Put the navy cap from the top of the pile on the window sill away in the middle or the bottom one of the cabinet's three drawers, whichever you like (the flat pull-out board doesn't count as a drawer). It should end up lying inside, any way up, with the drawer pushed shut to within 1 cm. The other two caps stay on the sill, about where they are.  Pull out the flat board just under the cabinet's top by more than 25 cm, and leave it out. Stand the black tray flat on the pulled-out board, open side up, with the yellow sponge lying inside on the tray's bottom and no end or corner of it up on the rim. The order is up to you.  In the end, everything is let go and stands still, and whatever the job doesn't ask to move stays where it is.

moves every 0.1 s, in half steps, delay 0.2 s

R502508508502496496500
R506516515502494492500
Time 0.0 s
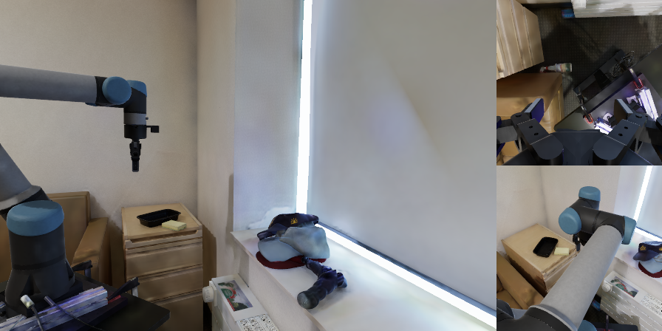C507 R397540503497600500534501406085

R511540534505484482500
R514556546506480476500
R520582568509468466500
R523594579510464460500
R527606588511460456500
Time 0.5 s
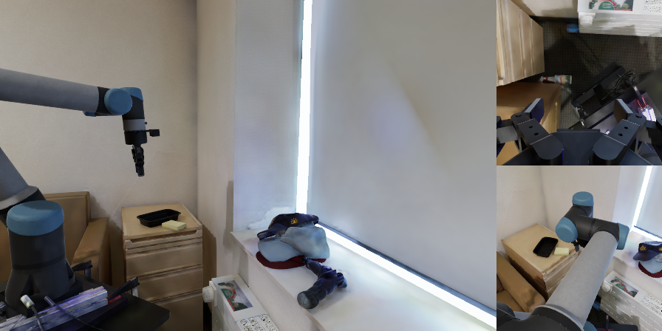C507 R400548512512599506545499411085

R526606590511460456500
R526606590511460456500
R524606589512458457500
R524606589513458455500
R523606588512458454500
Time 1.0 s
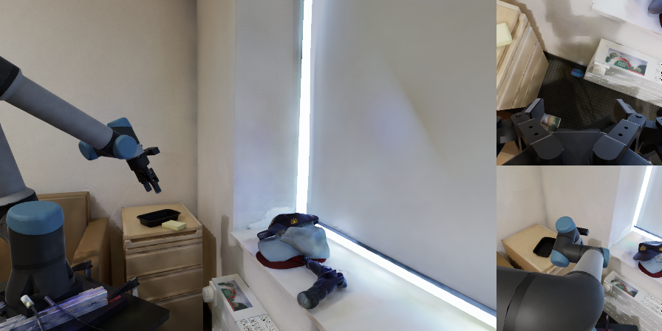C507 R407570533542588524569487429085

R523608588512460454500
R524608586511460456500
R524608586511460456500
R523606588511460456500
R523606588512460454500
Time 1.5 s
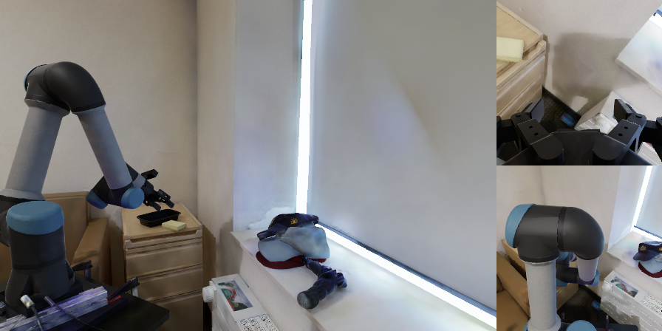C507 R414593554558565549580466450085

R523606588512458454500
R520608580512458454500
R516610575512460454500
R513618564512462457500
R510622560512462457500
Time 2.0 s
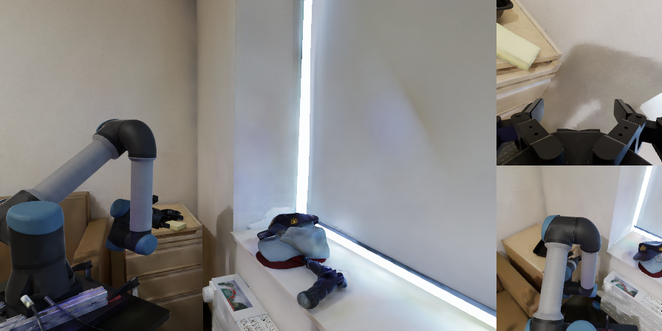C507 R419616573557537573575441471085

R508632552510462460500
R504638548510464460500
R499646536509466462500
R495646529509466462500
R493648521509468462500
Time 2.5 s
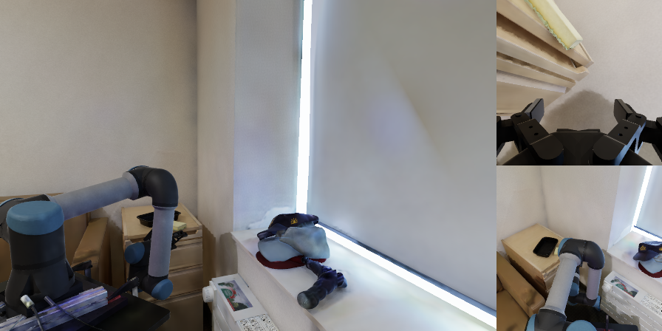C507 R420644586542512590559421483085

R491646520509468462500
R491630516509472466500
R492614514508474473500
R495582509505482482500
R495562504503486486500
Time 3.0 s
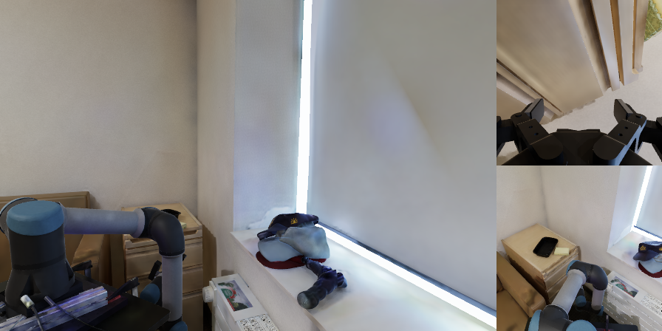C507 R419674591520495598538408488085

R497530501499494493500
R498516499
R499506497
R501504498
R501504498
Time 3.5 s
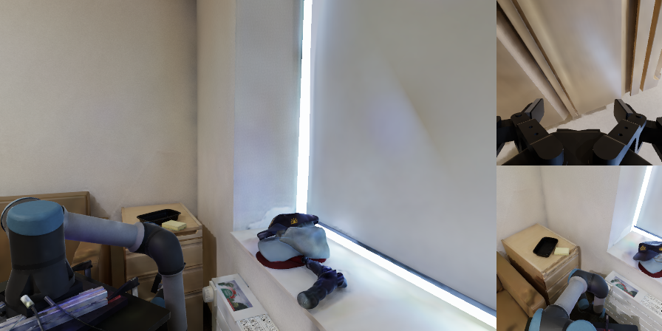C507 R418681592514493599532406489085

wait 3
R495502513
R490504526
R483504543
R481504547
R482502541
R486502529
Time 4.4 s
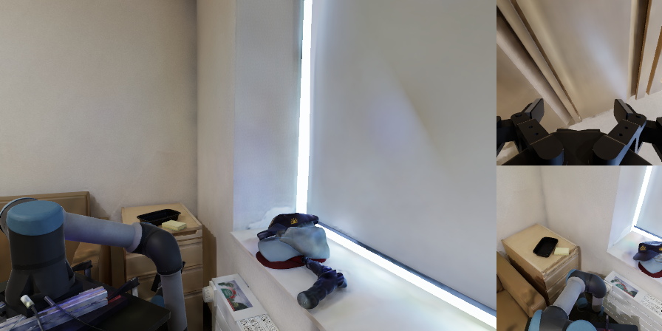C507 R416682598514493599533406489085

R488500523
R488500523
R489498519
R492498514
R495498509
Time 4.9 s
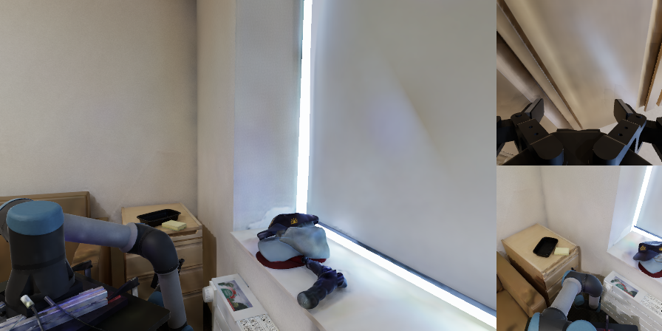C507 R414682603514494599533406489085

R497498505
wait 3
R499494502
R500492500
R500490500
R500490500
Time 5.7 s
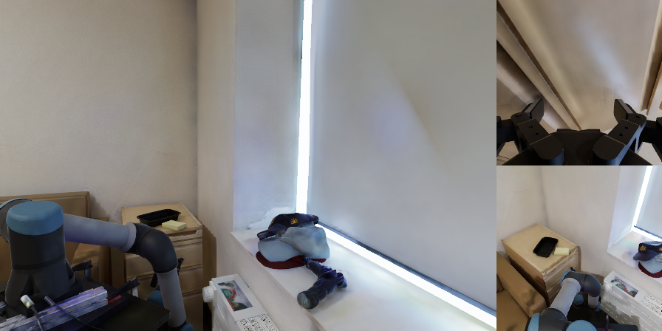C507 R413681604514494599533406489085

R502492501
R502494501
R502494501
R502496501
R502496501
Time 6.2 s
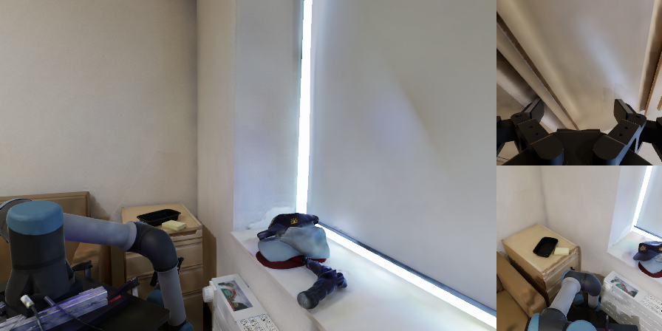C507 R413681604514494599533406489085

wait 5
R503496495
R506496489
R512496479
R513496473
R516496466
R518496462
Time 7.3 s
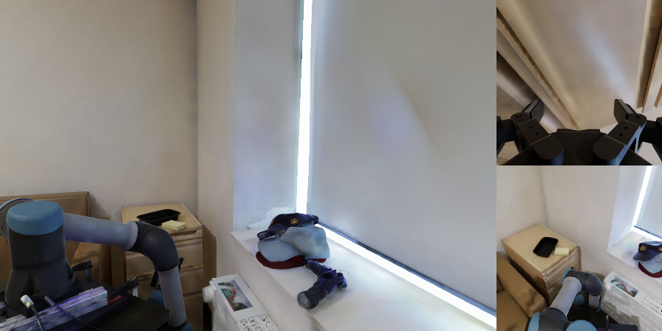C507 R414681601514494599533406490085

R518496462
R518496462
R518496462
R519496460
R519496460
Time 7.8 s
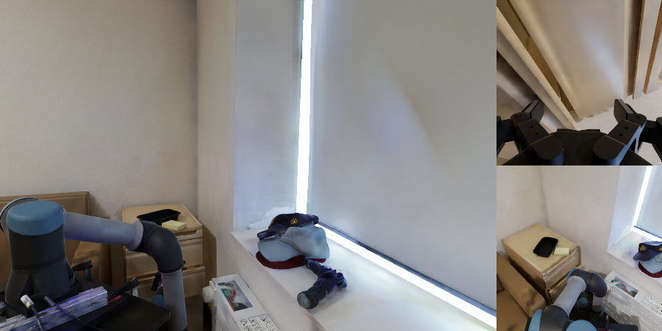C507 R418680593514494599533406490085

R518496462
R518496462
R518496462
R519496465
R518496467
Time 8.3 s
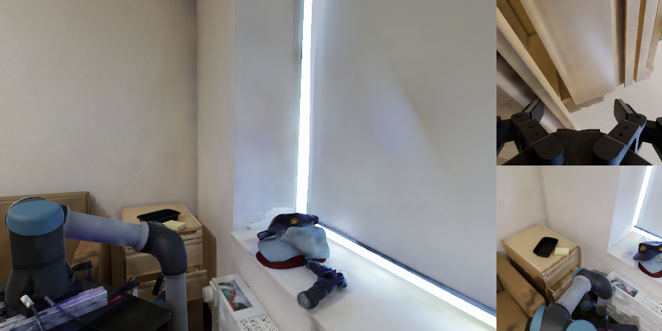C507 R422680585514494599533406490085

R514496474
R512496477
R508496489
R506496494
R503496499
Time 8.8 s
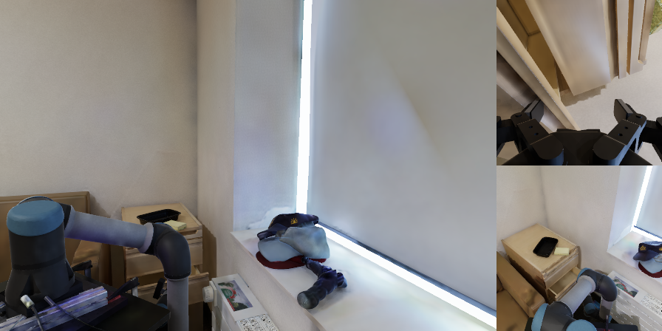C507 R425680578514494599533406490085

R503496499
R502496501
R502496501
R502496501
R502496501
R502496501
R502496501
R502496501
R502496501
R502496501
R502502501
R502508501
R502508501
R500506500
R504508484
R512510470
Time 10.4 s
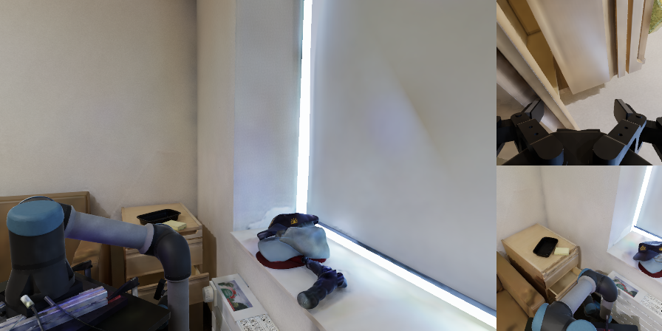C507 R425681578514493599532406489085

R514510462
R512508466496498503500
R505504478484494500500
R501500489471490498500
R499490502456486492500
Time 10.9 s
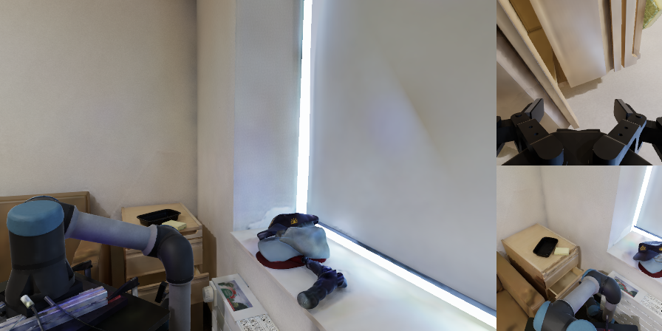C507 R429681572513495599532406491085

R500484504449482493500
R497480510441480491491
R491482513440480492491
R481486522439484491460
R474488527438488493460
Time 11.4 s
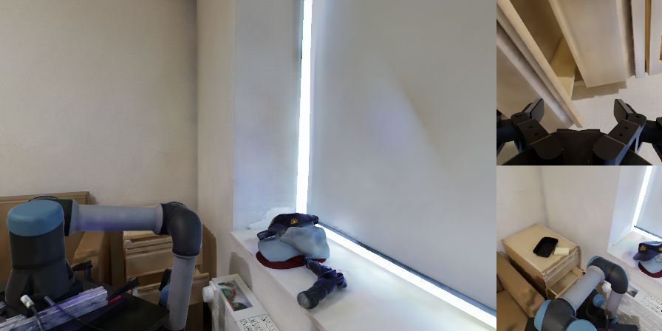C507 R429676574501533594524408532076

R466494536436490492460
R463496539436490492460
R461502551438488493460
R459504558437488495464
R465514556441490495475
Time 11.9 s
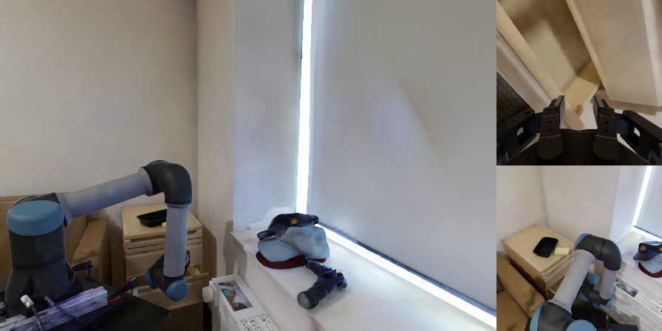C507 R424674582498574568515433573025

R470518547444490494491
R477542533463494496500
R481558526480496498500
R490576510
R492578502
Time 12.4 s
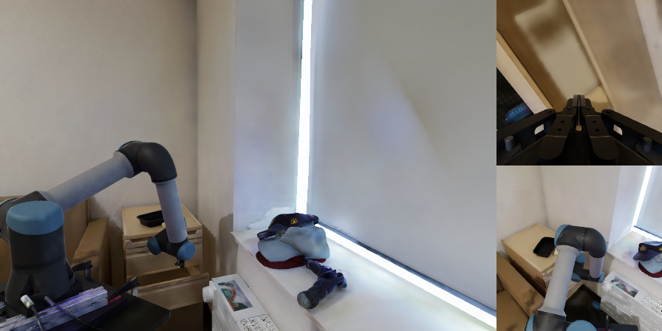C507 R419679592498592538508462592001

R497560485
R501538473
R507518463
R509514459
R512514445490498501499
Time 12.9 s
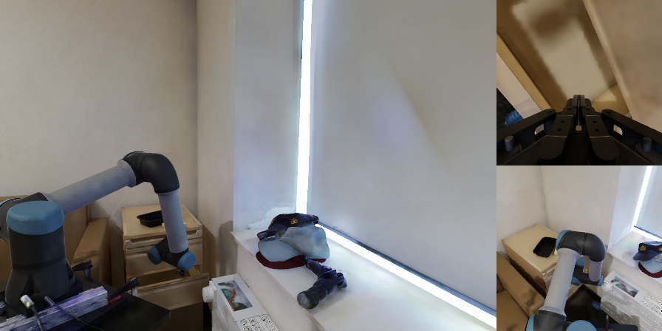C507 R420688591498592538508462592001

R515510435484496500499
R522510418475494500499
R524510410473494499499
R527512405471494498499
R525510404471494498499
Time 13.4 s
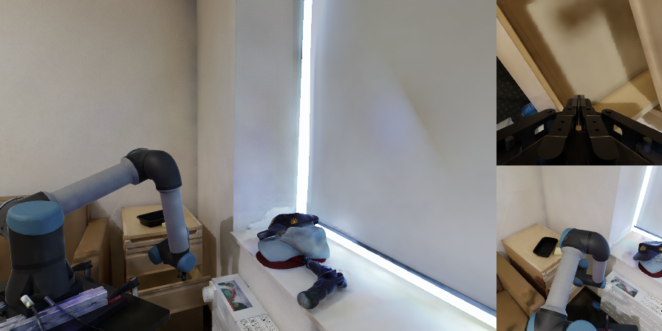C507 R425688577498596527505473596001

R525510404470494500499
R525510404472494501499
R521510420477496501499
R513508434482496499499
R502508462488498500499
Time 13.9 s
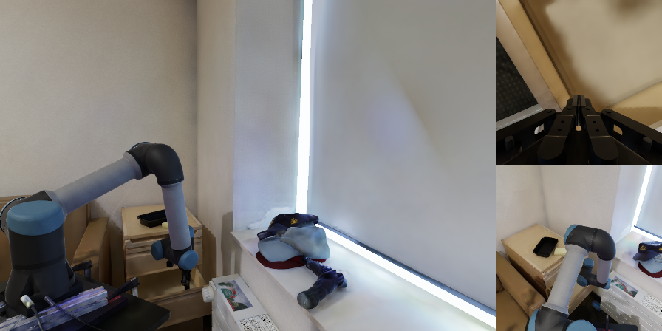C507 R432689558500600508501492600001

R495508479493498501499
R493508492
R493508492
R494508494
R494508494
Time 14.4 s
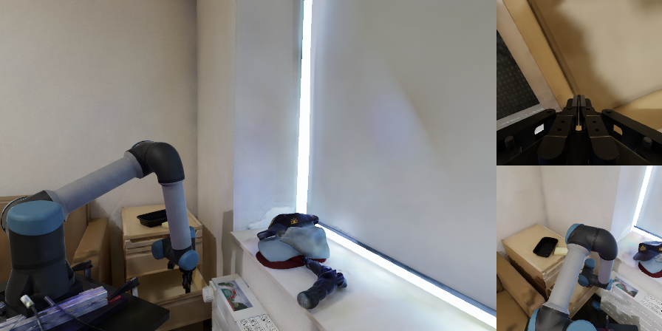C507 R433689554500600504500496600001

R494506494
R494506494
R496506495
R496504495
R496504498
R496502498
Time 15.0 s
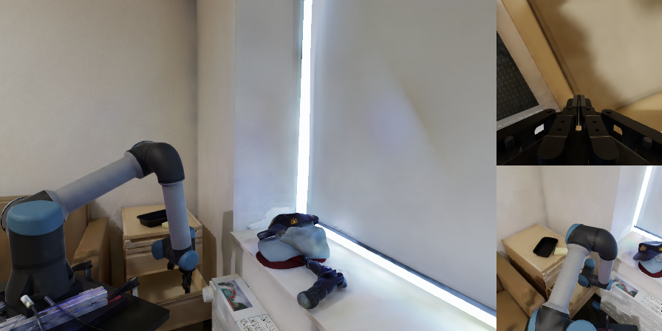C507 R433690554500600503500497600001

hold
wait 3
R498482504
R497464505
R498432508
R500414509503500499499
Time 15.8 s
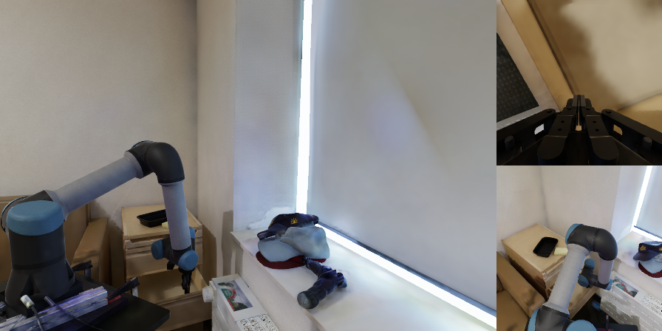C507 R432689553499600503500497600001

R510384499509500496499
R520370488515500493499
R529354477519498490499
R531350476520498488499
R538350468518498487499
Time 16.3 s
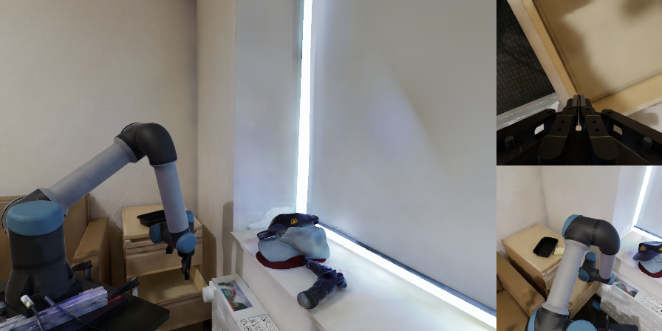C507 R434664551502600509499491600001

R546354461520498488499
R562364449524498486499
R573372442527498483499
R586388431531498481499
R591396425534496480499
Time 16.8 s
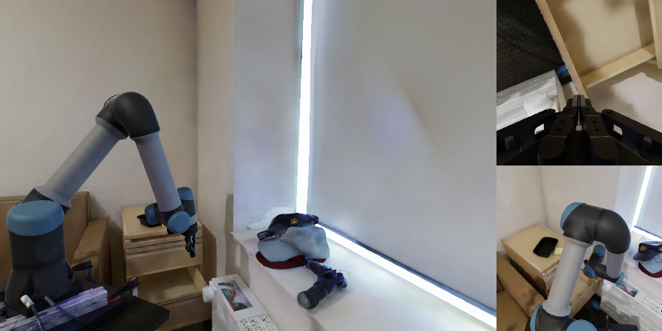C507 R444633541511596525496475597001

R598412417537496479499
R602418414535496478499
R605426412534496480499
R605424412534496480499
R606426410534496480499
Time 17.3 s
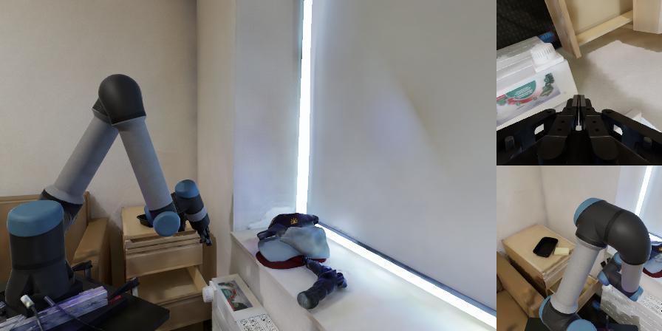C507 R463616525523585547489454588001

R606424410532496479499
R605426409532496479499
R604426411532498479499
R594438424531498481499
R586448438528498481499
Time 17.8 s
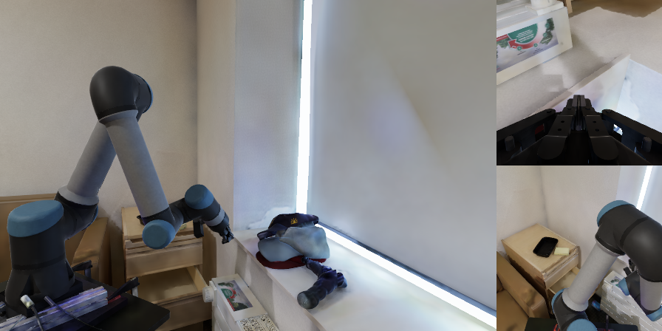C507 R488599503533564569477434572001

R575474471528496481518
R572490494528496481518
R559510517527496485531
R549514522523498487518
R527510517514500492513
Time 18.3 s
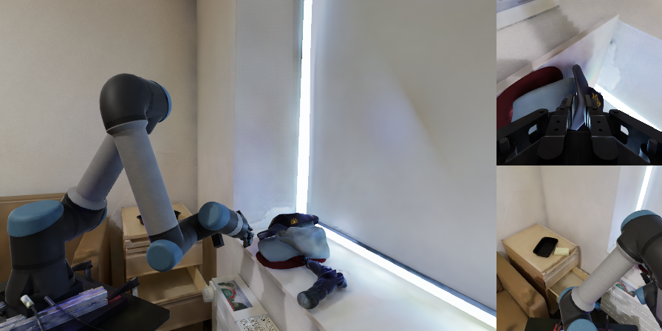C507 R505594497538542582466423555019

R511502508506500494500
R502496501
hold
R503496499
R503496499
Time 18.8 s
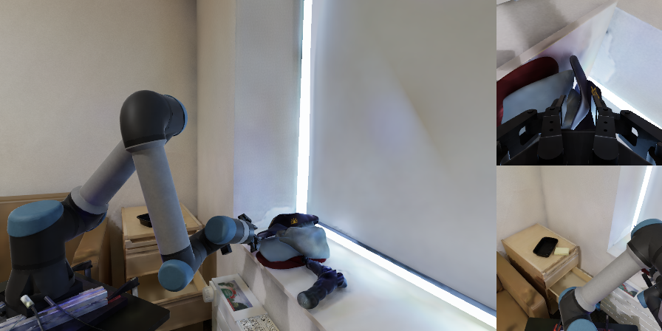C507 R508596499539536585464422550032

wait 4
R507502513
R512508525
R518514535
R517518536
R518518535
R516516534
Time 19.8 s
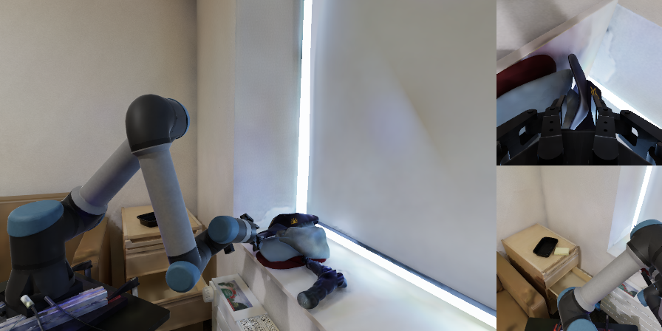C507 R511597503539536585463422550032

R513516530
R511516529
R506512519
R502508508
R499504502500498500468
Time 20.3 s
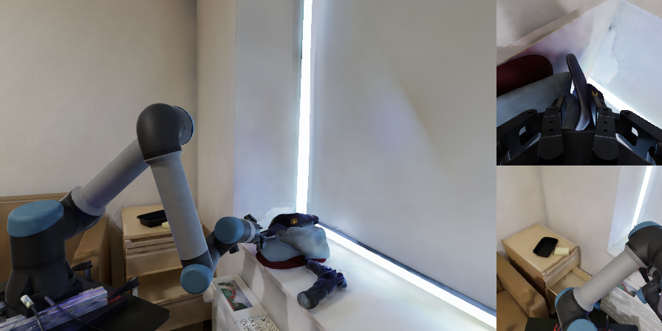C507 R514600510539536585463422550032

R500504500500498500468
R500504500499500502469
R500504500499500502481
R500502500499500502483
R500500500500500500484
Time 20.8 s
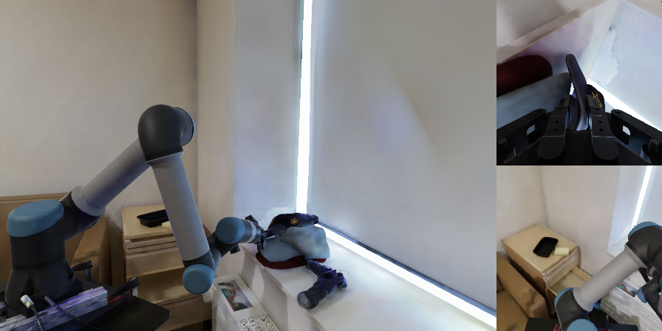C507 R514600510539536585463422550016

R500500500500500500484
hold
hold
hold
hold
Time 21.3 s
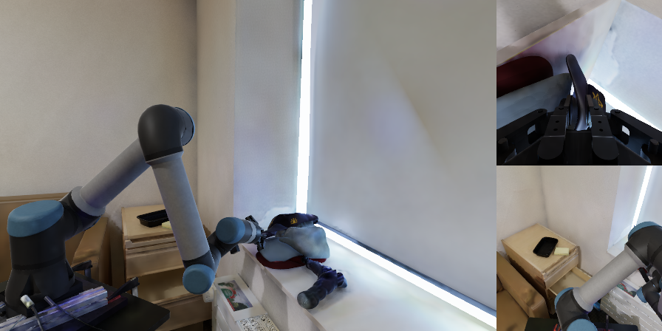C507 R514600510539536585463422550016

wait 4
R496484503
R493470508
R489452512
R485448515
R477440513
R470438509
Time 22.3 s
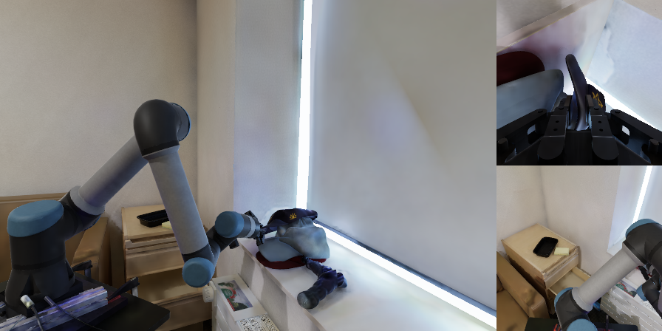C507 R513593512539536585463422550016

R453424502
R440412497
R437410495
R444416494
R457438495
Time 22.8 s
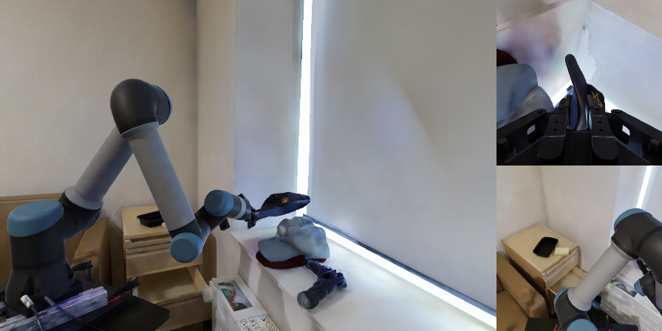C507 R504578512539536585463422550016

R468454496
R483480498
R491492500
hold
hold
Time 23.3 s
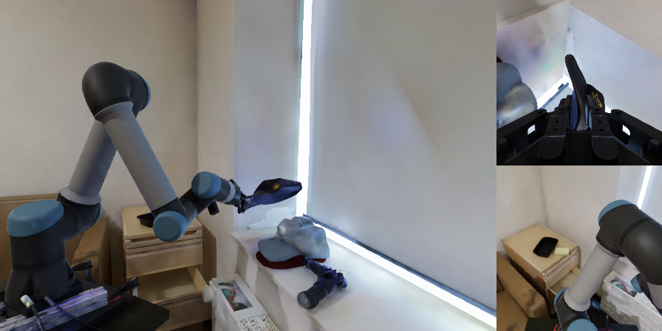C507 R496567511539536585463422550016

hold
R484496505503502504490
R467492510504506509490
R435484519507510517490
R412480527506514522490
R381472535510518528490
R367468539510520531490
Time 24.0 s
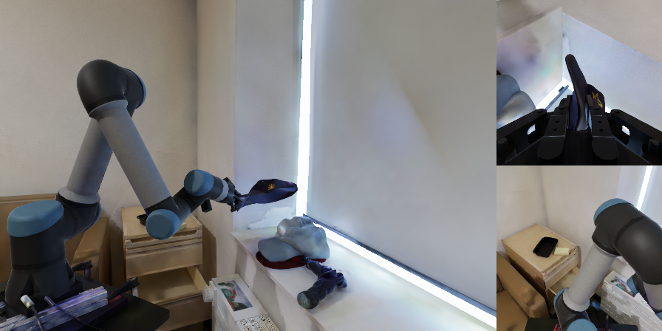C507 R487565514540537584472418549016

R355468544513522534490
R358470548512524536490
R358478555514526542490
R360484556514528549490
R369498560514528553490
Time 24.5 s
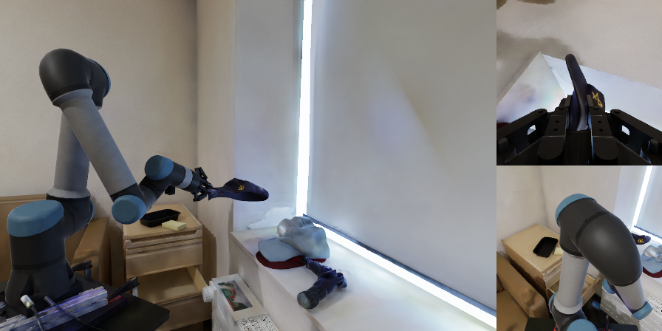C507 R459559523544540580501410544016

R377506563515530556490
R399530568512530557490
R415550568514530558490
R446570562512532557490
R465576556513534555490
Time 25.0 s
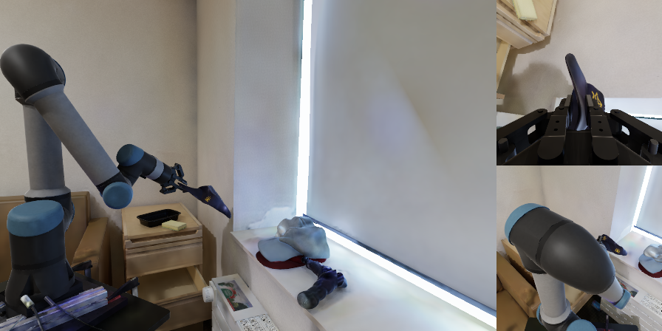C507 R430562538542552575551419527015

R488590555513534555490
R497602555513534555490
R509614555513534555490
R511618554513534555490
R515622556514534553490
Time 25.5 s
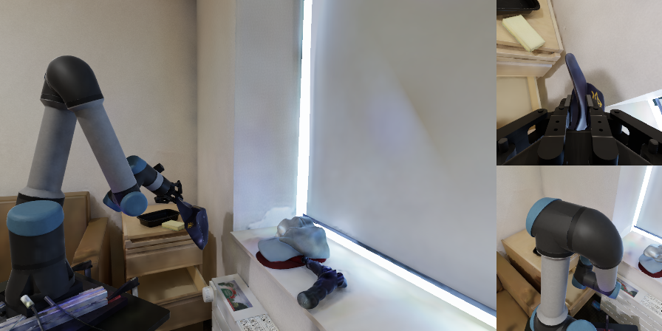C507 R426581549537561570583444505015

R512622557513534555490
R512620552513534555490
R513618548513534555490
R510620540511534554490
R508622536511534554490
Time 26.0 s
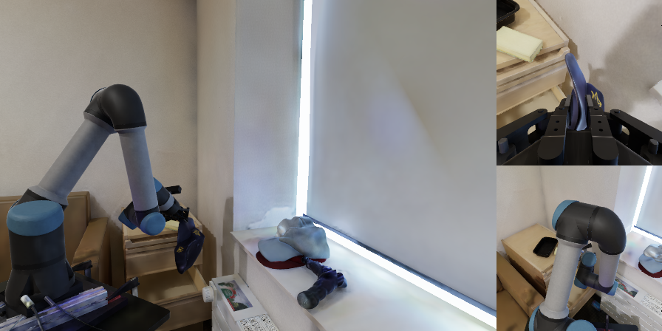C507 R429610562527568568596489473015

R505634523509534555490
R506646515506532556490
R501648507503530557490
R494642506502530554490
R488618509507524545490
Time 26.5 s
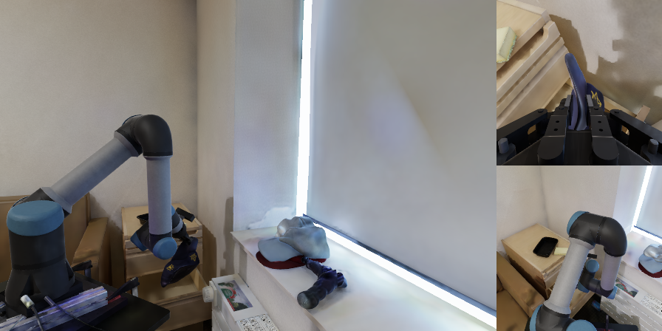C507 R430640567514573567581530450015

R486600513514520537490
R484580516519514531490
R481576519523514529490
R480572521524512527490
R478572524524512527490
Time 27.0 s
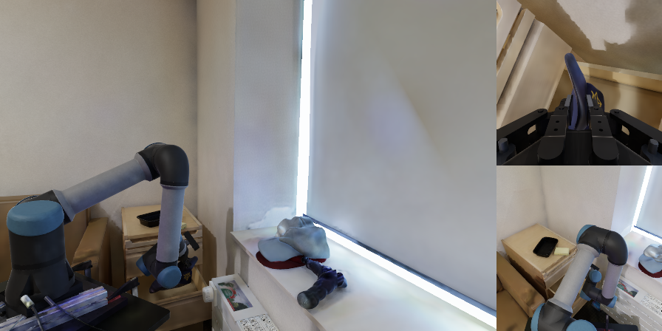C507 R427662570503568573560557445015

R478572524522512526490
R477572526522512526490
R475570525522512526490
R474570527522510526490
R476560523518508521490
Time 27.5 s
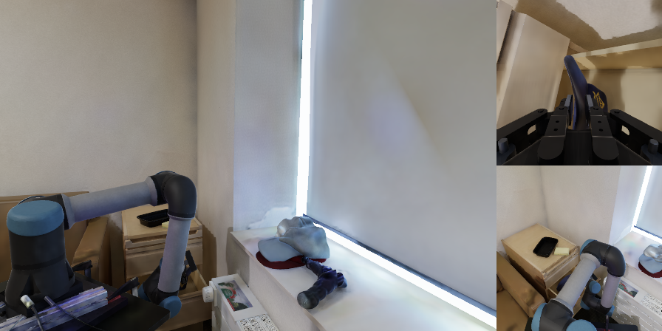C507 R423676575499555584543576451015

R478552520515508518490
R485528510509504509490
R491514504504502505490
R497502501502500501540
R497502501502500501540
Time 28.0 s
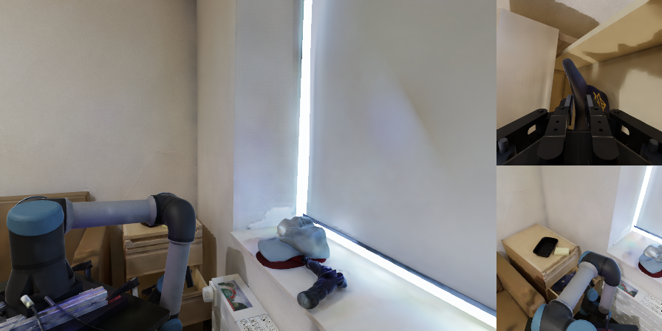C507 R419686579497544590530586458015

R497502501500500500540
R497502501500500500537
R500502500500500500524
R500500500500500500511
hold
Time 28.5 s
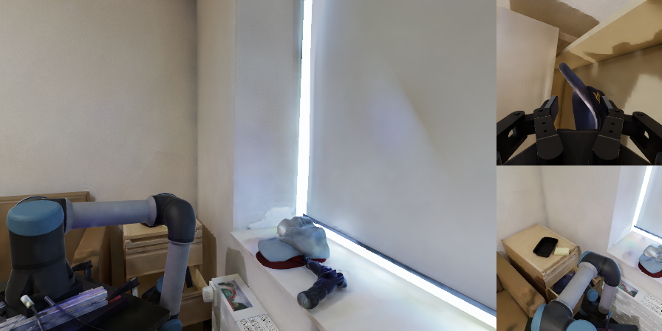C507 R419687579497544590530586459062

hold
hold
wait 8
R501494494494504503500
R500488487488508509500
R504478472474514518500
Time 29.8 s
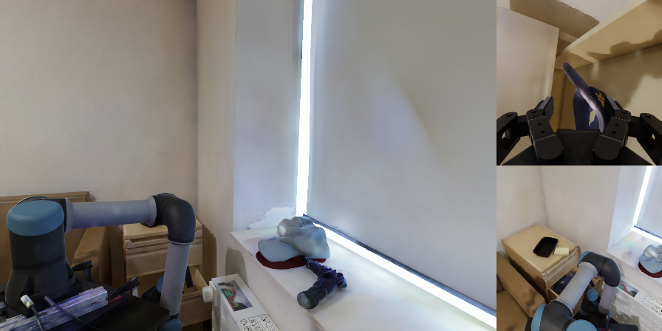C507 R419687579497544590530586458062

R504470463467518523500
R511456447453510515500
R516448438446498507500
R522444423437484502500
R525446418437482502500
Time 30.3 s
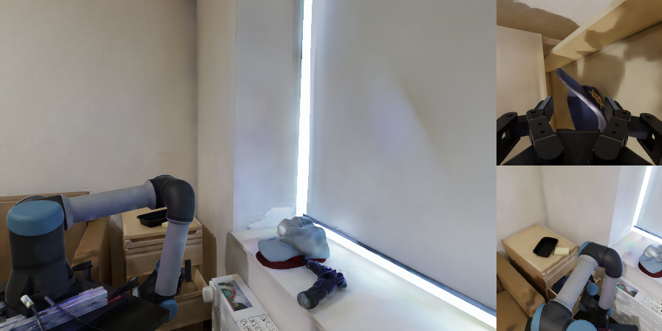C507 R420679569497568573516572433062

R525458404438478496475
R525470395440478490475
R523488383441476486460
R522494380442476484466
R517514402452478487463
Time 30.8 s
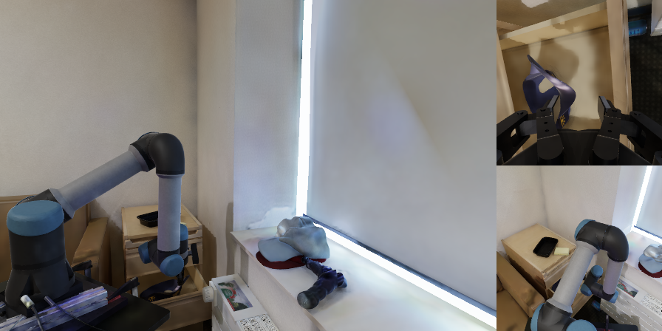C507 R425671548492595531530532410037

R514526425463482489473
R506560460481492494487
R501584478492496498500
R498586495
R498570499
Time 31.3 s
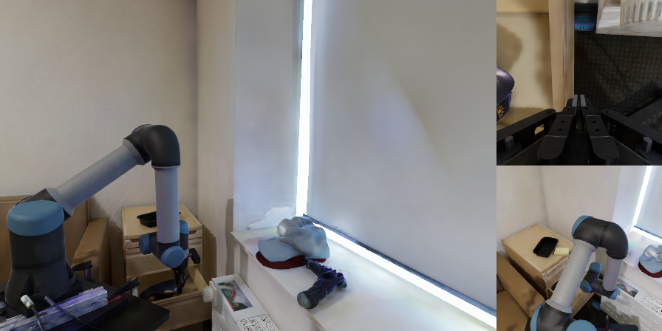C507 R428679532497600506542507409001

R499536502
R500518500
hold
hold
hold
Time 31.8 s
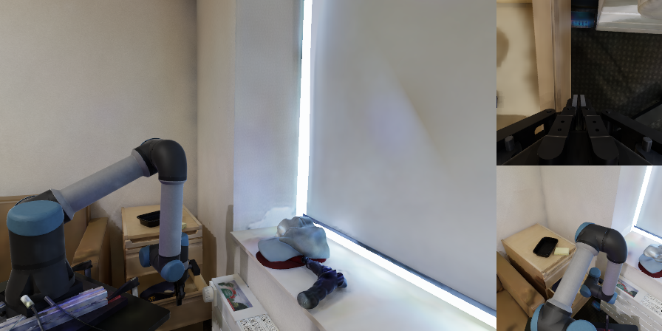C507 R428688532497600506542507410001

hold
R498502508
R493502517
R490502522
R490502522
R487502527504500502499
R484502534507500504499
R473502558519500508499
R462502577527500513499
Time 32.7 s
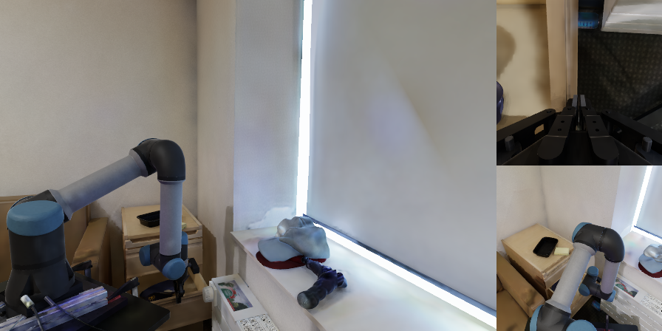C507 R426688537497600507542508410001

R453502598534500516499
R451502603536500517499
R450504607536500517499
R450504607538500518499
R449502609538500518499
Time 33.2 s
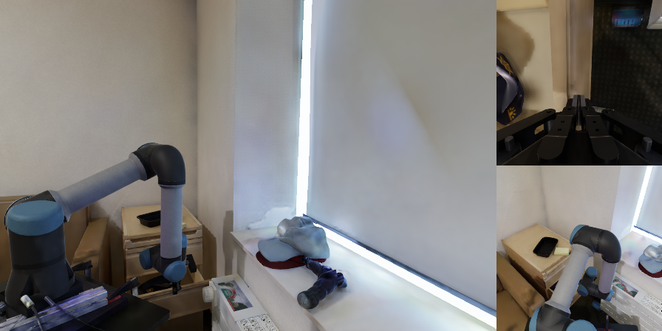C507 R417688556486595529540532414001

R449502606541500518499
R449502606541500518499
R450502605541500518499
R456502590534500516499
R463502576529500514499
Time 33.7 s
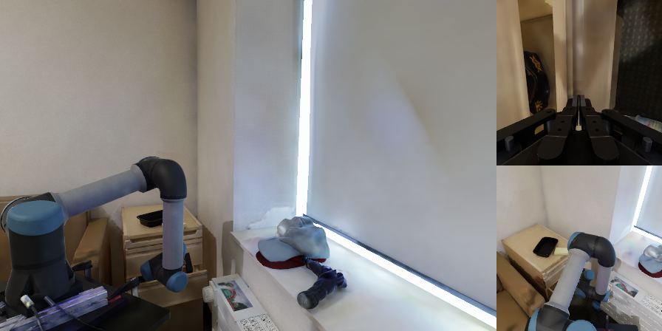C507 R406689579474579556533561428001

R476502548516498509499
R482500533509498505499
R488500521
R488500521
R492500514
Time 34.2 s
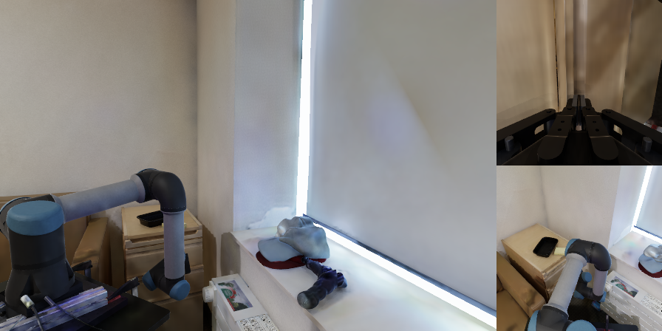C507 R400689593468567567528574439001

R496500507
hold
hold
R505492487
R511484472
R522460451
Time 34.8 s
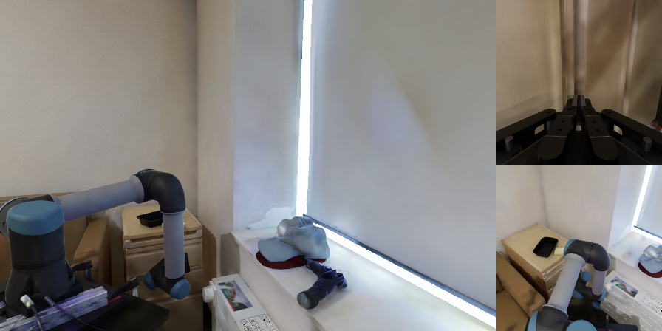C507 R399689594468567567528575440001

R528444440498500499499
R520408454491500495525
R509386475486500492525
R497360496482500490540
R494354499481500489538
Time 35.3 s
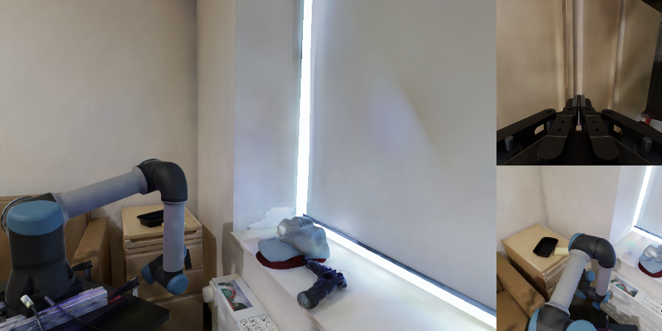C507 R403674584470570564530571436014

R490360501482500490540
R490372501484500491534
R491408504487500495534
R492434507489500496521
R489482517493500496513
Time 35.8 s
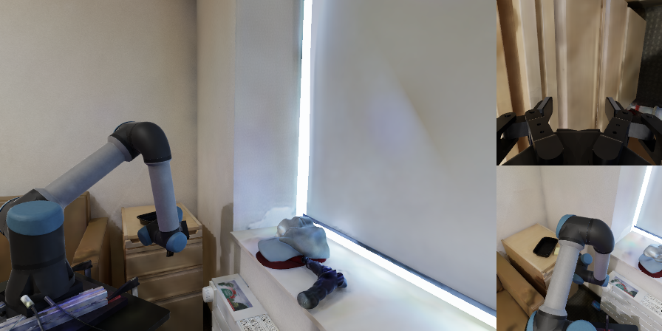C507 R402645584475580554534560428072

R486510526
R485534531
R487536527
R491528520
R492522514
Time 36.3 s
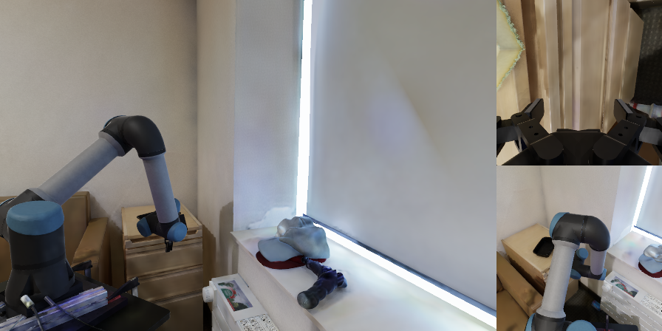C507 R399646589476582552535557426085

R494516511
R494516511
R496512507
R499508502
R501506498
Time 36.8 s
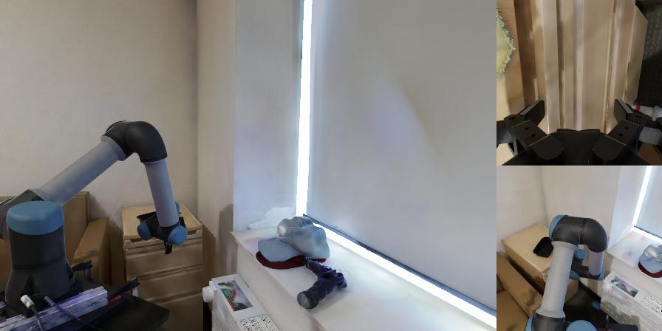C507 R397650592476582552535558426085

R502506496
R502506496
R502504496
R501504498
R501504498
R502504496
R502504496
R502502496
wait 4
R504502489
R509502480
R520502459
R525502445
R538500418
R547498402
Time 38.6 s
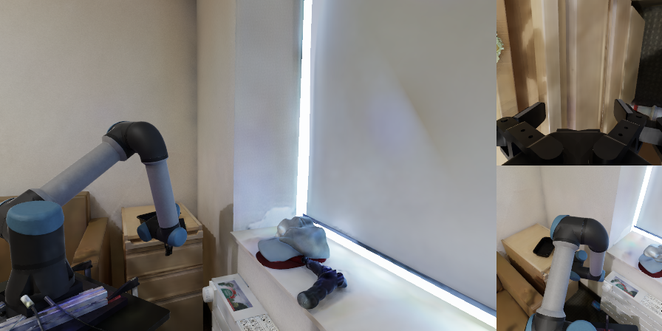C507 R400651587476582552535557426085

R553498386
R554500384
R554500384
R554498384
R553498386
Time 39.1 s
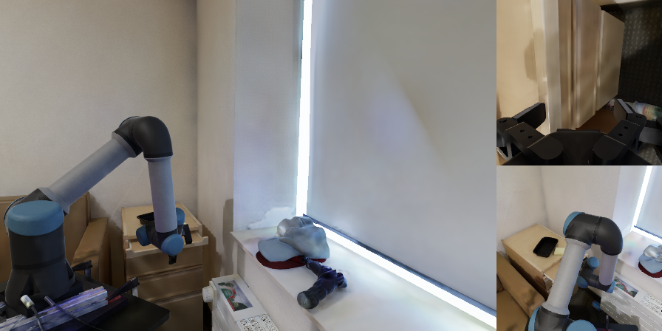C507 R411651564476582552535557426085

R554498384
R552498392
R549496397
R538496423
R527498442
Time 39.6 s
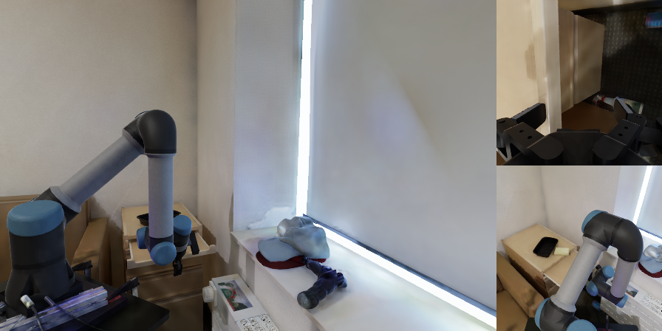C507 R422651539476582552535557426085

R514498474
R507498488
hold
hold
hold
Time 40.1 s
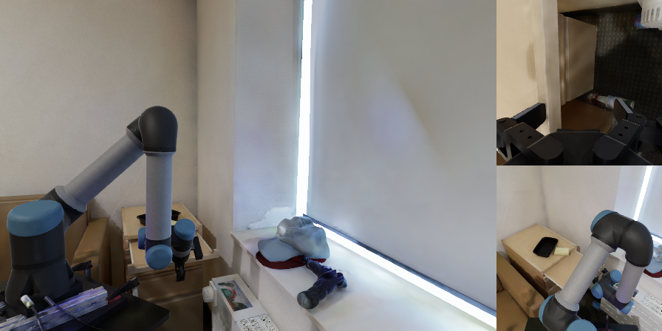C507 R425651532476582552535557426085

R503482499
R501466498
R498444504498498499500
R496434507496494498500
R491414520492488493500
R487402527489484492500
R469404561488480489494
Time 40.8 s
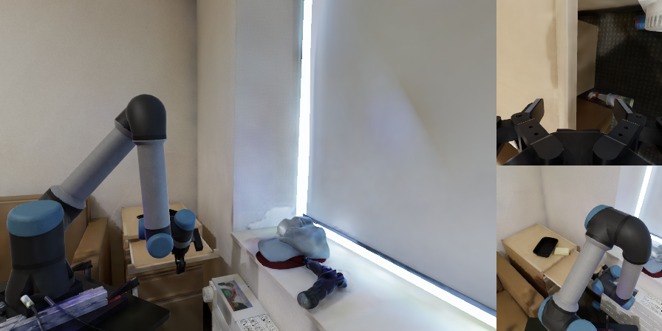C507 R425639533475583549538555426085

R458414584490480490494
R440436613491482491487
R439448619490484492492
R434460626490486492485
R435460626490486492492
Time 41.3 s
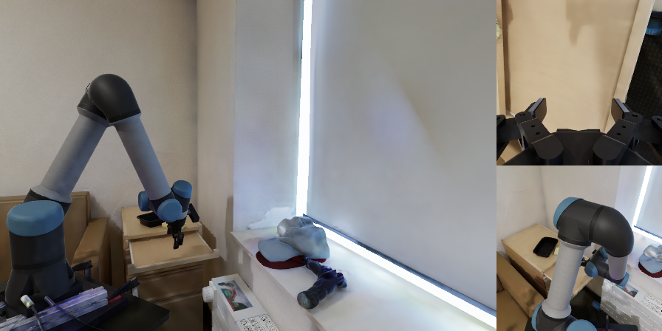C507 R415622551475589538552545427072

R434460626490486492486
R434462626490484492493
R434464626490484492485
R433466627490484492491
R433474627490486492486
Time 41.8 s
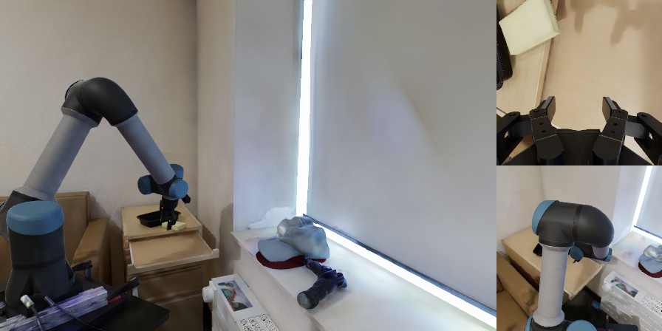C507 R401613579477593528563536431057

R433482627490486492494
R439500615492488493492
R446510603493488496500
R460516574495492497500
R471512557496494498500
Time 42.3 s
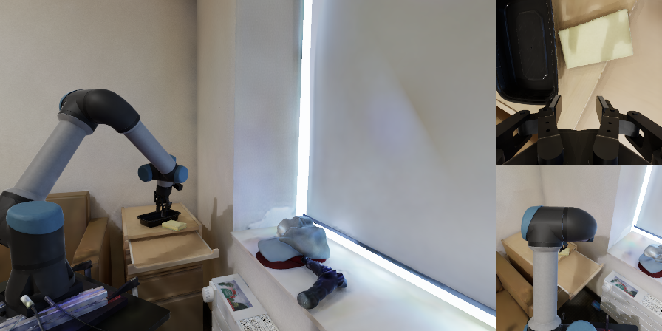C507 R387610605480596519571528436041

R485508528
R492504514
R496502503
R496502503
hold
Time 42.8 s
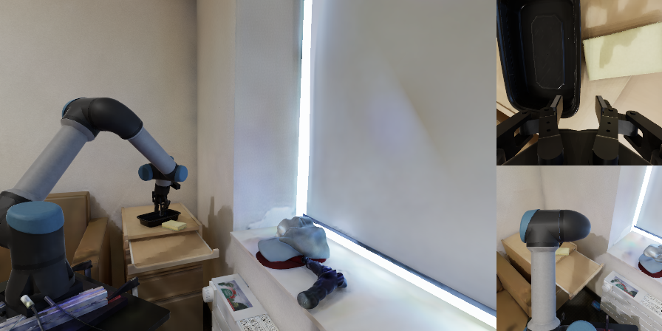C507 R384612612480597517573526437041

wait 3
R496514503
R494526506
R490544510
R489550512
R490548510
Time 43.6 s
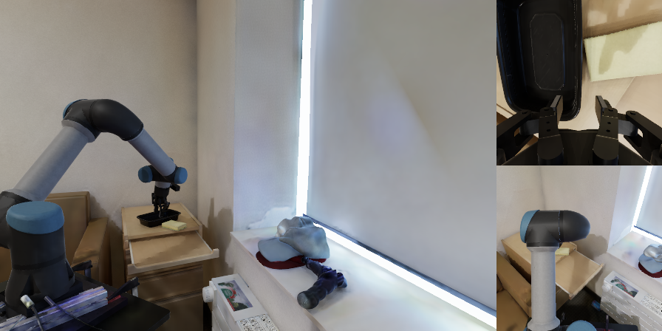C507 R383616613480597517573526437041

R491540509
R493534508
R493532508
R497520505500500500460
R499508502500500500460
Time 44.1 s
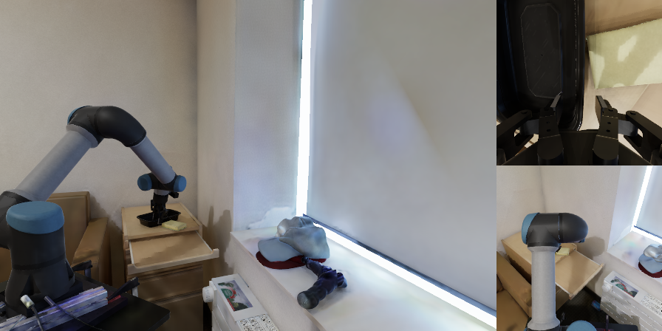C507 R380625615480597517573526437041

R502500501500500500460
R500500500500500500475
R500500500500500500490
R501500498500500500490
R501500498500500500490
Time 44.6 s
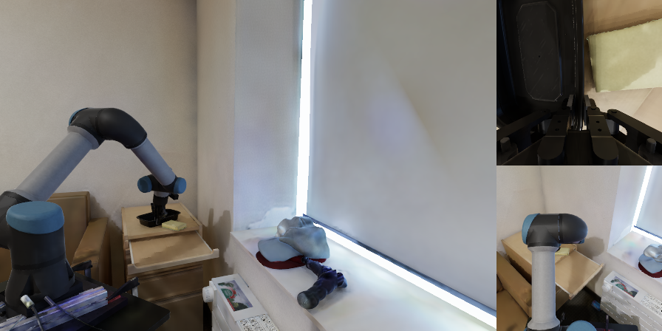C507 R380626616480597517573526437011

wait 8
R500482500
R500464500
R503440495
R506426489
R517436461501508498490
R526456437503514499490
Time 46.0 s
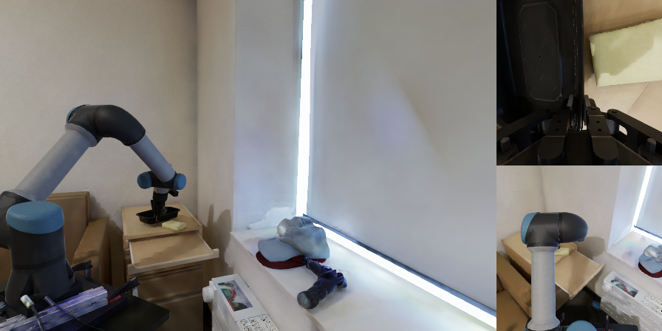C507 R381618614480597516573526437010

R540482401502522501490
R547488385502522501490
R551494369502526501490
R551492369504526500490
R554494368504526500490
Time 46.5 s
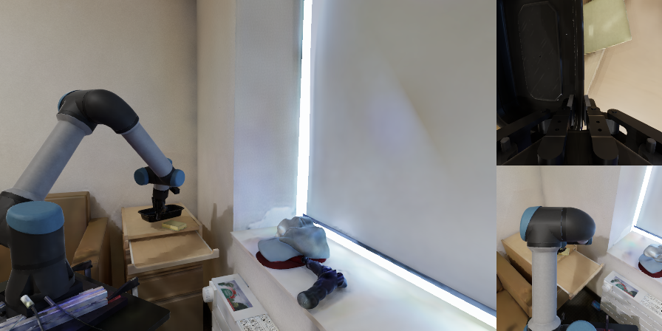C507 R389614592482596519563526427010

R554494368504524502490
R553494370502524501490
R551494373502524501490
R543506396503522499490
R536518417503520499490
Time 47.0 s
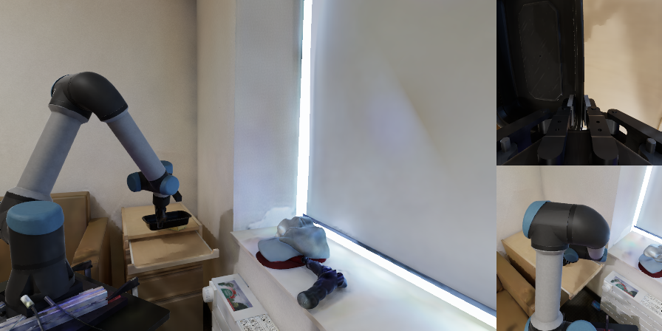C507 R400613562486596524548528417010

R523546449503512499490
R517564464
R510578482
R507578488
R502560496
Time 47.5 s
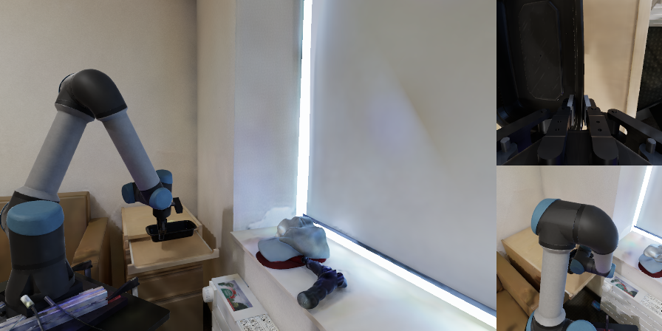C507 R406624548488596526540529413010

R501542498
R502526501
R502524501
R501516503
R501506503
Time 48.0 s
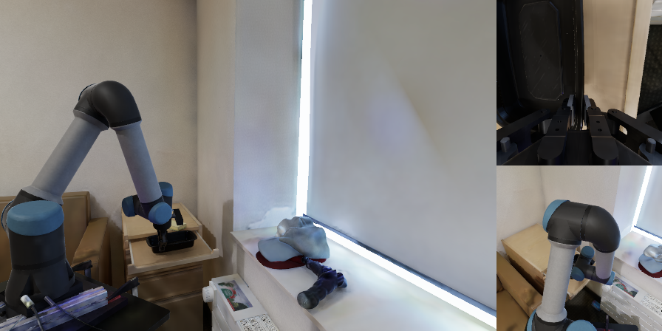C507 R406634547488596526540529413010

R501500503502500501526
R500500504502500501526
R500500504500500500526
R501500503500500500516
hold
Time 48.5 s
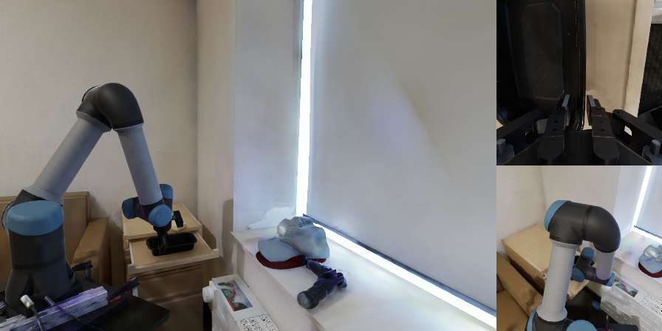C507 R406635548488596526540529413033

hold
hold
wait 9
R502484496
R505468491
R507444492
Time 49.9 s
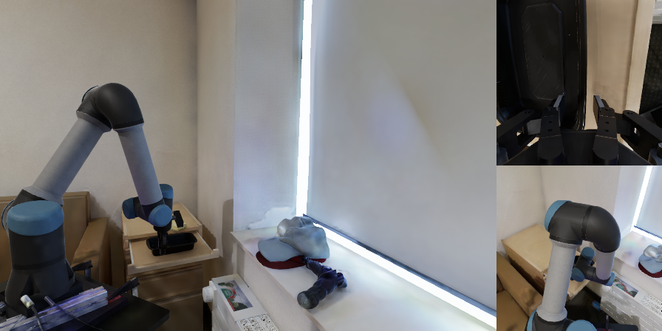C507 R406634548488596526540529413036

R507436495
R503446527496512500510
R503462557491526500510
R498478599487540500517
R495482618484546500508
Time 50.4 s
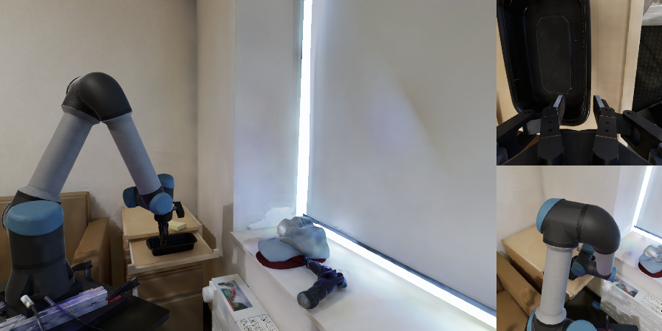C507 R407624549489596525537528411041

R491488637484550500516
R492488639483550502509
R493488642484550500516
R493486642481550501508
R492488639482550499516
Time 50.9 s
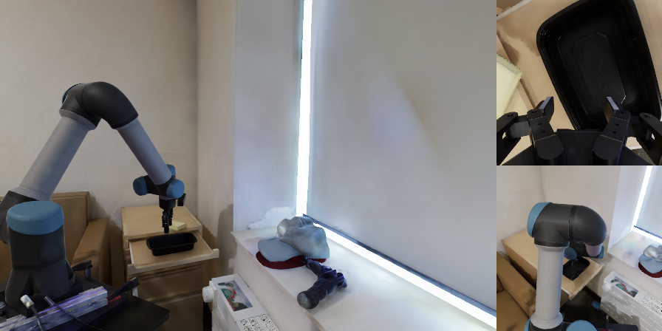C507 R406619580497599515498515401062

R491488637481550501509
R492490619484544500513
R494492602486538501505
R496496571491526500507
R497498551494518499500
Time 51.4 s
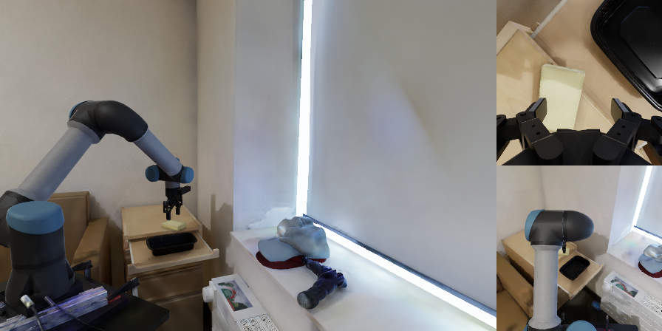C507 R405616609500600503463502407082

R497500521497508501500
R498502508
R499504497
hold
hold
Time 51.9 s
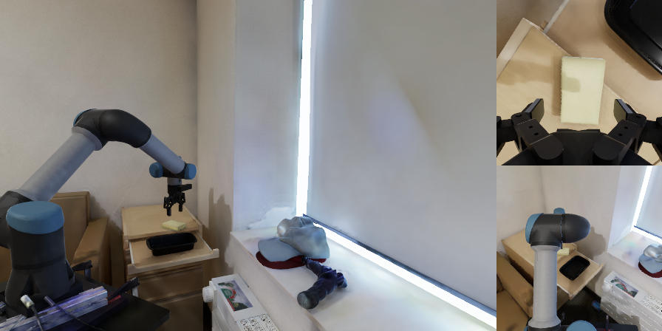C507 R404616616500600500456500410085

R499516497500504500500
R499530497
R498550495500508500500
R498560495498510499500
R498556495498508499500
R499546497
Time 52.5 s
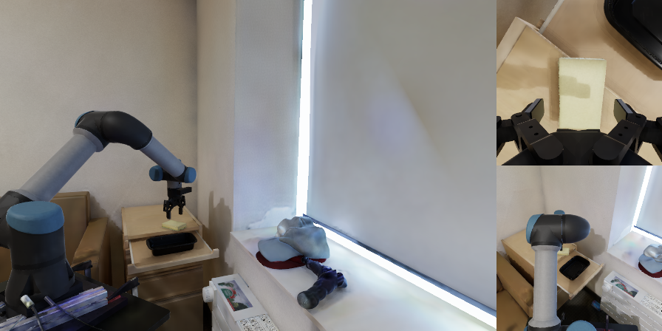C507 R404621615500600500453500412085

R499536497
R498536499
R498522499500502500460
R498512499500502500460
R498502499500500500460
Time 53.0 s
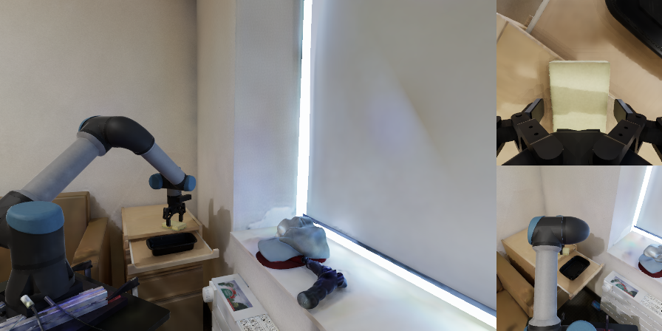C507 R404631615500600500451500413084

R500500500500500500460
R498500499500500500460
R498500499500500500460
R500500500500500500460
hold
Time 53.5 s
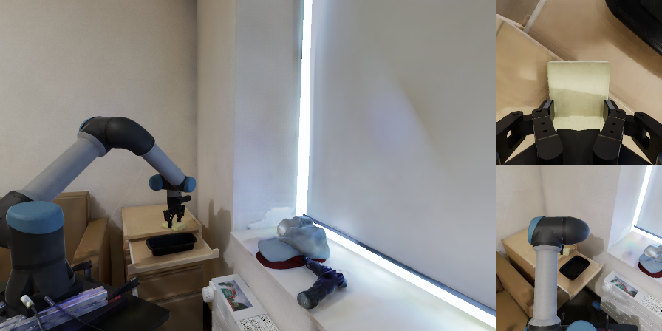C507 R404631615500600500450500413054

hold
hold
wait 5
R500482500
R500464500
R503450490500496500490
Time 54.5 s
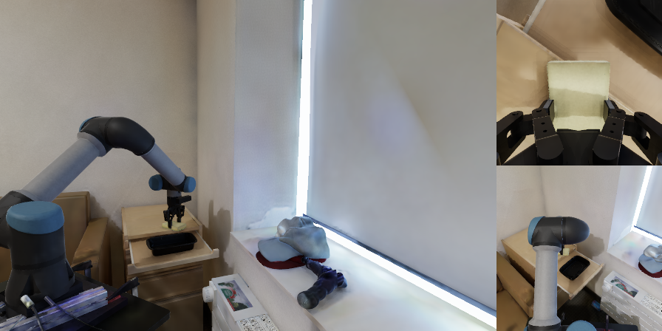C507 R404631615500600500450500413054

R505448482502492501490
R508462456502474501490
R510476440500460500490
R515490415500444500490
R518494405500440500490
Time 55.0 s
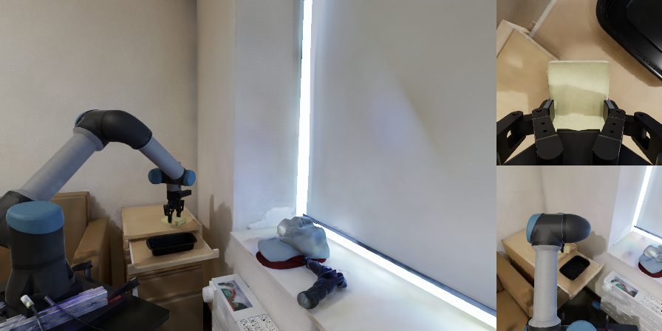C507 R405623610500600500458500409054

R519496394502438501490
R520496397500438500490
R520496397501438498490
R519496399501438498490
R516500408502442501490
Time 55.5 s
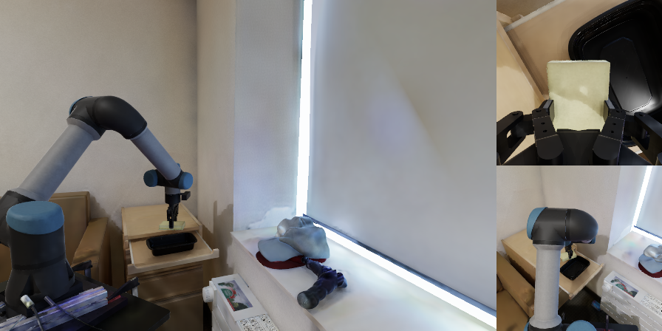C507 R409622586500600499509499400054

R515504419502448501490
R511520442500464500490
R507532458501478498490
R504556480500492500490
R502572488
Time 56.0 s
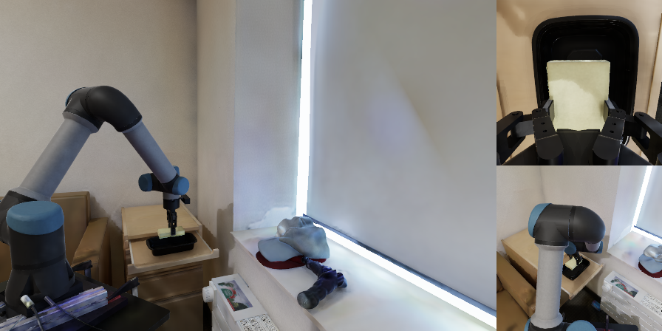C507 R411624571500600500542500409054

R500566496
R497550496
R497534496
R497530496
R497518496
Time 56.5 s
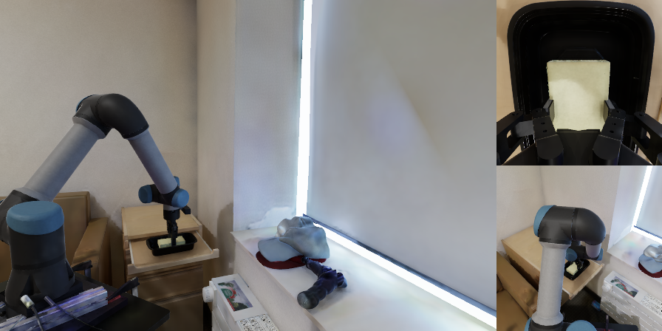C507 R412637569500600500544500410054

R497510496
R499504497500500500522
R499504497500500500522
R499502497500500500522
R498502499500500500517
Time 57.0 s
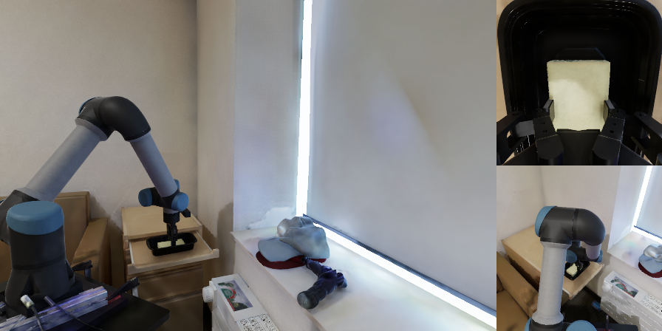C507 R412639569500600500544500410059

hold
hold
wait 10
R500484500
R500468500
R501440498
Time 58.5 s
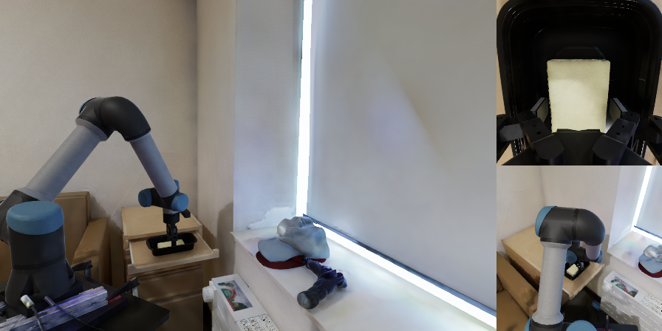C507 R412639568500600500544500410076

R502426496
R508406486
R511398476
R515396469500500500508
R515404469500500500508
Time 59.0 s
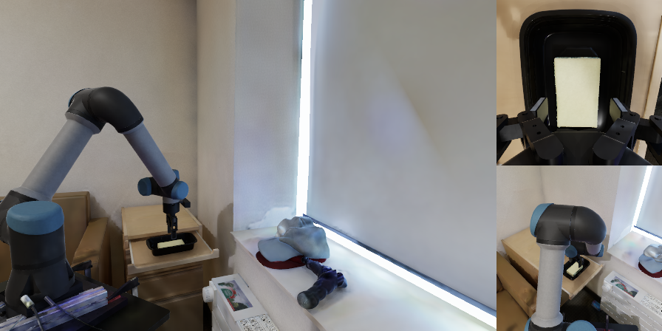C507 R412624567500600500544500410076

R513426475500500500509
R509444480
R504472489
R503488495
hold
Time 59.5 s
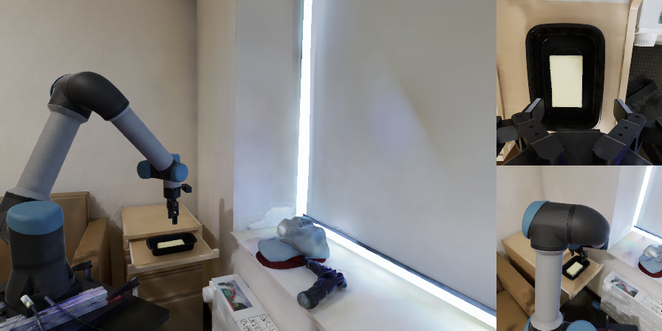C507 R415607562500600500544500410084

hold
hold
hold
hold
hold
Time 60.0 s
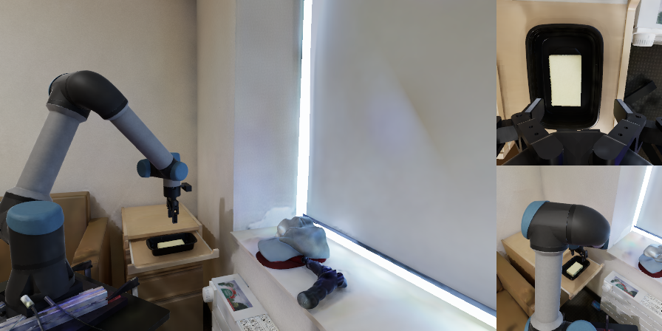C507 R415607562500600500544500410084

hold
hold
hold
hold
hold
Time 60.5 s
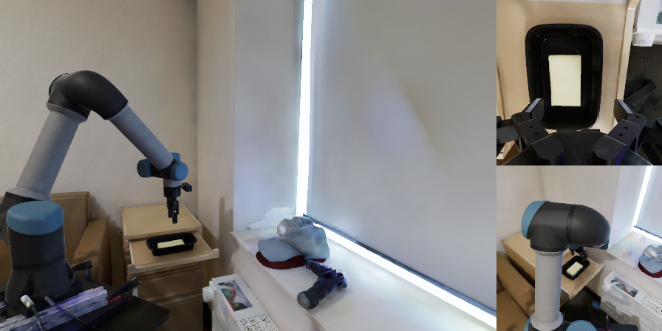C507 R415607562500600500544500410084

hold
hold
hold
hold
hold
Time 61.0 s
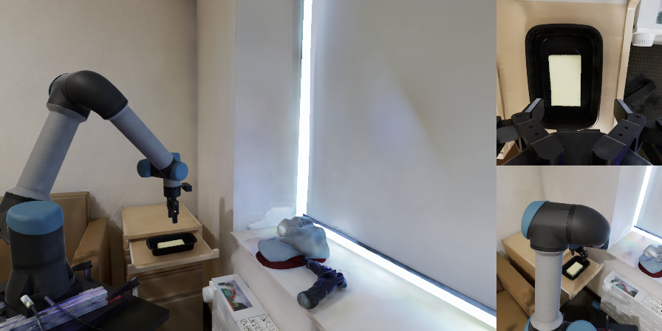C507 R415607562500600500544500410084

done
